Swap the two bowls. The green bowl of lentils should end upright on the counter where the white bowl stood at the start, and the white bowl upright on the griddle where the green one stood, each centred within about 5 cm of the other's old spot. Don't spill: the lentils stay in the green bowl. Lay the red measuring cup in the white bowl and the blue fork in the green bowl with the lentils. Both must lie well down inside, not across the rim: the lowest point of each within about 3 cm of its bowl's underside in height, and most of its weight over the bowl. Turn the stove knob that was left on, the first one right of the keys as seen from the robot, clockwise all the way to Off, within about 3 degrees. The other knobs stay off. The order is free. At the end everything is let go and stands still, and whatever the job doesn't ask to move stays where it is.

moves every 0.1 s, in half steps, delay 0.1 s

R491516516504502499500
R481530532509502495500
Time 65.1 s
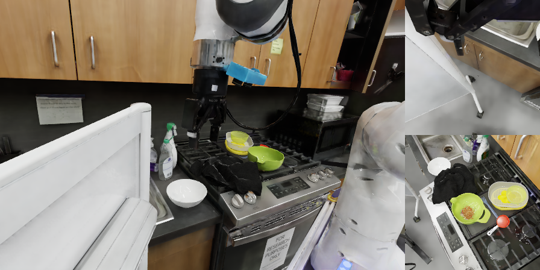C519 R503550361500599489447490416089e610449324

R463560565516506490492
R446586590523508486492
R431606610526510483488
R418616619527510480494
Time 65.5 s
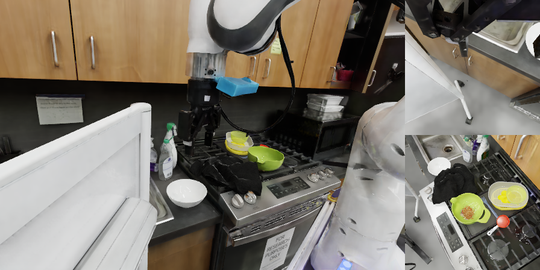C519 R500557369502600498445500417079e602447328

R409622624525510479490
R404624623525512479494
R400626624523512480488
R399626625523512482493
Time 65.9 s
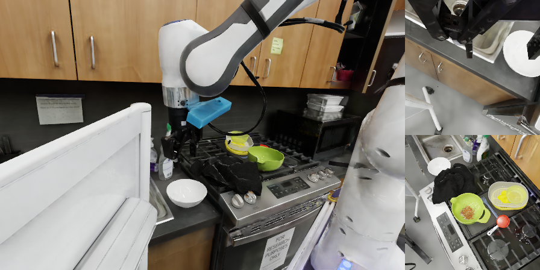C519 R492574387513598514442519421068e579447341

R397626626523512482488
R400628629525514481494
R411632631525514481491
R421636630525514479495
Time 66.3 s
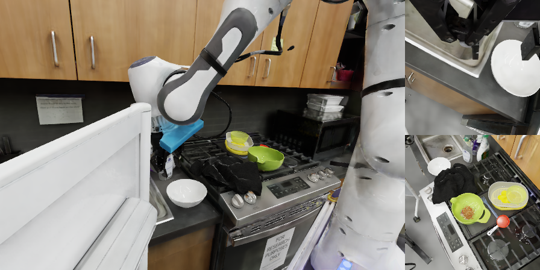C519 R480591404521594525440533427055e556456359

R449640612521510482494
R474640597516508486500
R493616574511504490500
R498590558509502495500
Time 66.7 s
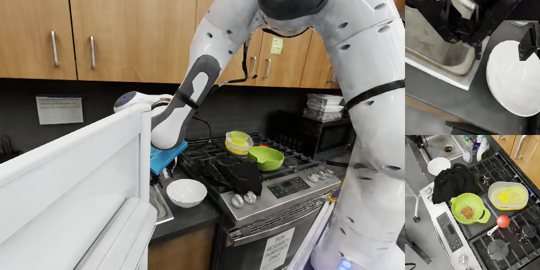C519 R476612419530590532440544433050e540471370

R492550539506500498500
R487520525
R482502517
R484494514
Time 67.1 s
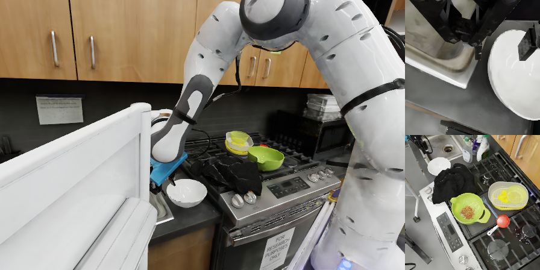C519 R477621423532589532440546434050e535478374

R487496511
R489498510
R492498509
R496500508
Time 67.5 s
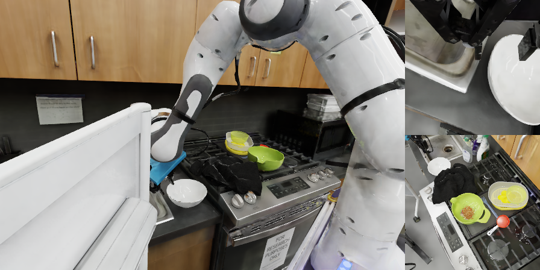C519 R475620424532589533441546434050e535478374

R499502504
hold
hold
hold
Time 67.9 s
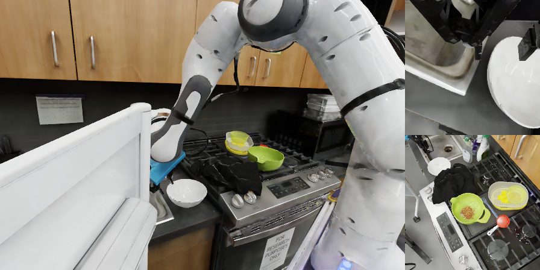C519 R475620425532589534441546434050e534479374

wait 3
R507514502
R511532507
R522560514
R525582519
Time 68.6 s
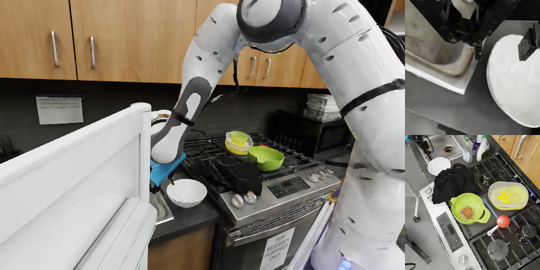C519 R476622426533588534441547435050e534480374

R523592524
R519590525
R510572522
R504554518
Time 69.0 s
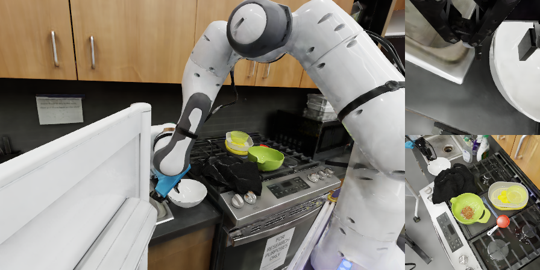C519 R482634429534588535441548435050e531486377

R495532510
R491516505
R490506501500500506460
R491504499500500506460
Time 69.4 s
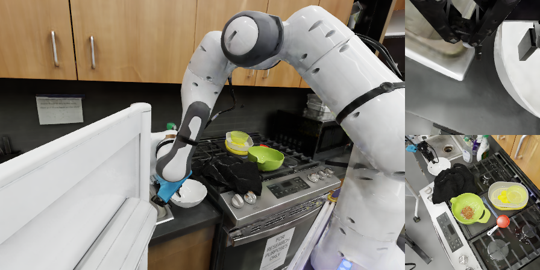C519 R483639431534587535441549435048e529490379

R493504498497498505460
R497502497499498503465
R499502498499500503474
R501502497498500501484
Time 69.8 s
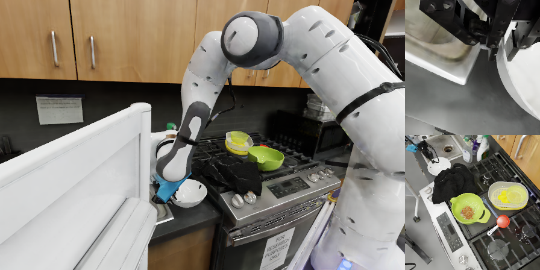C519 R481639431532588535441547435012e529490379

R504502499498500501494
R503502497
R496482493
R487464487
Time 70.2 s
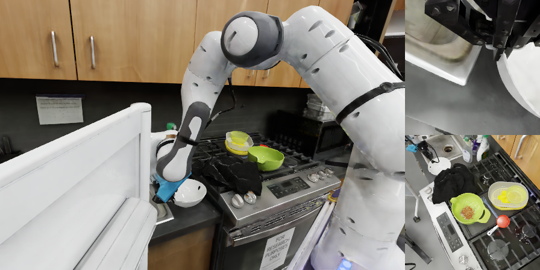C519 R481639431532588535441547435004e529490379

R480448486
R477432480
R483436487
R495444491
R506454494500500494496
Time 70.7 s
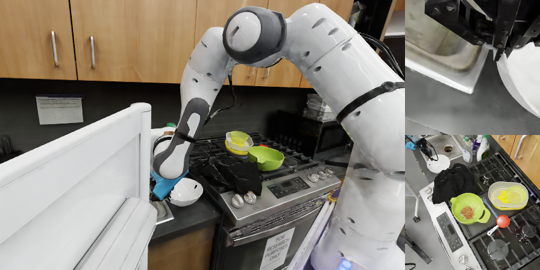C519 R477636429529589534439545434004e530489378

R513462494499502492496
R515466493499502492496
R513464494499502492496
R511466494500500494496
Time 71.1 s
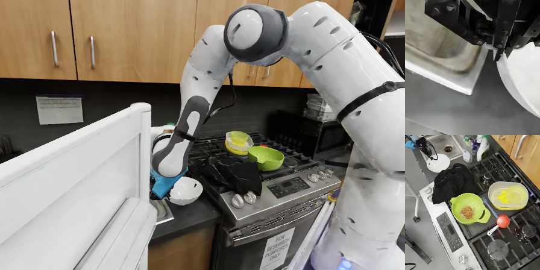C519 R477634429530589534440545434004e530487378

R507474496
R506486498
R504496499
R502504499
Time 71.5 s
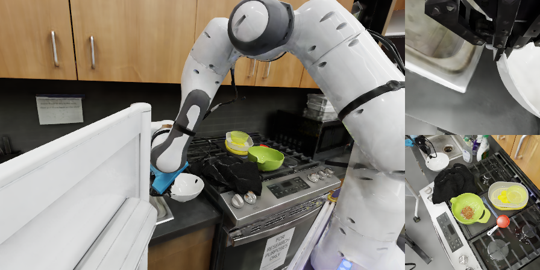C519 R478630429532588534441547434004e532485376

R501508502
R499506503
R497506503
R495504504
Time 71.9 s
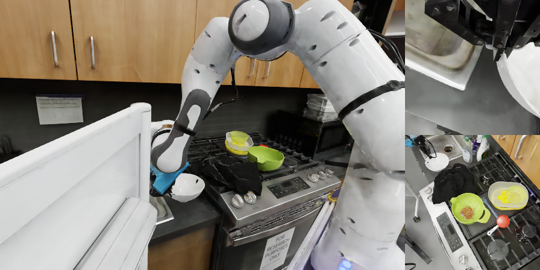C519 R478630428532588534441547434004e532484376

R495504504
R495504504
R495504504
R495504504
R495504504
R495504504
R495504504
R497504503
R499504503
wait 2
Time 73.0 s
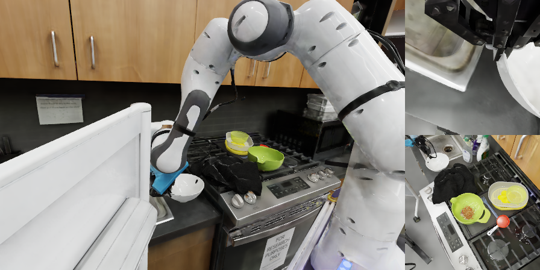C519 R478631429532588534441547434004e531485376

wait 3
R501474497500496500496
R503450497500492500496
R508398491500482500496
R515352487500474500496
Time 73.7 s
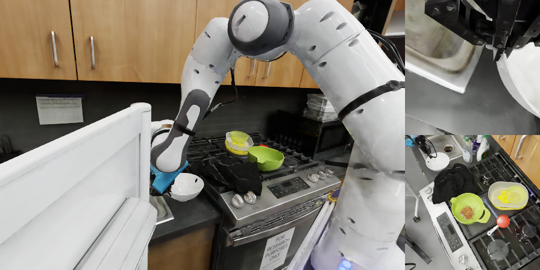C519 R477629429531588535442547433004e533483376

R530314490500466500496
R547294495500462500496
R572324539499458498496
R591360581501456497496
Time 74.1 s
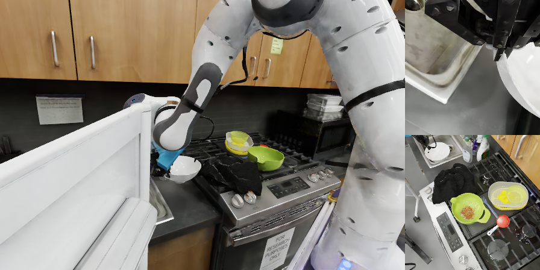C519 R476606432524589539453546425004e541471371

R600420622499458498496
R600466646499460498496
R592494655499462498496
R580504655500462500496
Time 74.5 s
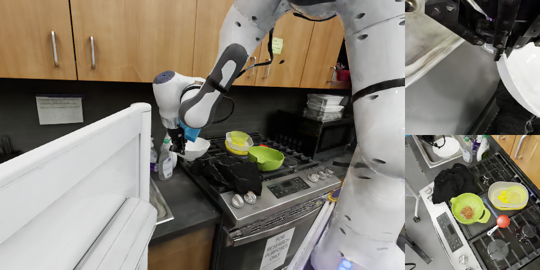C519 R489593451517588544468547417004e554462372

R567506655500460500496
R556506660500460500496
R551506669503460501496
R546506674503462501496
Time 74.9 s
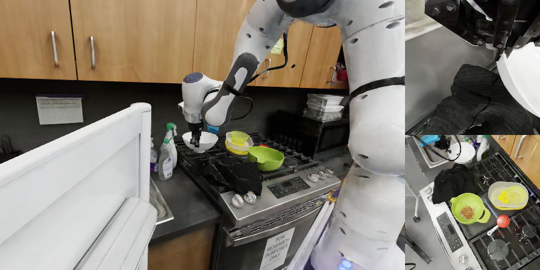C519 R503593475510589545484546413004e560464381

R545510677501462504496
R541512678501462504496
R527544662499468504496
R518572646502474506496
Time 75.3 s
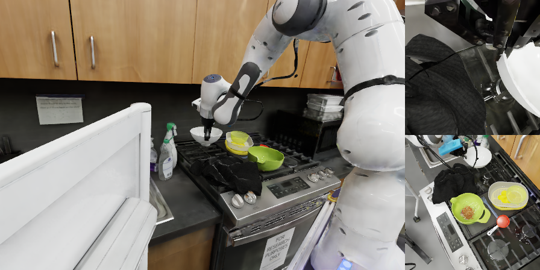C519 R514594501503589546500546411004e565472393

R495590605500482506496
R479596570501488508496
R468576542503492508496
R465550527503494508496
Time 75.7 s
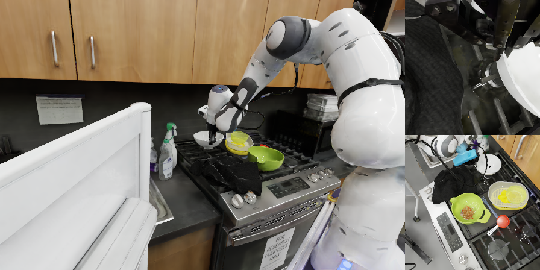C519 R519607515500589545507545411004e568484405

R471520520504496507496
R477500518504496507496
R480496511504498505496
R482496508504498505496
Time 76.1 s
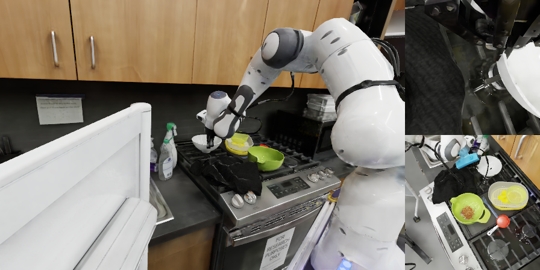C519 R518612517499589545507545411004e567490408

R482496508504498505496
R481496506504498505496
R485496507
R491496505
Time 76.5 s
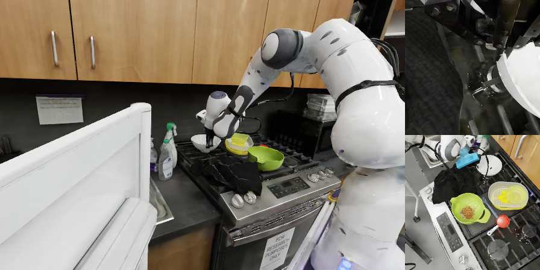C519 R516612517497589546507546411004e566490408

R497498503
R499498503
hold
hold
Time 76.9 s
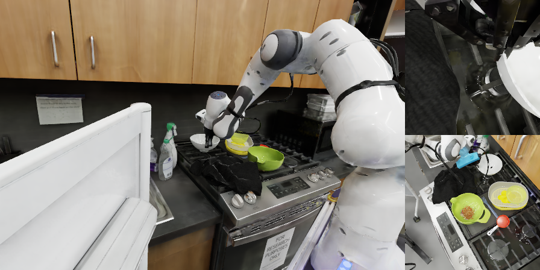C519 R515612518496589546508547412004e566491408

hold
R502500499500500500521
R502500499500500500521
R501500497500500500519
R504506492497500499509
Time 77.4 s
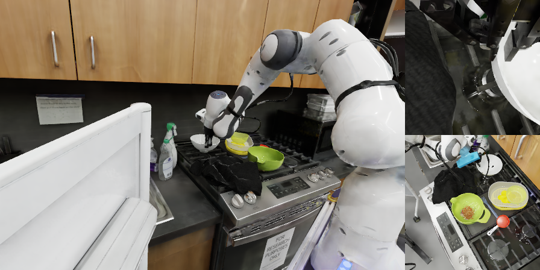C519 R515611519496588547507547412020e566491408

R506490481497500499506
R507470470497500499506
R522442452493514498515
R539418434491526497509
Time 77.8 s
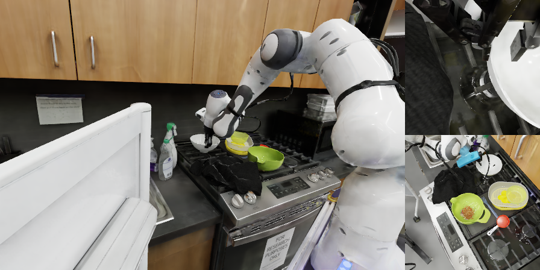C519 R515609519495588548507548413032e566489407

R566428431482548498508
R587446433478566497500
R597470438475576500500
R599488443473580503500
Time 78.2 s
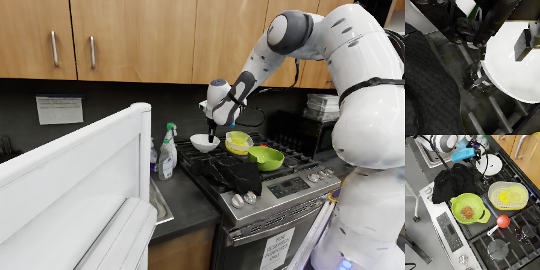C519 R522598515505590543485543411041e567480402

R598496448475582506500
R595498451475582508500
R594496454478582510500
R592492459479582511500
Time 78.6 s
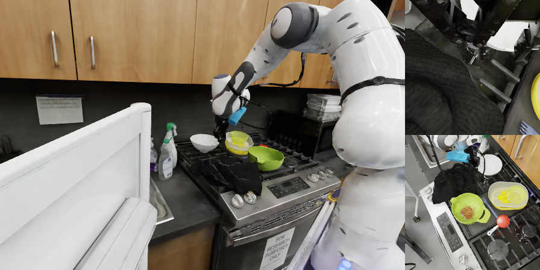C519 R536597510516594529447533422041e568476399

R588492462479582513500
R589490464480582515500
R587492464482582517500
R585492465483580518500
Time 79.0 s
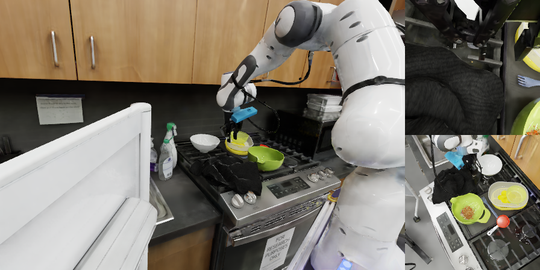C519 R549596508518597514417523449041e571475399

R583492464486580520500
R580490462488580521500
R566492463489568518500
R554494461491556516500
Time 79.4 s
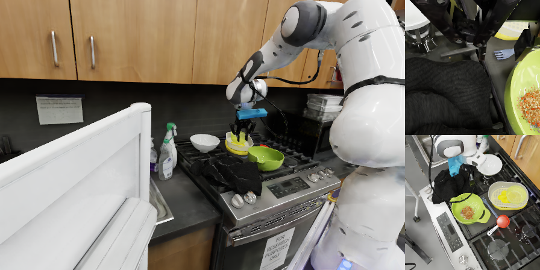C519 R562594507512599506402512487041e576474399

R530496458491534510500
R513500458489518506500
R501500460489508504500
R497500461491504503500
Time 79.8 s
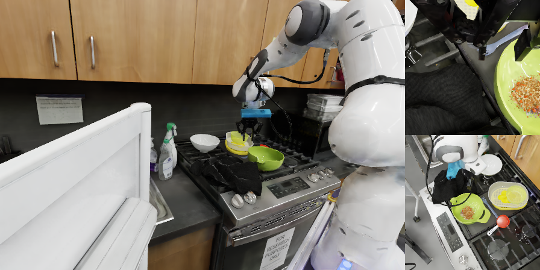C519 R568594506508600504400508505041e578473399

R498500463491502503500
R498500463491502503500
R496500470492500503500
R497498480
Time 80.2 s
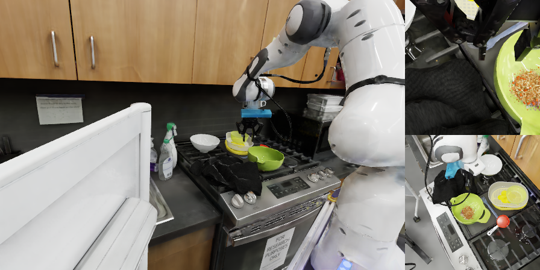C519 R568594504508600501400508506041e578472399

R499498490
R501500496
hold
R503502503
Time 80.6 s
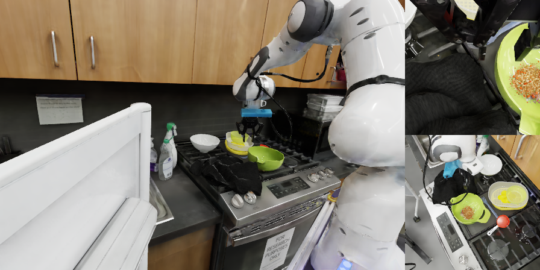C519 R567593501507600499400507506041e579471398

R501502504
R499502504
R499502504
R499502504
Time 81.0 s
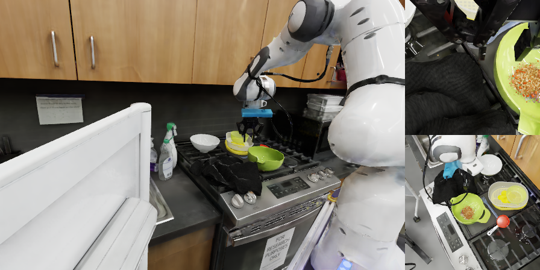C519 R568594501507600499400507506041e579471398

R499502504
R499502504
R499502504
R499502504
R499502504
R499502504
R499502504
R499502504
R499502504
R504518507
R509536508500502500500
R516566511
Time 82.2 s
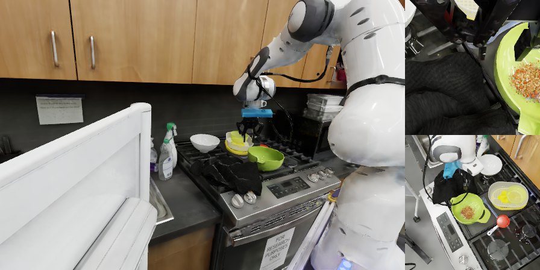C519 R568594501507600499400507506041e579472398

R522590516
R520600516
R514600516
R509578514
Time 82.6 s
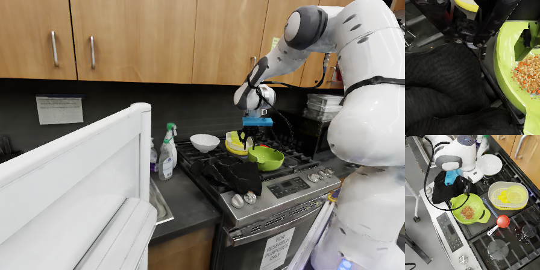C519 R570606501507600498400507507041e579476402

R504556513
R503530514
R503510514
R502502512504502499460
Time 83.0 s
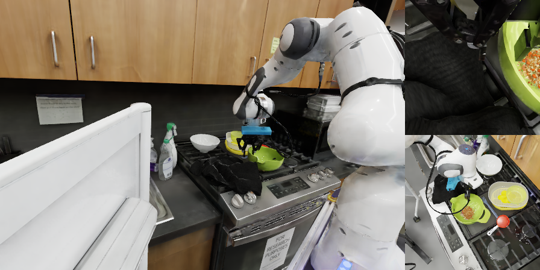C519 R571615501507600498400507507041e579481406

R504498511502502499460
R503500509502502499464
R504500507502500499474
R504502505502500499484
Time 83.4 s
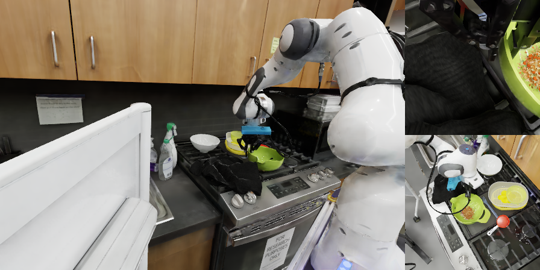C519 R571615502506600498400506507012e579482406

R501504504502500499493
hold
R501502502
R501484497
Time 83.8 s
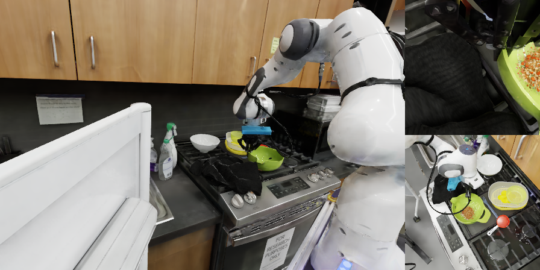C519 R571615503506600499400506507004e579482406

R502466493
R501450491
R501434489
R500438487
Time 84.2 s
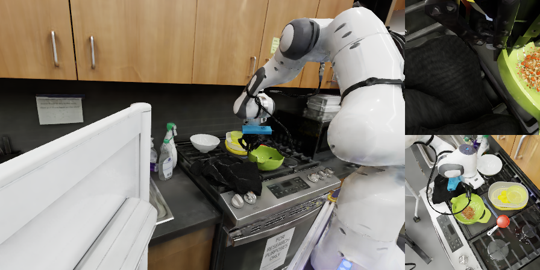C519 R571613504506600500400506508004e579481406

R500450481
R500464475
R501474472
R501478472493500498496
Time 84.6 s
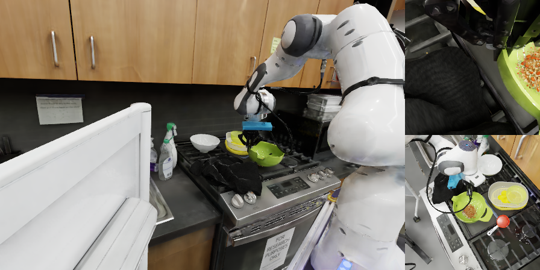C519 R571609505506600501400506508004e579479404

R501478477
R501482483
R501488489
R503496495
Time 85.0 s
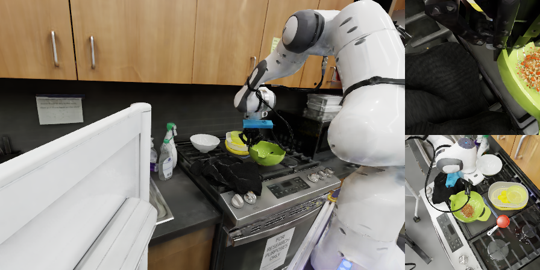C519 R571606502507600499401507507004e579477403

hold
R501506502
R499506504
R497504505
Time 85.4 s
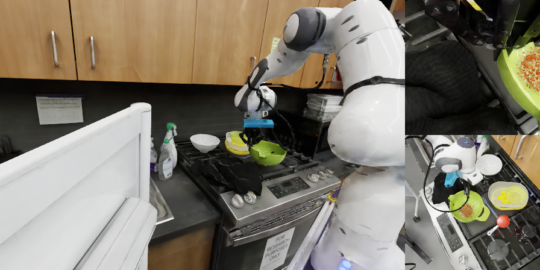C519 R572606501507600498401507507004e579476402

R498504507
R498504507
R498504507
R498504507
R498504507
R498504507
R498504507
R500502506
R500502506
R499500504
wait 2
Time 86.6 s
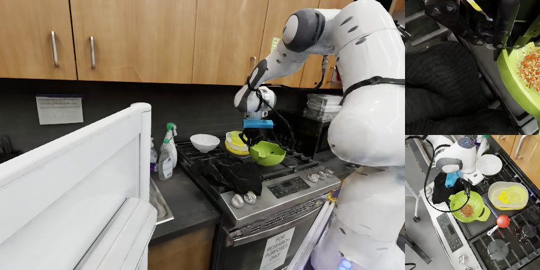C519 R571606502507600499401507507004e579477402

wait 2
R493478492500494500496
R483454482500490500496
R463412466500482500496
R448374446500474500496
R422370412500468500496
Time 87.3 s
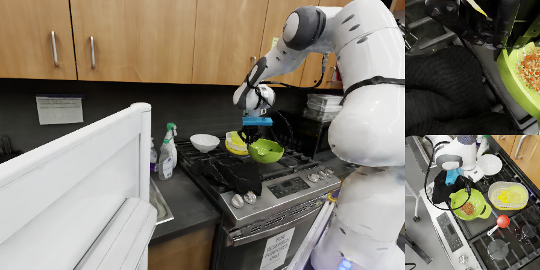C519 R568601502506600500400506503004e578474400

R407380386499464498496
R395420362497462497496
R389456352497462497496
R388482350499462496496
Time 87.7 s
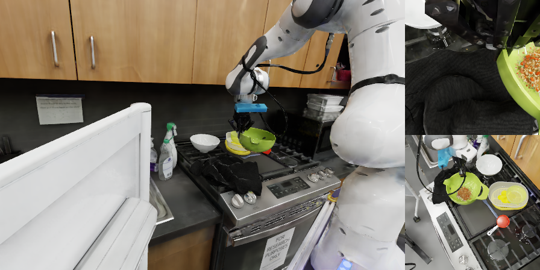C519 R551586491505600501401505487004e576464389

R390494356501464496496
R391496364503464495496
R390494368503466497496
R390492373506468498496
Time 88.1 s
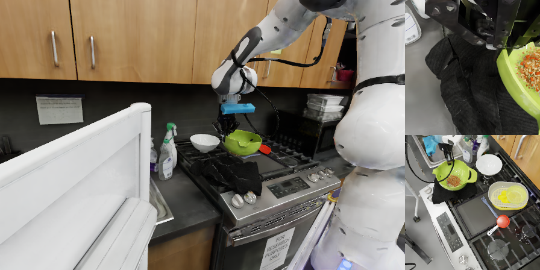C519 R530586472505600500405505468004e572459380

R388490375506468498496
R389490377506468498496
R389490377506468498496
R390492381506468498496
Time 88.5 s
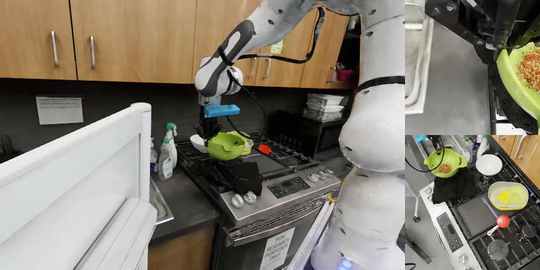C519 R509586454505600500412504452004e568457374

R389494383508468497496
R393512388508468499496
R394530392506470500496
R413576411506474500496
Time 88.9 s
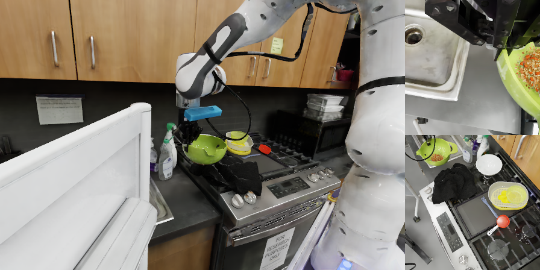C519 R490586436505600502422505438004e563457370

R430616431504480499496
R461654460504486499496
R482676483504492499496
R496682501
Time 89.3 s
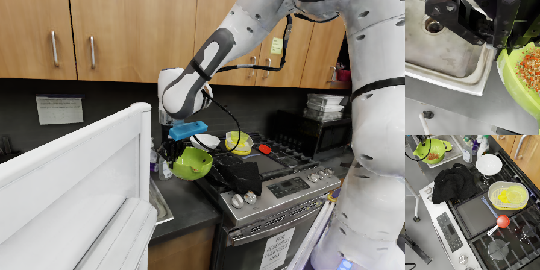C519 R479601424505600503428506430004e554462373

R499678511
R496648512
R491620510
R487580506
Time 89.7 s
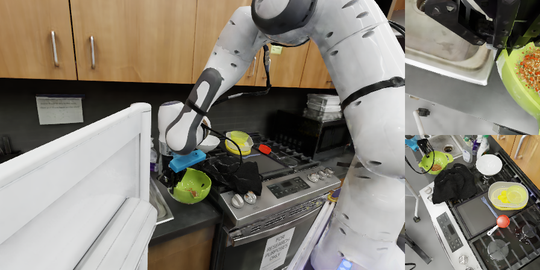C519 R481627425506600503429506430004e544475382

R487552504
R489524504
R491508503
R492498503
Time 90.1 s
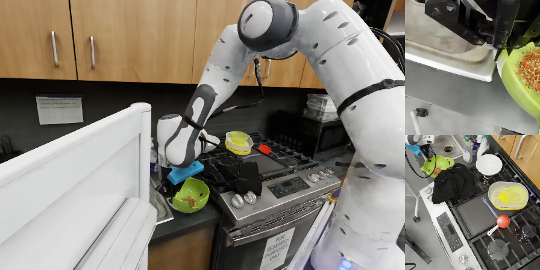C519 R480636425506600503429506430004e540482385

R496496501
R497496499
R499498498
R499498496
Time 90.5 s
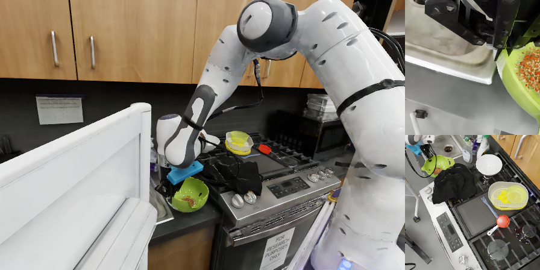C519 R479636426505600504429507430004e539483385

R501498496
R503498495
R505498496
R506498498
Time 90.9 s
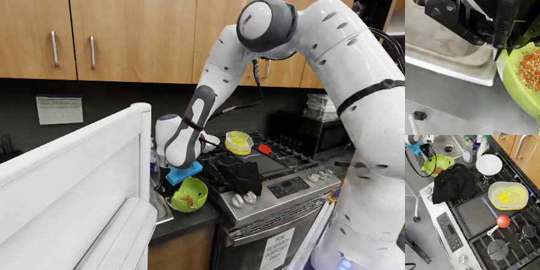C519 R478636426505600505429507430004e539483384

R506498498
R504496499
R501496497
R502496499
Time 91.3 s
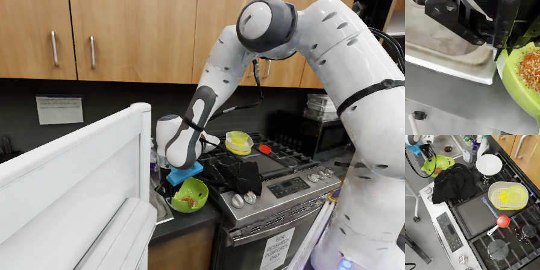C519 R479636425505600505429507430004e539483384

R500496500
R500496500
R500496500
R502496499
R502496499
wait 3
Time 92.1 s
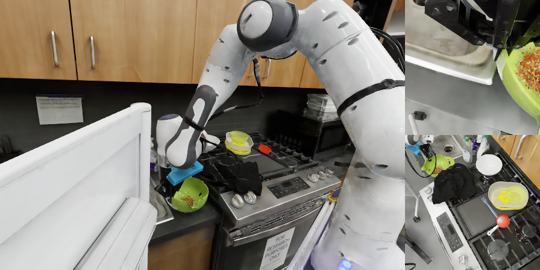C519 R479636425505600505429507430004e539482384

hold
hold
R500500500498500501521
R500500500498500501521
R500500500498500501519
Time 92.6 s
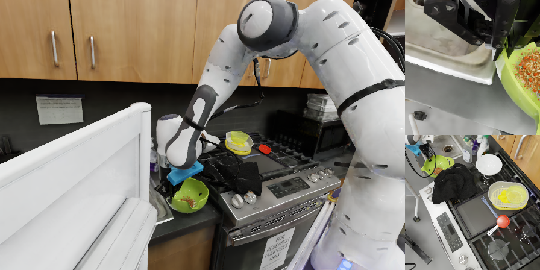C519 R479636425505600505429507430011e539482384

R501504497498500501509
R501480496497500499506
R497456492497500499506
R508412504501506502518
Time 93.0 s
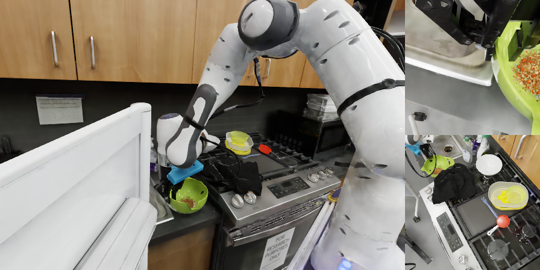C519 R479634426505600505429507430028e540481384

R520378514501512504512
R557370544507532508521
R589374569510548511511
R617392589515560512518
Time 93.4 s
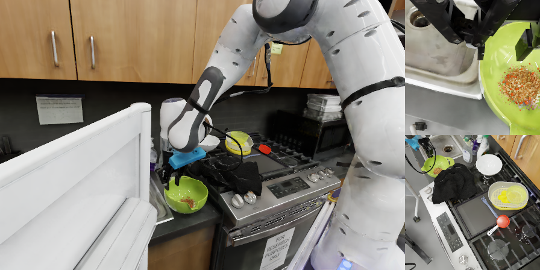C519 R481619431502600508423506436048e547472380

R624406600518564515510
R624428604520566516513
R620444605522566516505
R619464610523564513506
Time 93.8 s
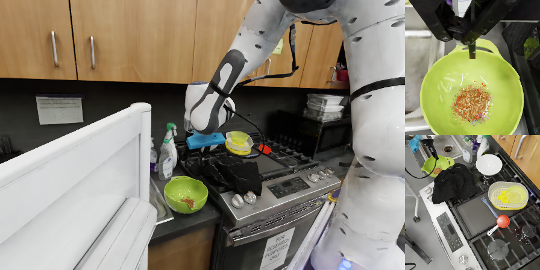C519 R500605449500598518407506464064e557462376

R617476615525562511500
R614490620523560507500
R611500623523558505500
R609508628524556502500
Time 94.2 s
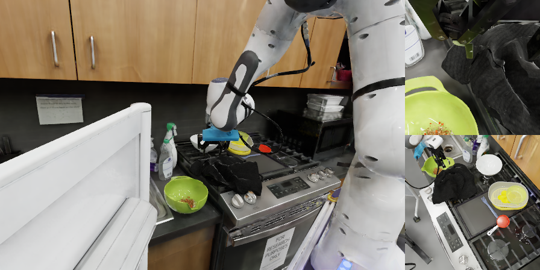C519 R521600466503596528400504497068e561460376

R607516637527554499500
R606520646528554497500
R604522653528554495500
R604522657527552493500
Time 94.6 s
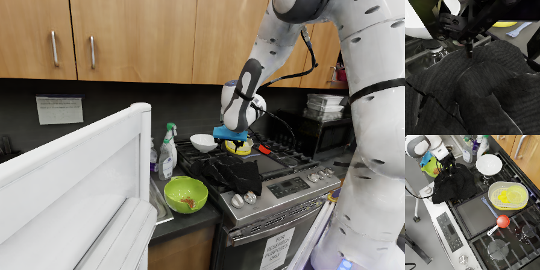C519 R542600483512592536404502527068e559464380

R602522660528552490500
R594534654526546489500
R585548646521542489500
R566576628516528490500
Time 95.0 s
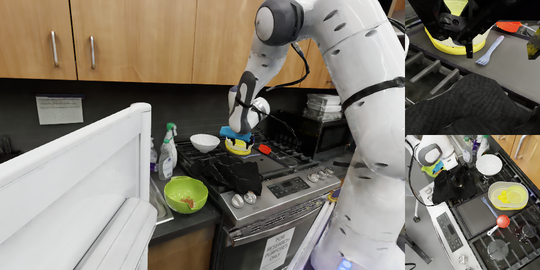C519 R560601502525588541414500551068e554473388

R553596613510518492500
R536598593506510494500
R520592578505504496500
R501564559
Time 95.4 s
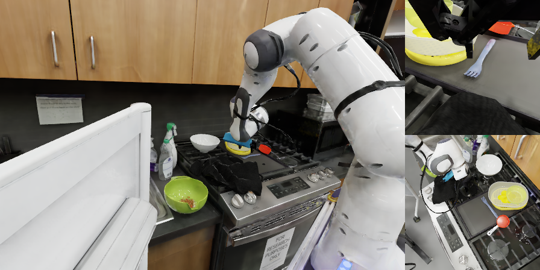C519 R571612514532585542420501560068e551486398

R488540546
R482520535
R480510528
R483510525
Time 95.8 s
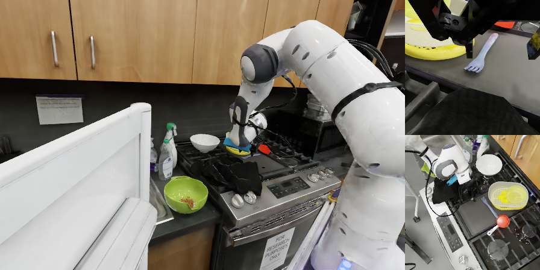C519 R573617517534584542420502560068e551493402

R484510522
R487512519
R494512513
R496508508
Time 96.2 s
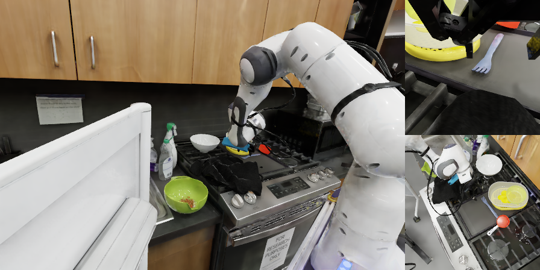C519 R571618520533584543420500560068e551494402

R499502504
hold
R500496500
R499496498
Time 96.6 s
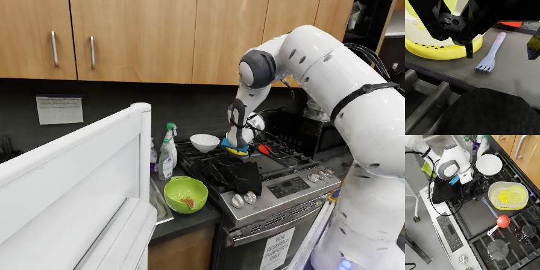C519 R570619521533584543420500560068e550496403

R501496496
R501498496
R501498496
R501498496
R501498496
R501498496
R501498496
R501498496
R501498496
R501498496
R501498496
R501498496
R501498496
R499496498
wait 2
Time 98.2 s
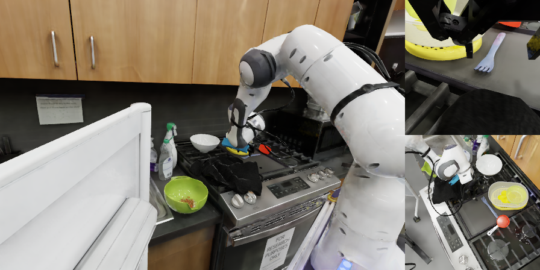C519 R571618521533584543420500560068e550496403

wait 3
R504520507
R510536518
R518554528
R526568540
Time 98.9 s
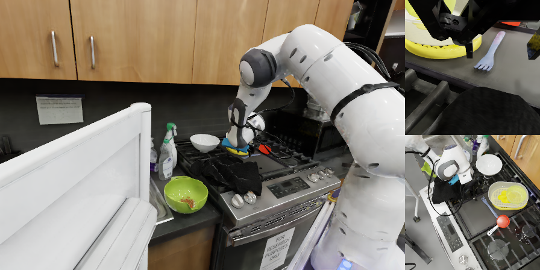C519 R571620520532584543420500560068e551496403

R524566545
R517558545
R506542538
R500526532
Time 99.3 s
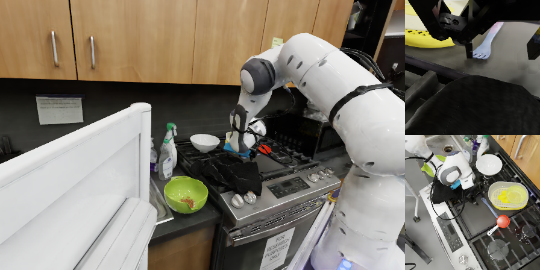C519 R574627522533585542421500561068e553501407

R497518528
R498514526
R501510521502498499484
R506506517502498499484
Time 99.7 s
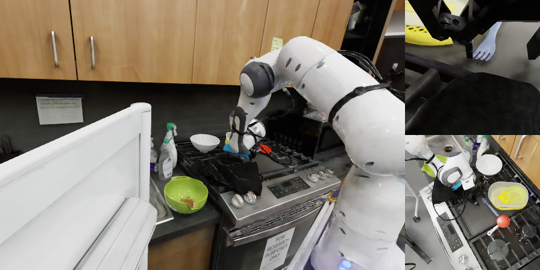C519 R574628523533584543421500561067e553503407

R508504512502498499471
R510502509502498499482
R511502507501498497468
R511504502499498498476
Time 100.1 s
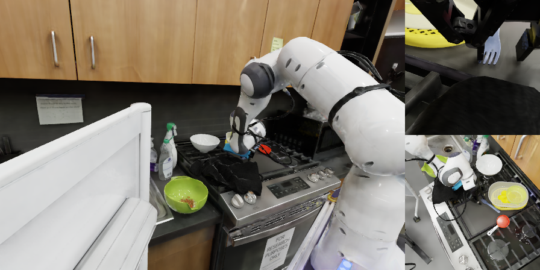C519 R574627524532584543420499561040e553504408

R513504500499498498466
R512506498499500498475
R512508498499500498484
R508508497497500499494
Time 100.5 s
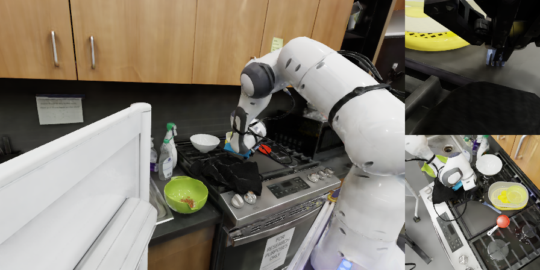C519 R575627525532584544420499560003e553503408

R508496487
R509484478
R509466459
R510446442
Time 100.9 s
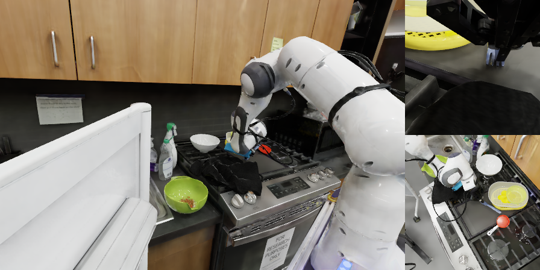C519 R576627524532584544420499560000e553502407

R505440441
R502440442
R500454456
R500468468
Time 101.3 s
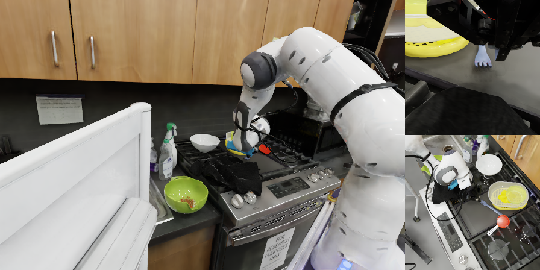C519 R577621518532584543420500560000e552496404

R501480478
R502486487
R501488491
R499490496
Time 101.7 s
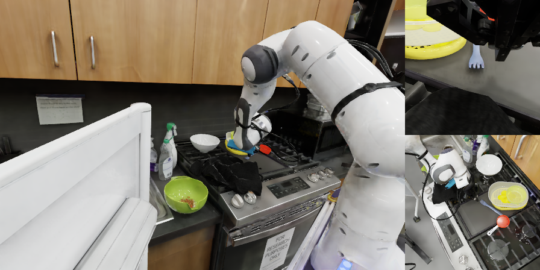C519 R577619515532584543420500561000e551493402

R497494499
hold
hold
hold
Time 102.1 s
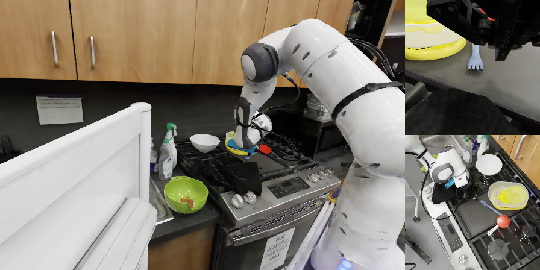C519 R577618515532584543420500560000e551492401

hold
hold
hold
hold
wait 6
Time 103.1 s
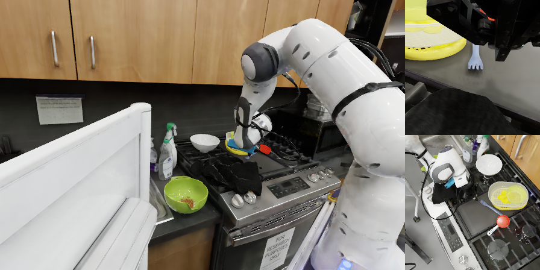C519 R577618515532584543420500560000e551492401

hold
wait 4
R501504508500498500540
R503508514498496501540
R502510518496494501540
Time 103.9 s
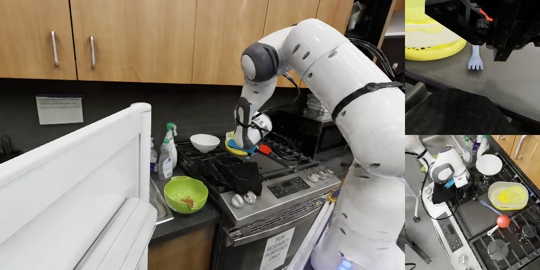C519 R577618515532584543420500560009e551492401

R501512521495494504531
R501514521495492504522
R499516522493492504513
R497516522492492503500
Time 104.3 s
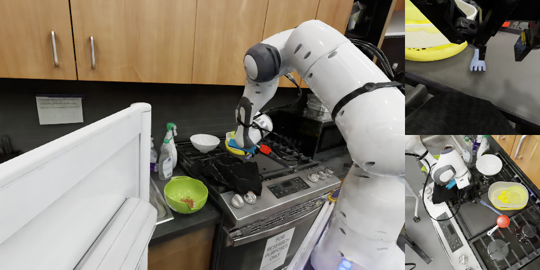C519 R577618517530585543419499559043e554492403

R496514520492492503500
R496514520492492503500
R496516520492492503500
R497516522492492503500
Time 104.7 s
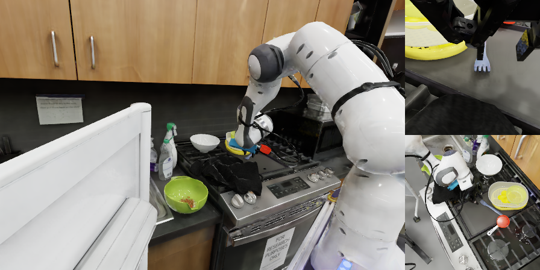C519 R577620519528586542418499557045e558493406

R498516520492492501500
R499516522492492501500
R496516520492492501500
R497518522492492503500
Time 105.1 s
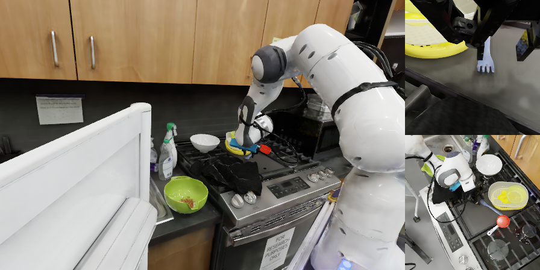C519 R577621522526588541416499555045e561494408

R496516518492492503500
R498518518492492503500
R499518517492494503500
R498520518494494500500
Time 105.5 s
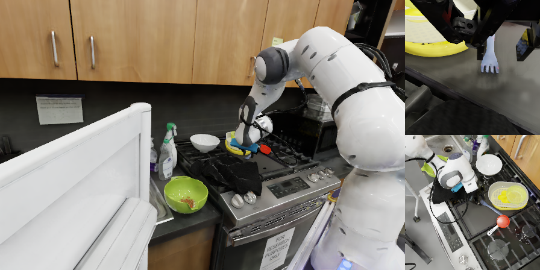C519 R578623524523589540415499553045e564496410

R497522516494494500500
R497524516496496499500
R498522511
R498524511
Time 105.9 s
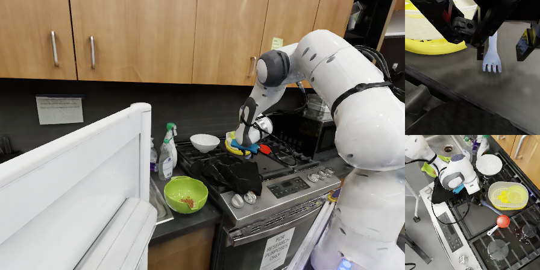C519 R578625525523589539414499552045e566498411

R499524511
R497520509
R497518509
R496518508
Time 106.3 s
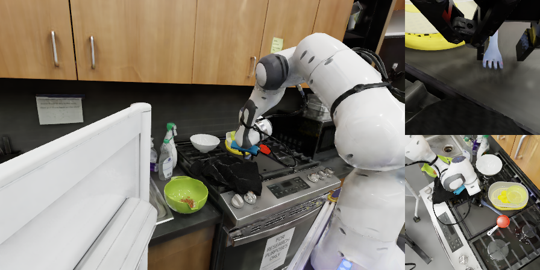C519 R579627526523589539414500552045e566500412

R496518506
R494518506
R494516506
R494512506
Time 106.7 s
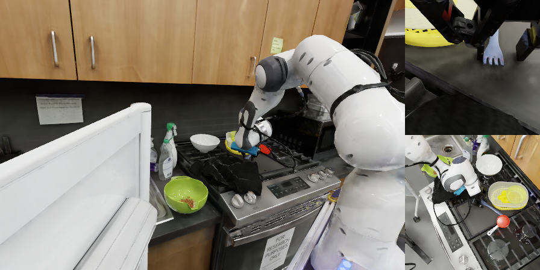C519 R579628527523589539414500552045e566501413

R495512504
R500500500500500500500
hold
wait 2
R502500499500500500487
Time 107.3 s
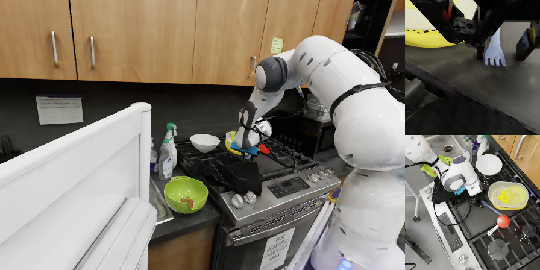C519 R579628527523589539414500551045e566502413

R503500497500500500487
R507500496500500500479
R510502492499500498488
R508500491499498498470
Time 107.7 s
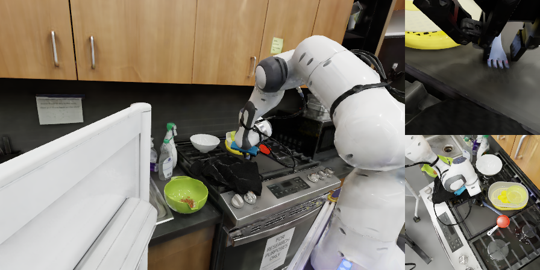C519 R579628527523589539414499552027e566502413

R505502490497498499479
R503502491498498501479
R503502491498500501479
R503502491
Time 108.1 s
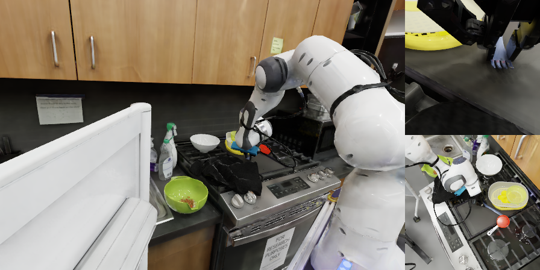C519 R579628527523589539414500552022e566502413

R501502491
R499490479
R498478469
R496458451
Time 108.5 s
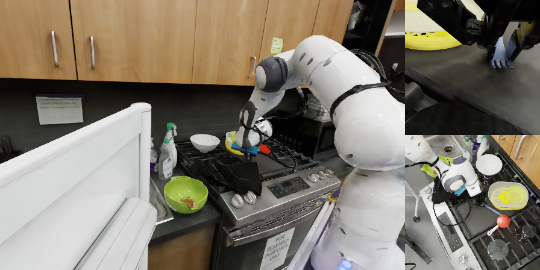C519 R580628527523589539414500552022e566501412

R492438439
R490430440
R490430444
R491448461
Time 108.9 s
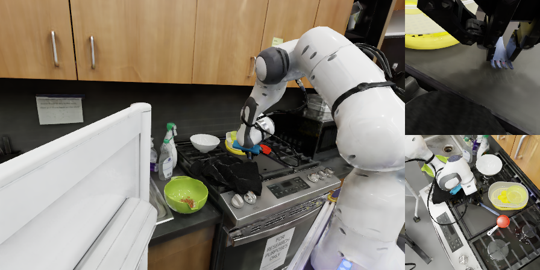C519 R580623520524589538414501551022e564495409

R494464475
R496476487
R496482493
R495484497
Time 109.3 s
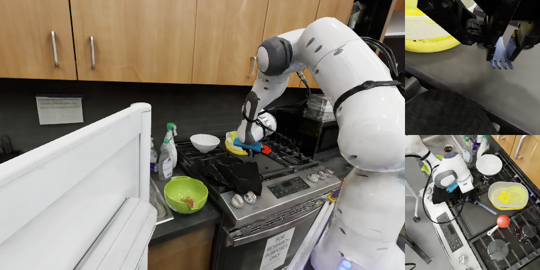C519 R580620516524590537415501552022e564489406

R494486500
R496488499
R498492501
hold
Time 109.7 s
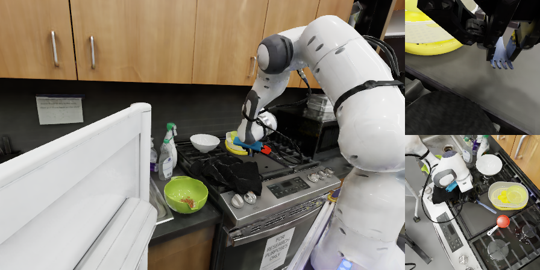C519 R579618516523589538414500551022e563488406

hold
hold
hold
hold
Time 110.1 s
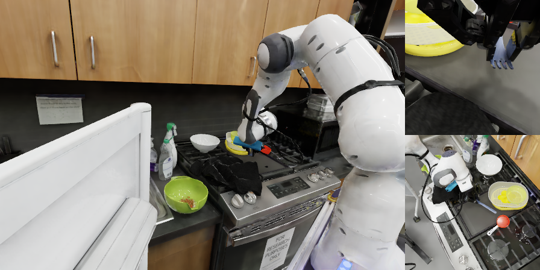C519 R579617516523589539414500552022e563488405

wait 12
R488484489
R478464478
R451430449
R431398420
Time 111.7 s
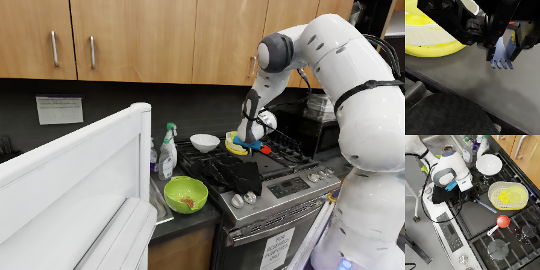C519 R578616516523589539414500551022e562486404

R401396388
R383406360
R373440342494506500490
R371466337494506500490
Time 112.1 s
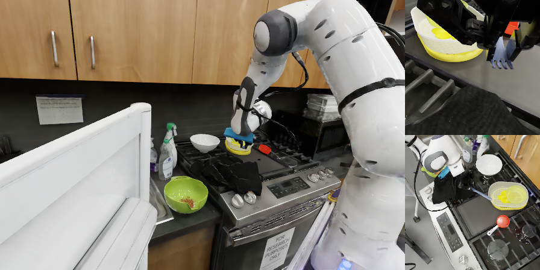C519 R562603506523588542414498550022e555476392

R374486340494508500490
R377494347494508500490
R381496352493508498490
R381492359495508497490
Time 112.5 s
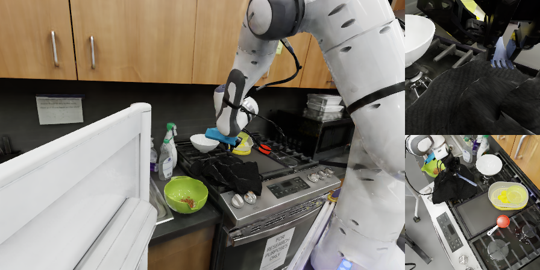C519 R540601485523588541415498552022e545470375

R379490361495508497490
R380490363496506499490
R380490363496506499490
R383492364496508499490
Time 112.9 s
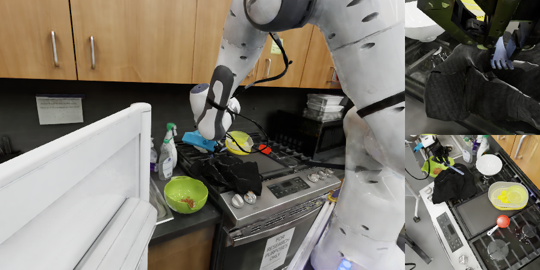C519 R518601466524588540415498553022e539468362

R383502364487510504490
R379510368480514509490
R388534380462518525490
R396550392447522537490
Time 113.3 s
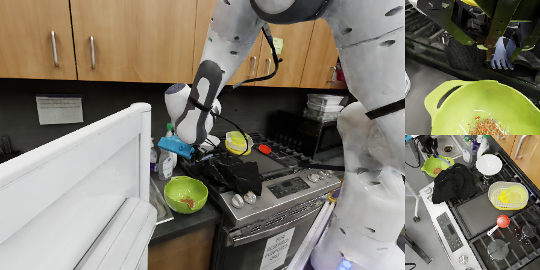C519 R498603446522591535417498556022e537467354

R417572412438522546490
R435582431435522551490
R456590458452514539490
R470598479471508527490
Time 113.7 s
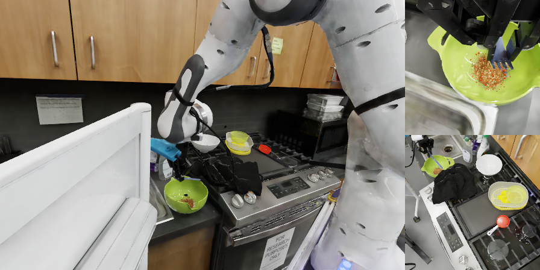C519 R486615431503600506426498567022e538470363

R475590487485502513490
R475580487494500506490
R475552489496498506490
R477528493497498505490
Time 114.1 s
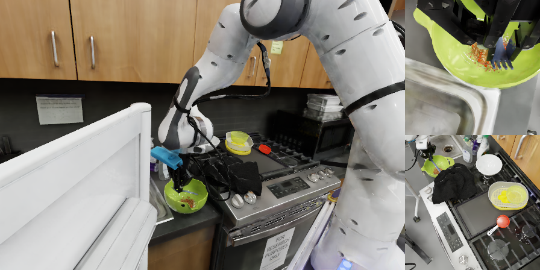C519 R485627430497600499428498569022e537475372

R482510496496498506490
R485502499496498506490
R487500498495498504490
R488502496
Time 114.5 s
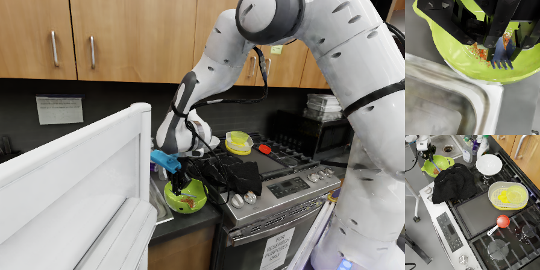C519 R484629430496600499428498569022e536477373

R490502495
R494504494
R498504494
R501502496
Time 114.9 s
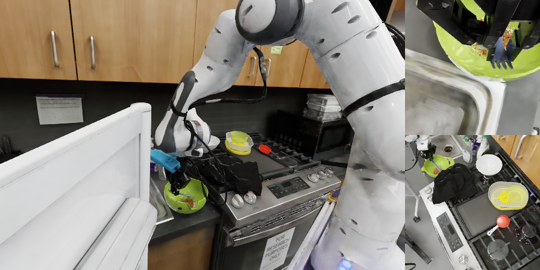C519 R482629430494600498427497568022e536477374

hold
hold
hold
hold
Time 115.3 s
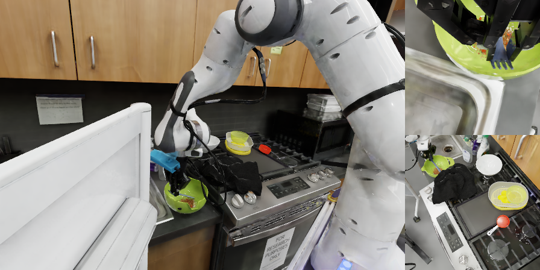C519 R482629429495600497427498568022e535478374

hold
R502498499502500499516
R502498499502500499516
R502498499502500499516
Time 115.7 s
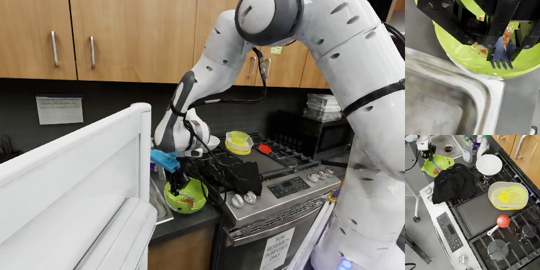C519 R482629429495600497427498568026e535478374

R502500499502500499508
R503474501
R503450501
R511406515503500503500
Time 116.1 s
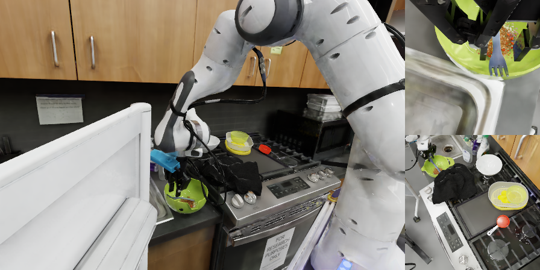C519 R482629429494600497427498568038e536477373

R520370527506500504500
R544362563511498509508
R567368591517498513508
R588392612520496514507
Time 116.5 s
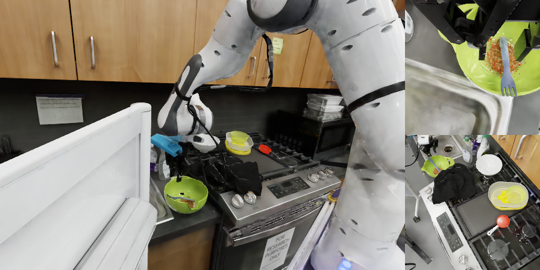C519 R483614438490599501428492569043e542470372

R600414627520496516500
R605438636522496516500
R602454639520498516500
R597470636520498516500
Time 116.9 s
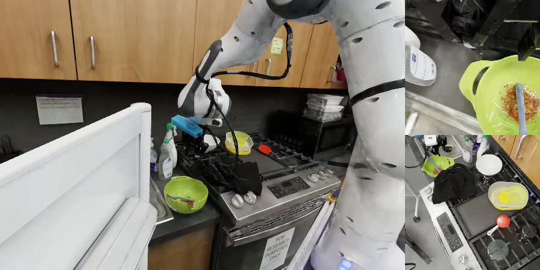C519 R497601459482598511428480566047e552464375

R590476641518496515500
R585482646518496515500
R584486655518496515500
R583494660518498515500
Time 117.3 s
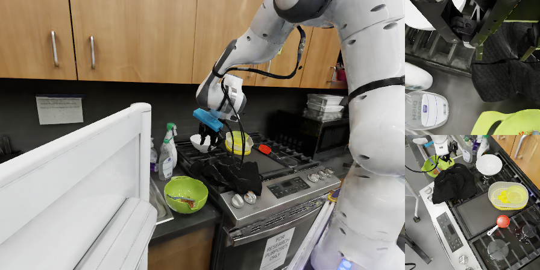C519 R513596480475595518429469563047e561465383

R585498664517498513500
R578502657517498513500
R573502653515498514500
R552504624510498511500
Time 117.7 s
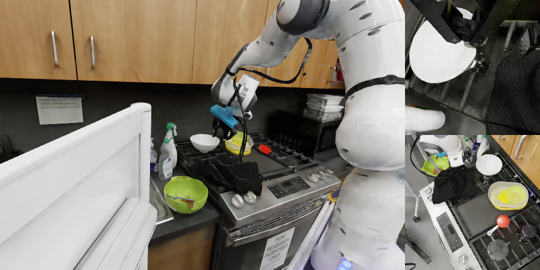C519 R528594503469591526431459560047e568470393

R536504600510498509500
R511504564506498506500
R496506537504498505500
R487504519
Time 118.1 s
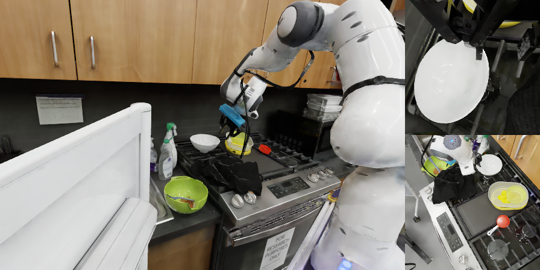C519 R536594516465589530433454558047e573475400

R489504510
R492502509
R496502508
R498502507
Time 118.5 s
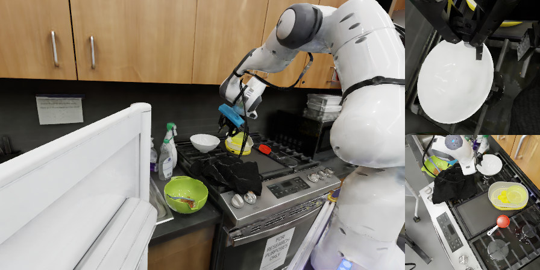C519 R535594517464588530433453557047e573476401

R499504504
hold
hold
hold
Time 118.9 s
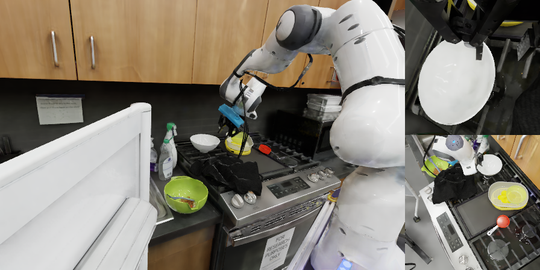C519 R535594518464588530433453557047e573477401

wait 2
R494514502
R487530506
R475558515
R468580524
R467590532
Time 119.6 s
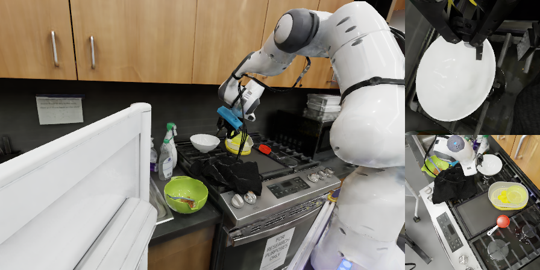C519 R532599518463588529433453557047e572480403

R469590540
R475572538506502498500
R481552536506502498500
R486528528506502498500
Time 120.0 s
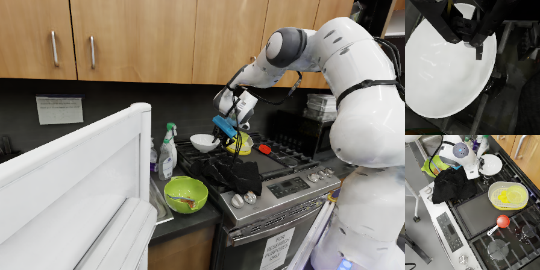C519 R528611520463589527433454558047e570489408

R492508522508502497500
R495500516508502497460
R496496512505502496460
R497498509505502496460
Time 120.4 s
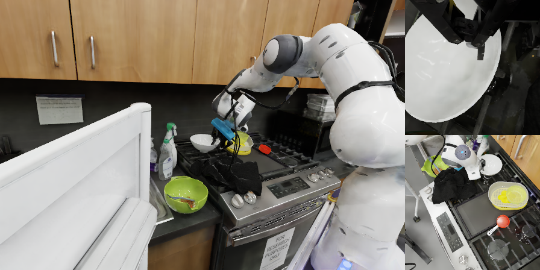C519 R527614522462588528433453558039e569493410

R498500507505502496467
R499502504503502497476
R501504502503502497486
hold
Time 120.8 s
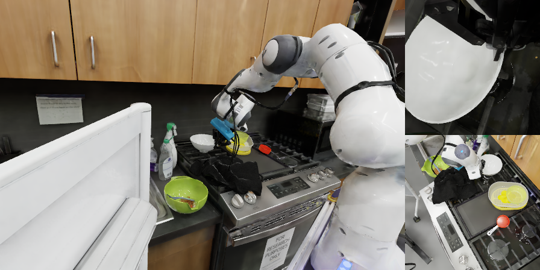C519 R527613523463588530433453557004e569493410

R503500501
R502480499
R502462499
R502446499
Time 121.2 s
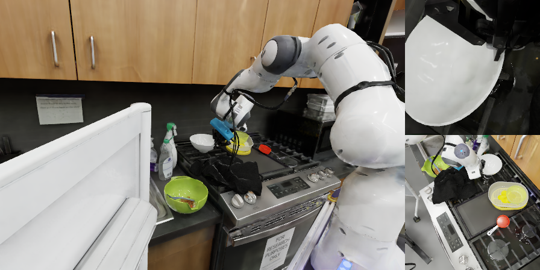C519 R527613524464588530432453556004e568493410

R504432499
R503436497
R501444491
R502458487
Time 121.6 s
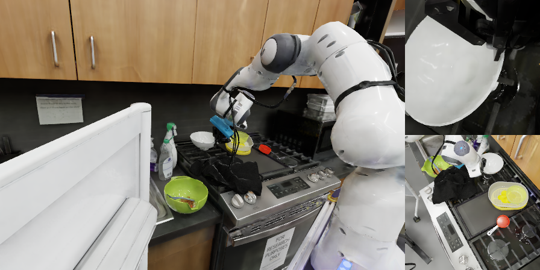C519 R527610525465588532433452556004e567492409

R502466482494498502496
R502470482494498502496
R502470482494498502496
R503472484
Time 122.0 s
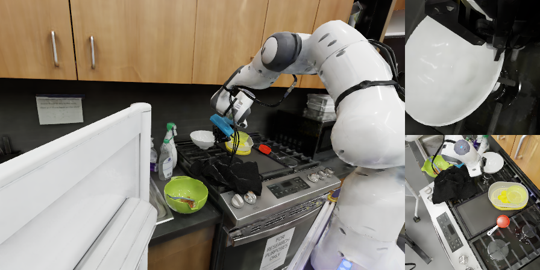C519 R527608525464588532433452557004e567491409

R502478489
R504488492
R503498497
R502504499
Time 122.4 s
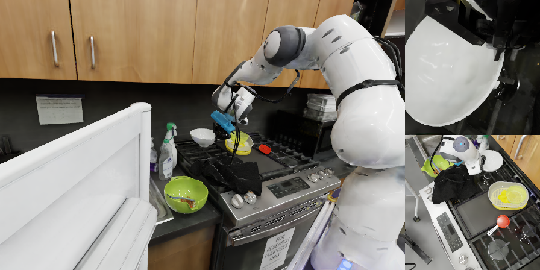C519 R527604523464588530433453557004e568488407

R501506502
R499504504
R497502505
R496502506
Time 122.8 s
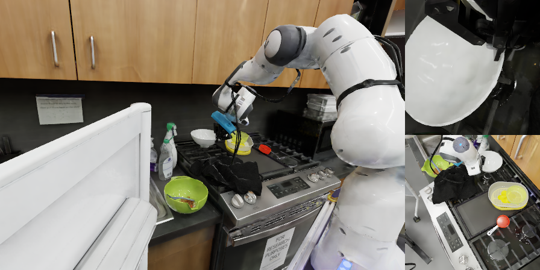C519 R527605523464588530433453557004e568487407

R496502506
R496502506
R496502508
R498502507
R498502507
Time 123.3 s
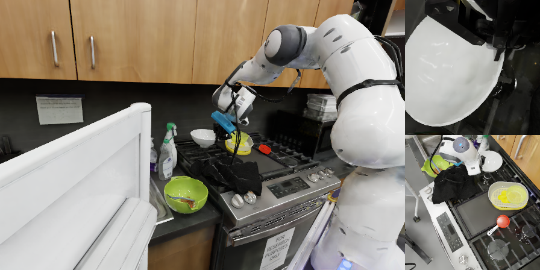C519 R527605523464588530433453557004e569487407

R498502507
R498502507
R498502507
R499502504
R499502504
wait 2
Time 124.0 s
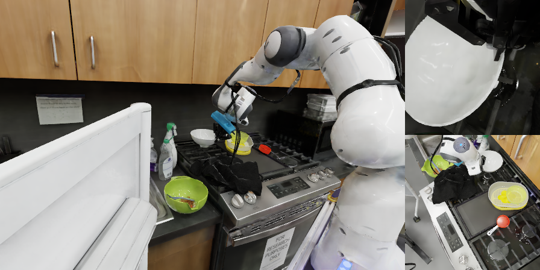C519 R527605523463588530433453557004e569488407

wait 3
R517484488
R532468476500496500496
R564436453500492500496
R590406428500488500496
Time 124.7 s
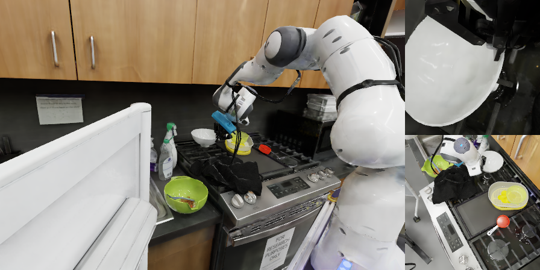C519 R529604524464588530432453556004e570486407

R625398407498484501496
R645404392496482501496
R663432390494480502496
R670458392494480502496
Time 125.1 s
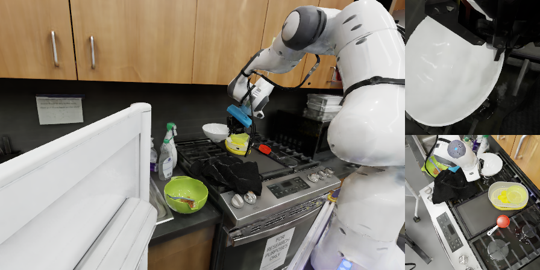C519 R547592519463588530428453551004e579476401

R670480398495482504496
R665492406495482504496
R661496414496482506496
R658496419496482506496
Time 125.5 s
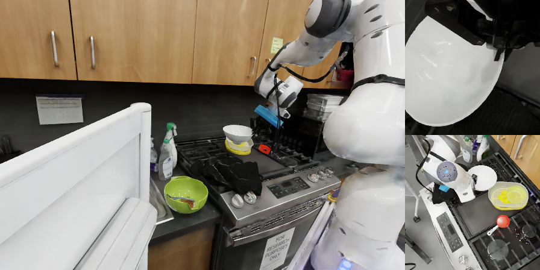C519 R576590509462589525423454545004e591468396

R652514425497484505496
R645536428497486505496
R608578438498490507496
R574616450498494507496
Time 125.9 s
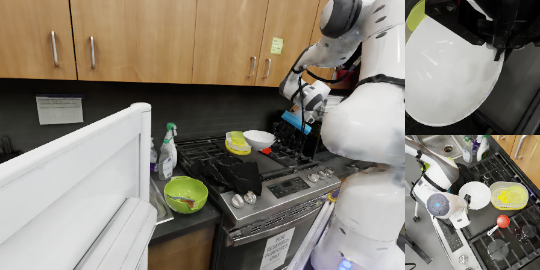C519 R603594501460589521420455539004e600468395

R535622465498496507496
R512614479497498505496
R497582497
R492552507
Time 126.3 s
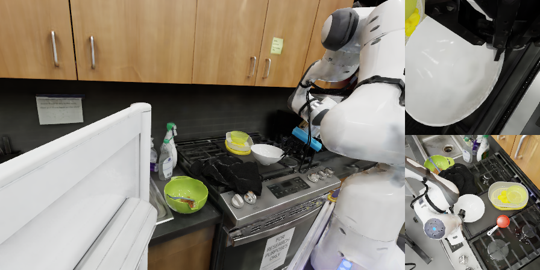C519 R612611495458589518420455538004e606474400

R492524509
R494506508
R497498503
R496498499
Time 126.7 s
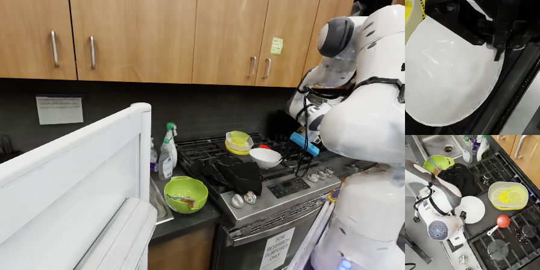C519 R611616496458589518419455538004e606478403

R495500497
R494500496
R496500495
R496500495
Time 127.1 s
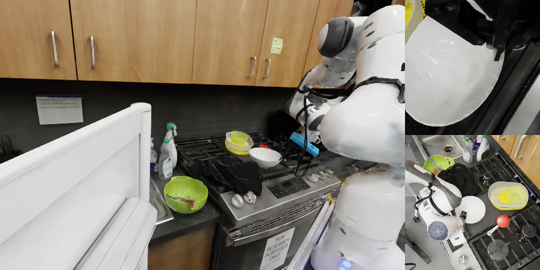C519 R611616496458589519420454538004e606478403

R498500494
R498498494
R498498494
R498498494
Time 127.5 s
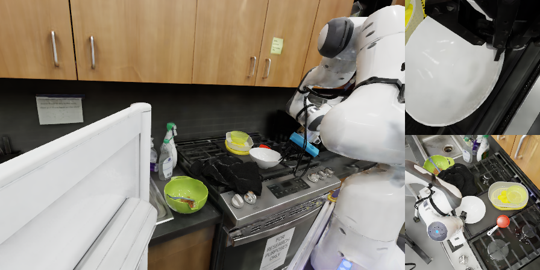C519 R611616496457588520420453538004e606478403

R498498494
R498498494
R499496496
R499496498
R499496498
R499496498
R499496498
R499496498
R499496498
R499496498
hold
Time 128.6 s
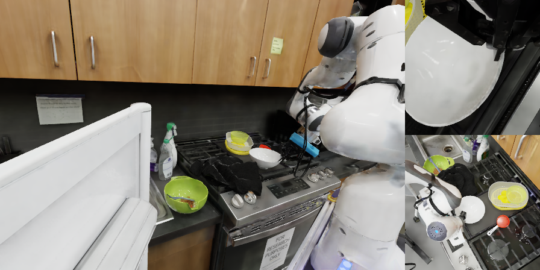C519 R611616496457588520420453538004e606478403

hold
hold
hold
hold
R501500502500500500521
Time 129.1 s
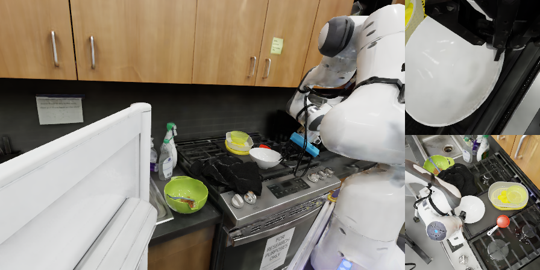C519 R611616496457588520420453538004e606478403

R501500502500500500521
R501500502500500500519
R499506498500498500509
R511490490498498501507
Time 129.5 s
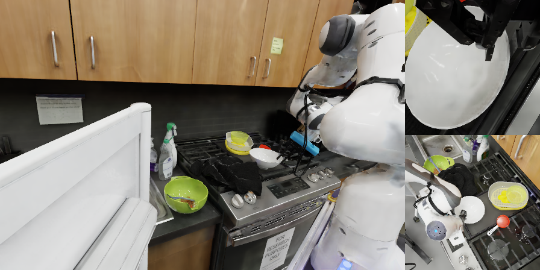C519 R611614497457588521420453538025e606477402

R521470482498500501507
R540440512504494492513
R553416539509486484507
R553426594520476472500
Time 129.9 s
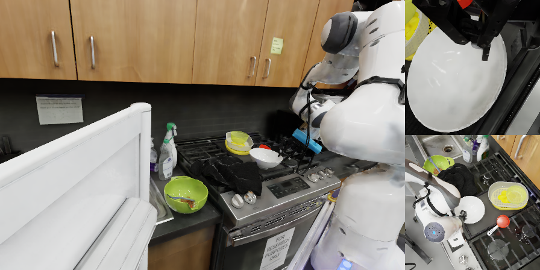C519 R614609497458588522420452536036e606476401

R545446641526470464500
R539474673533466459495
R538498694536466456495
R535528697537468460495
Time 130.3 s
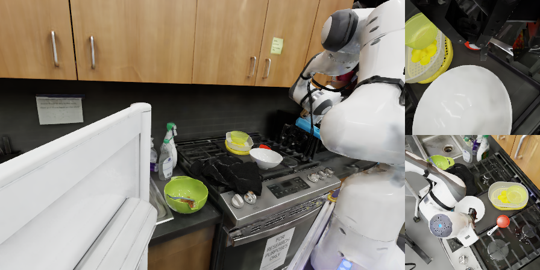C519 R620596515467589530410460518035e606476401

R532548696537470464500
R520570654525478475500
R510584617515488482500
R505570578508494487500
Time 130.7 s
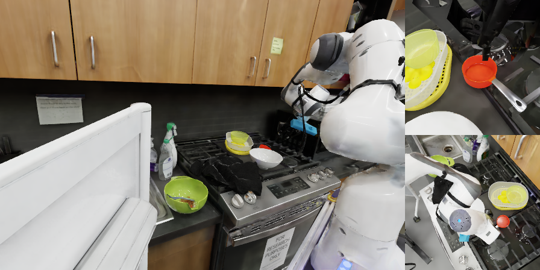C519 R622598536474588540404471501032e606488410

R504550556505496490500
R503528541505498490500
R505516532503498491500
R503512527503498491500
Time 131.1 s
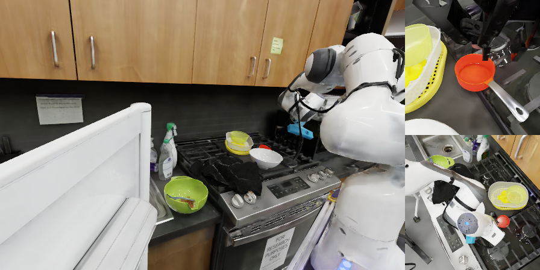C519 R622604541474587541404472499032e606497414

R503514522501498491500
R502518518502500493500
R502516512
R504510507
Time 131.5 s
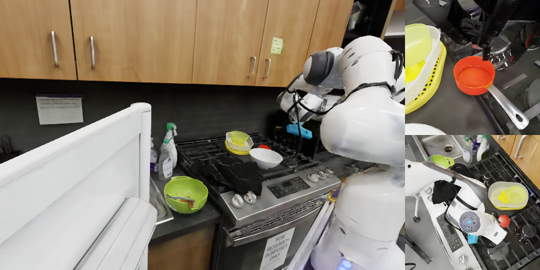C519 R622605544476588542403475497032e606499414

R505502503
R504496501
R501494497
R501496496
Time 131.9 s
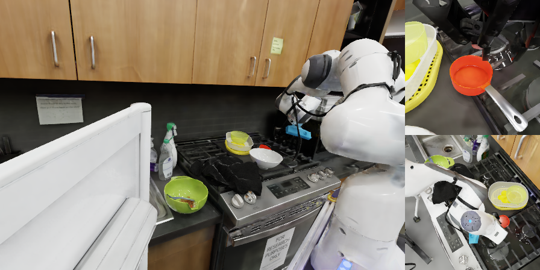C519 R623606545478588543403476498032e605501415

R498498494
R498498494
R498498494
R498498494
R498498494
R498498494
R498498494
R498498494
R498498494
R498498494
R498498494
R499498496
R499498496
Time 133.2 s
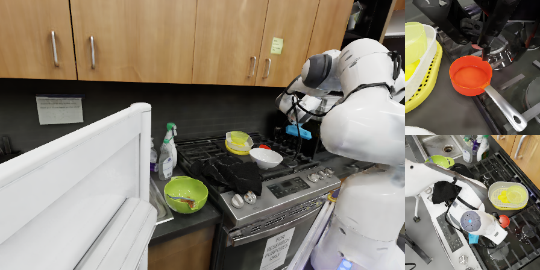C519 R623606545478588542403476498032e605501415

hold
hold
hold
hold
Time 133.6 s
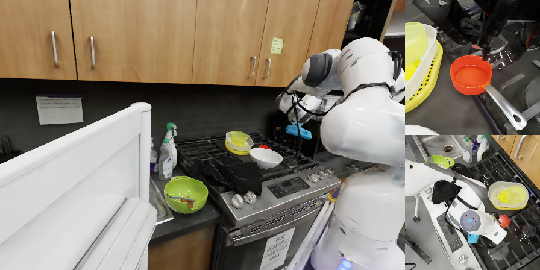C519 R623606544478588542403476498032e605500415

hold
R498516507503500508500
R496532512504500518500
R491560524506502525500
R492584539511502532500
R489592554510502524500
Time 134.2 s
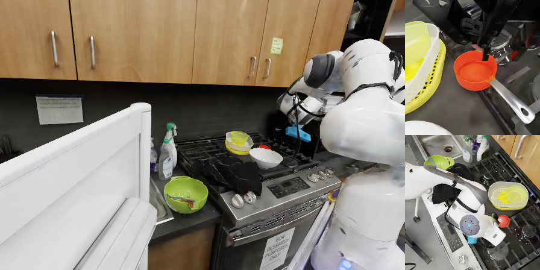C519 R621609544472586542405469499032e607503415

R486592564511500515500
R485572562509500508500
R482554559510500505500
R489532548508500504500
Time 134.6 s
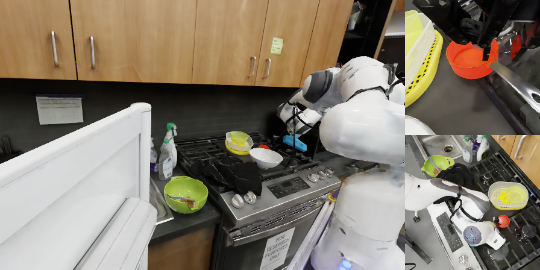C519 R619621547466583544407462499032e610515417

R495520535507500502500
R499512528
R501508523
R501508521503502501468
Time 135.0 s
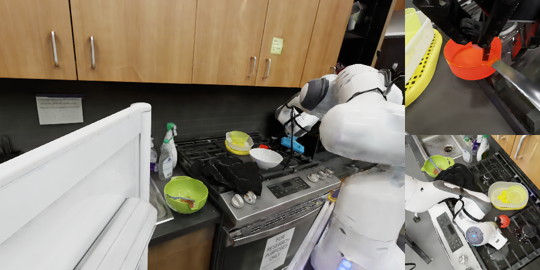C519 R618623550465582545408462498032e610521418

R500508519503502501468
R502506518503502501472
R504500518504500499482
R506492513504500499489e498508501
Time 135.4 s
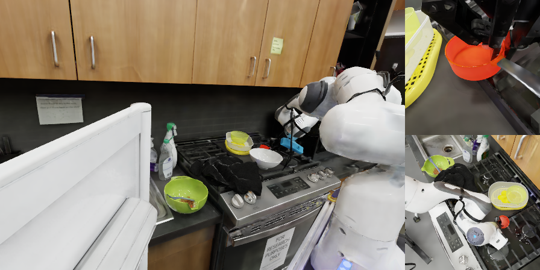C519 R617624551464582545408460498010e610523418

R511496509503500497491
R513480506501500497494
R509460508501500497494
R508446510501500497495
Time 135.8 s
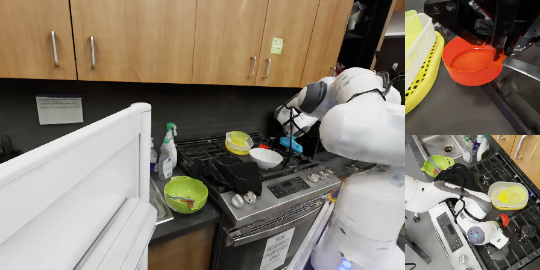C519 R617623552464581546408460498006e609523418

R503434509
R502442506
R503452503
R506466498
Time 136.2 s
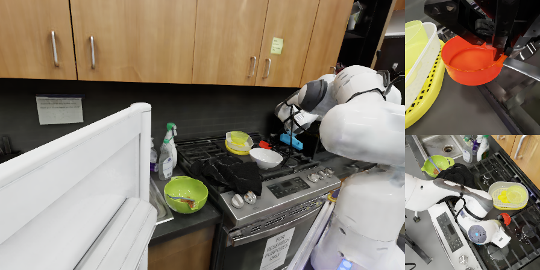C519 R616618554464581546408460497005e609522418

R507474496
R506476494
R507476496
R504478494
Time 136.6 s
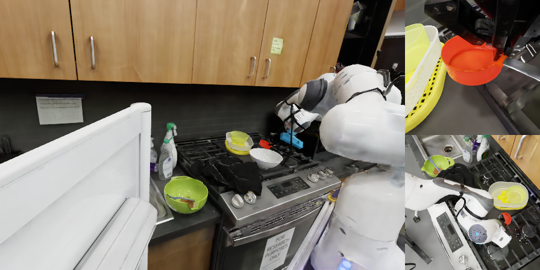C519 R617616554464581547408461497005e609521418

R502484493
R500492494
R498498494
R499502496
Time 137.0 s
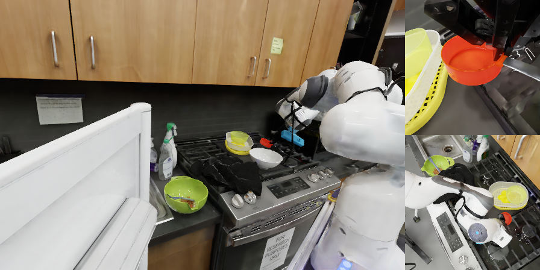C519 R617614554465581546408461498005e609518418

R499504498
hold
R501500504
R502500506
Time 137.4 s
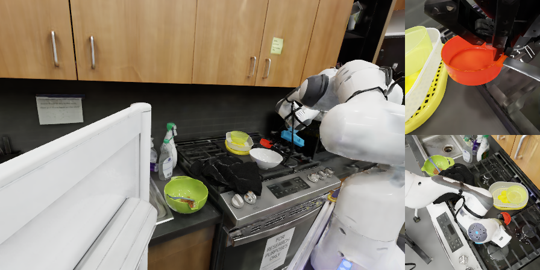C519 R617614553465582545408461498005e609517418

R502500506
R502500506
R502500506
R502500506
R502500506
R502500506
R502500506
R501500504
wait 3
R497484492499506496496
R494464481497512491496
R485432448487526481496
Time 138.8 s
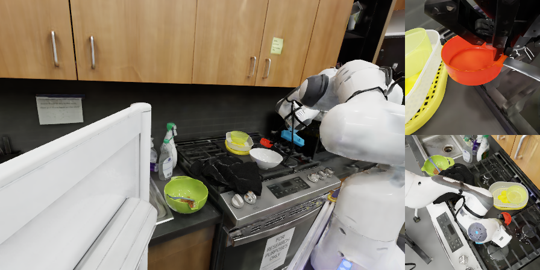C519 R618613554466582547408462499005e607516418

R471406413478538474496
R458410364468550467496
R453426322459558461496
R454454288455564460496
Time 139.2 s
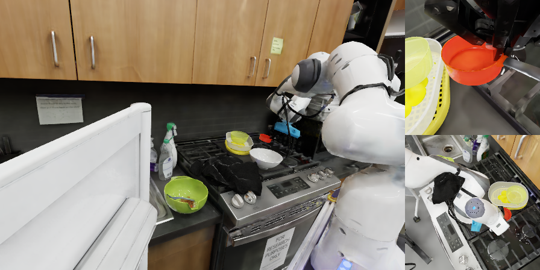C519 R613603549485588544405475518005e595501416

R459474271453568461496
R464488267452568465496
R466498269450570470496
R477528299454560477496
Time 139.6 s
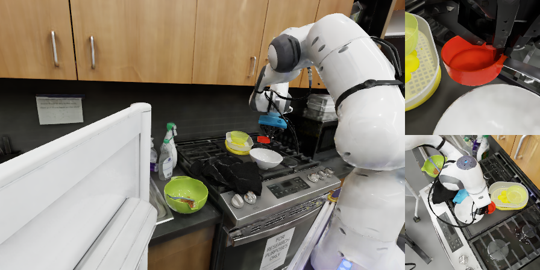C519 R604598524515596524413501550005e570485406

R487554329460552482496
R506582380471534489496
R522598421480520492496
R530588450487512494496
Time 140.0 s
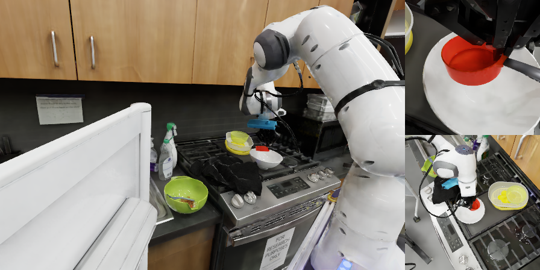C519 R597604504525597503427517567005e558483400

R525576466491508497496
R516550478496506499496
R510530486
R507518489
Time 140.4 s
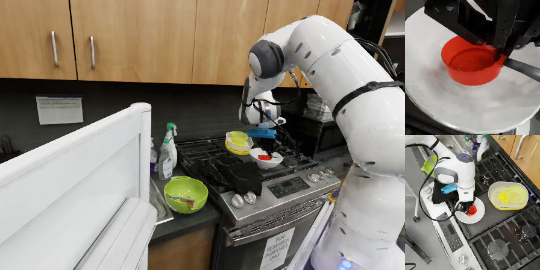C519 R600613500529596499430522568005e556488402

R504512488
R504512488497504503496
R504514486497504503496
R504512488
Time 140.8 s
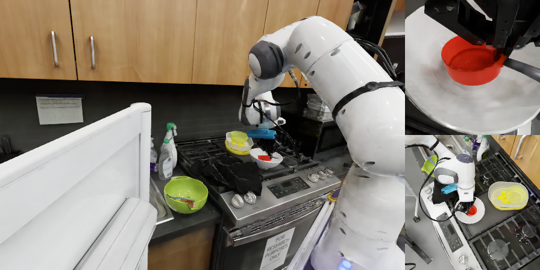C519 R600614500529596499430521568005e557489403

R503508491
R502504493
R498500494
R497498497
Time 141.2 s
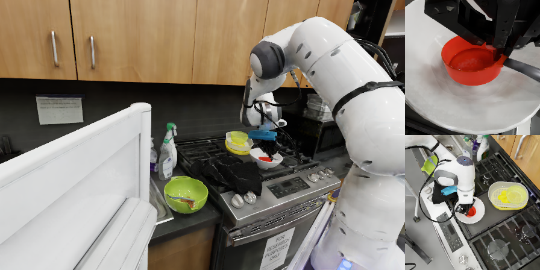C519 R601615499527596498431521569005e558489403

R499496496
R499496496
R499496498
R501496497
R501496497
R501496497
R501496496
R501496496
R501498496
R501500496
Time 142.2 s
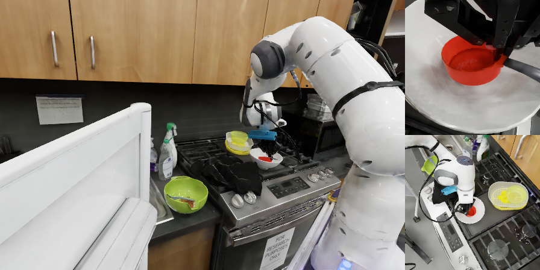C519 R601615499527596498430521569005e558489403

R501500496
R501500496
R499500496
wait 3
R499498498500500500514
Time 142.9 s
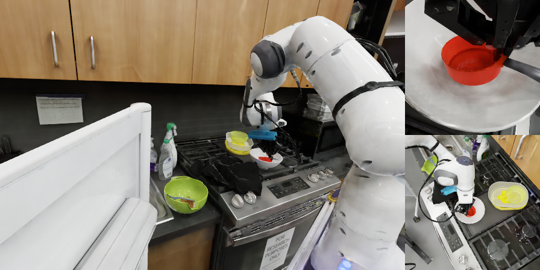C519 R601615499527596498431521569005e558488403

R499498498500500500513
R502498499500500500512
R502500499
R498476501
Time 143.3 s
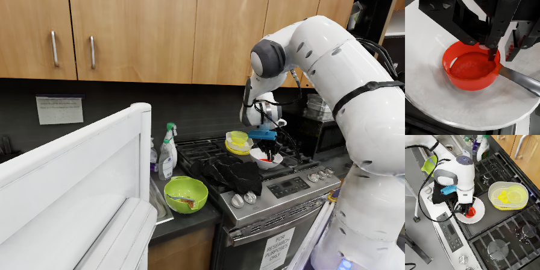C519 R601615498527596498431521569018e558488403

R494450500
R516418497502508506510
R537396492503516514510
R592418479507530527512
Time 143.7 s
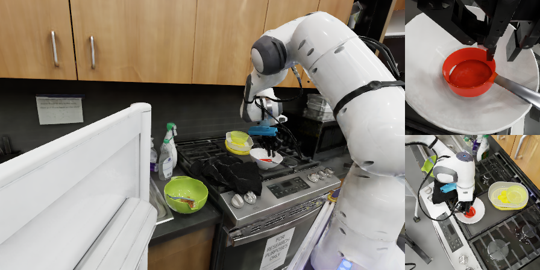C519 R602608499527596498432521570025e559485401

R638448470512540536505
R668482467517546543508
R679500467522548545500
R671520476525548544505
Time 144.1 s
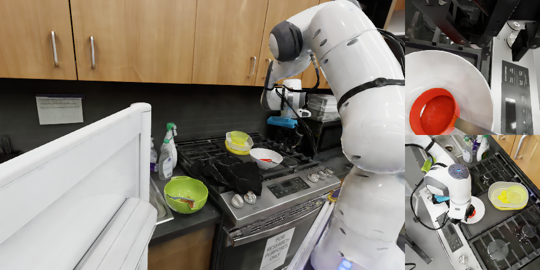C519 R623599494512599498446508584036e571477400

R664530485530548540500
R657550491533546535500
R655568496536546532500
R620592510530536521500
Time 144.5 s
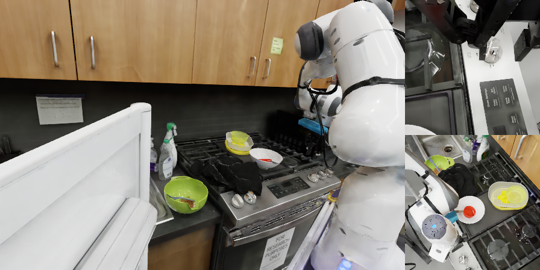C519 R649603488492599510471488595040e590476403

R589614525523526513500
R548618541516514503500
R521614550510506499500
R513584546507502496500
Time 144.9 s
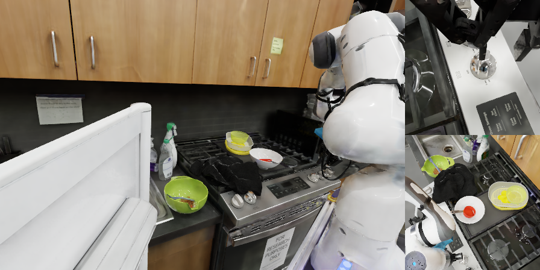C519 R660615486484596521487476596040e602482406

R515554539506502494500
R524530532506502494500
R526516527507502496500
R527514523507502496500
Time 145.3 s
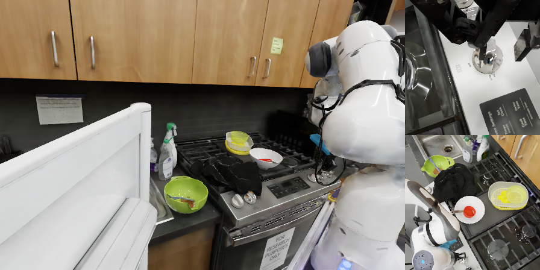C519 R659622489484596521486476596040e603487410

R525516519505502496500
R522518514
R514516510
R506512506
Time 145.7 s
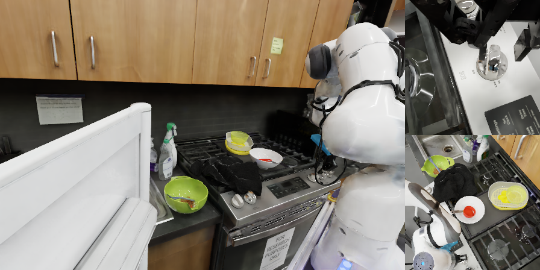C519 R661623491486596523487475596040e603489410

R501504504
hold
R498494501
R497494499
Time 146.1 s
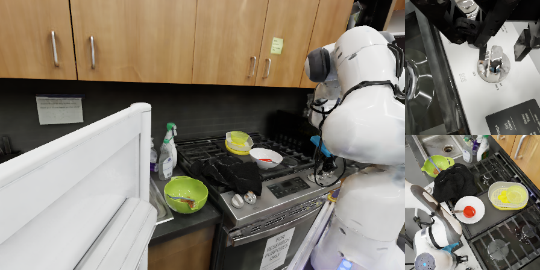C519 R662624492486596524486475596040e604491411

R497496497
R497496497
R499496496
R497496497
R497496497
R497496497
R497496497
R497496497
R499496496
R498498494
R498498494
R498500494
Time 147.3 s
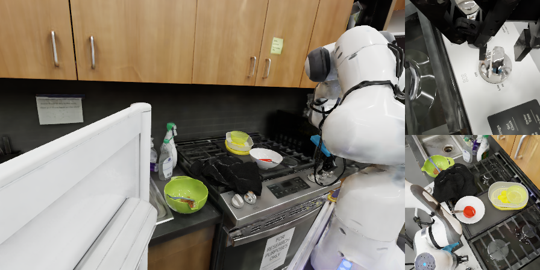C519 R662624492486596524486474596040e604490411

R499500496
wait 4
R497512505499506503500
R497526509499510503500
R496536512499510503500
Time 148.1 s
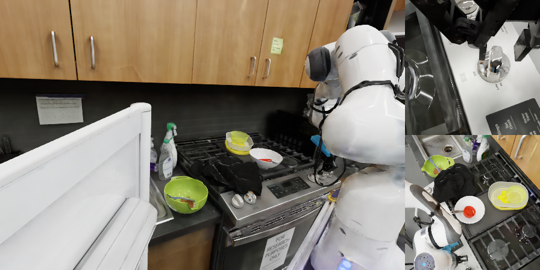C519 R662624492486596524487474596040e604490411

R498544513499510503500
R503544514500508500500
R508538518499506498500
R513530521501506497500
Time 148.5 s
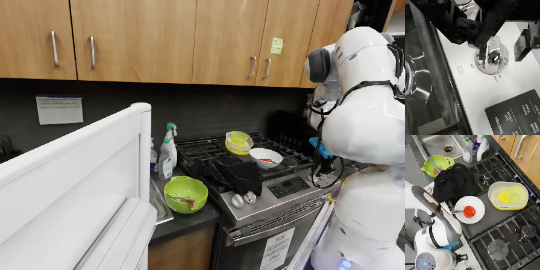C519 R659627491484596523489475596040e604491411

R514522523501506497500
R513518521501506497500
R513516521501506497500
R513516519501506497461
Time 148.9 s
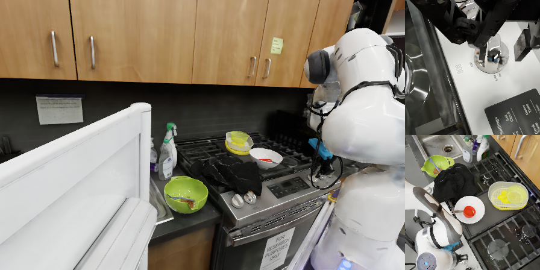C519 R659628491484596523490475596040e604493412

R513516519501506497461
R512516517501504497464
R510514511499502498474
R508510504499502498483
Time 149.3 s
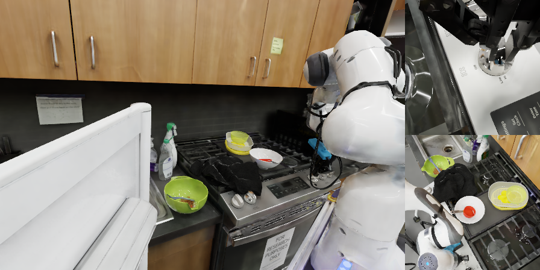C519 R660629493485596524491474596017e605494412

R506506500499502498483
R506506500496530506483
R506508500491556511490
R506508500489578516490
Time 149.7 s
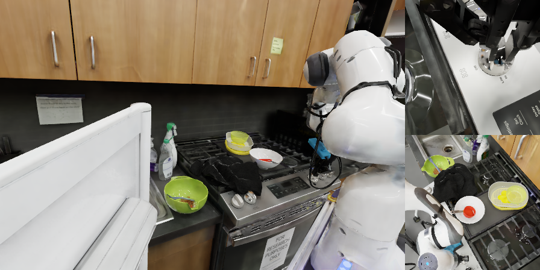C519 R660629493485596524499475597017e604494413

R506508500486586520490
R506508498484590520490
R507508496482592521490
R505508496482594523490
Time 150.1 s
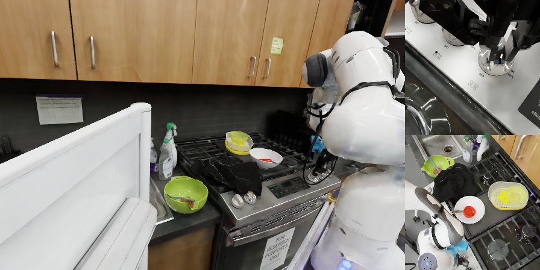C519 R660629493485596526544483588017e603494413

R504508494482594523490
R504510492484580520490
R503510491487566517490
R503510491489548512490
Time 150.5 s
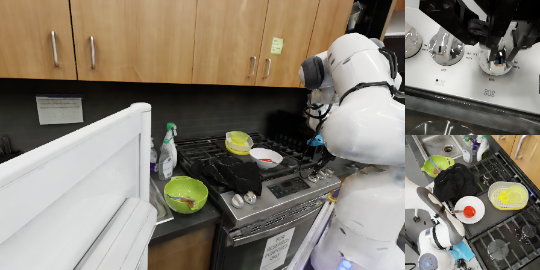C519 R661629494486596526580495560017e602496414

R501510489491534510490
R501510489491520505490
R501510489492512503490
R501510489494510502490
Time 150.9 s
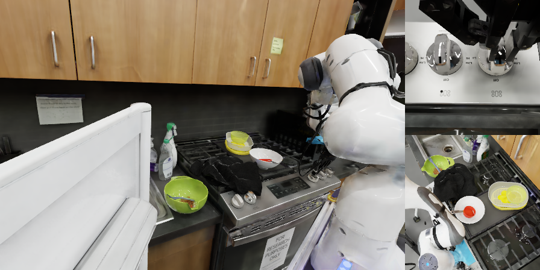C519 R661629494486596526588500548017e601496414

R501510489494510502490
R501510489494510502490
R501510489494510502490
R501510489494508502490
R501510489494508502490
R501510489494508502490
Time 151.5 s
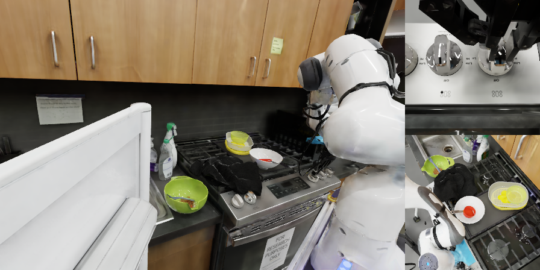C519 R661629494487596526589500546018e601496414

R501510489496506501490
R501510489496504501490
R501510489
R501510489
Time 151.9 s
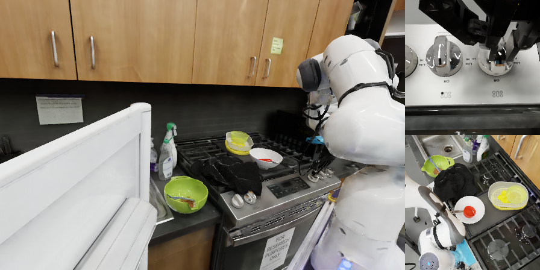C519 R661629494487596525589500545018e600497414

R501508489496504501523
R501508489496504501523
R501508489496504501522
R499502496498498501513
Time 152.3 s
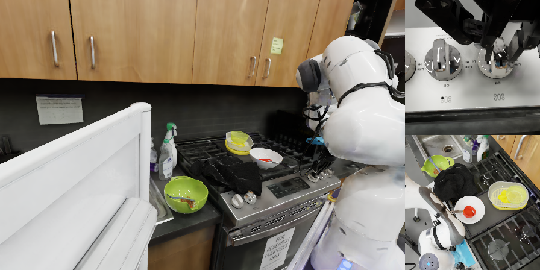C519 R661631493487596524591502542031e600497415

R497466499503494501508
R501436497503494501500
R506396487504494501509
R506364475503496503506
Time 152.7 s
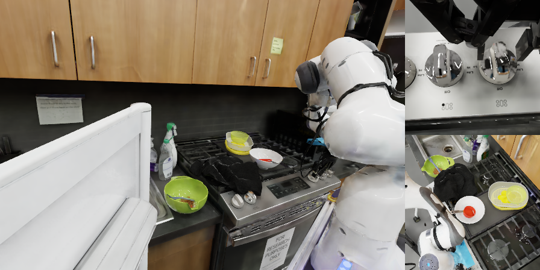C519 R663629492488597523591501542045e599497415

R501366464501496504507
R492378458501496504500
R485420461499496504500
R480454467499496504500
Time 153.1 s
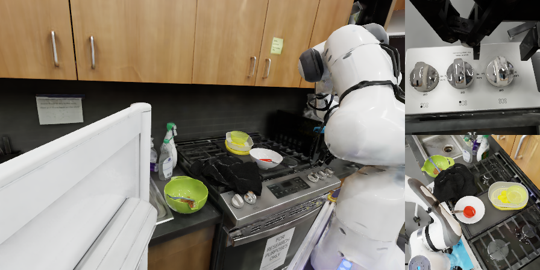C519 R667613491489596525591500542053e598488411

R478480472497496503500
R481490475497494503500
R482490479496494501500
R485488482
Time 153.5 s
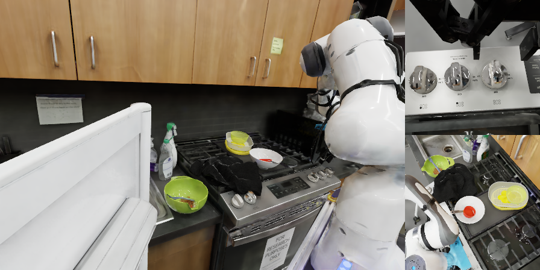C519 R665610489488596525591501542053e597485409

R487486487
R491486492
R492490496
R496496499
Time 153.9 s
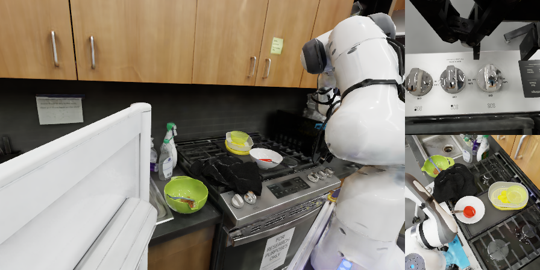C519 R664609488487596523590502544053e597483408

hold
R501504502
R505506503
R507504502
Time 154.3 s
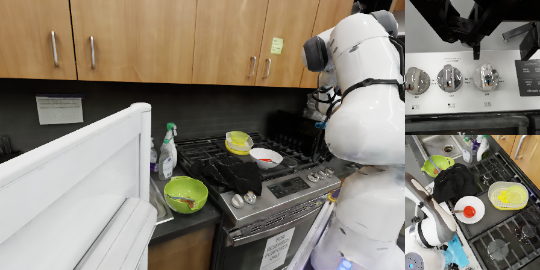C519 R663608487486596523590502544053e597482407

R507504502
R507504502
R505504503
R506502504
R504502505
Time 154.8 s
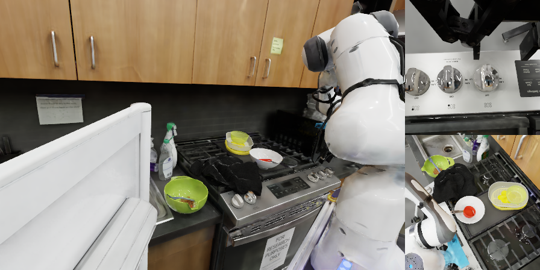C519 R663608487486596523590502544053e597482407

R504502505
R504502505
R504502505
R504502505
R505502503
R505504503
R504504501
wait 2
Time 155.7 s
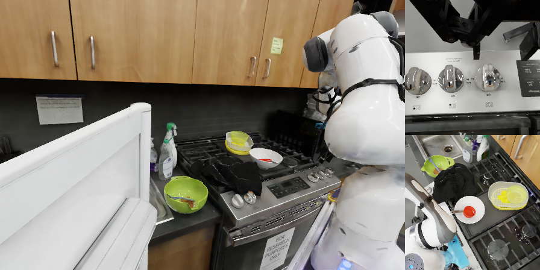C519 R664608487486596523590502544053e598482407

hold
hold
hold
hold
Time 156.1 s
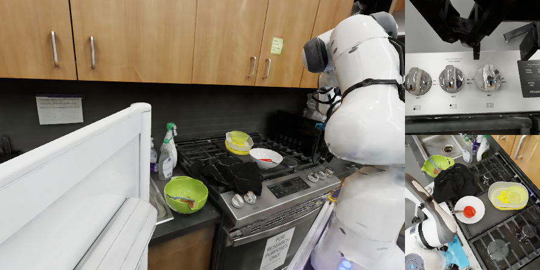C519 R664609487487596523590502544053e598482407

hold
hold
hold
hold
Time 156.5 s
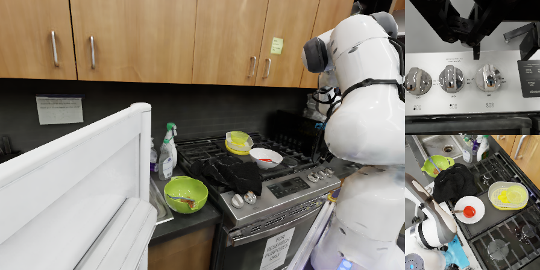C519 R664609487487596523590502544053e598482407

hold
hold
hold
hold
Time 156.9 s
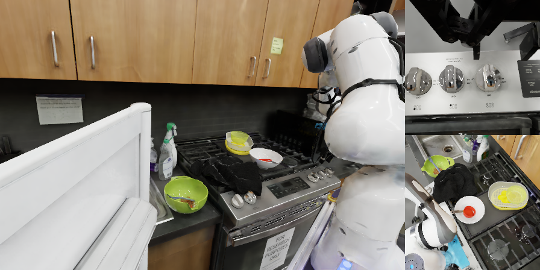C519 R664609487487596523590502544053e598482407

done
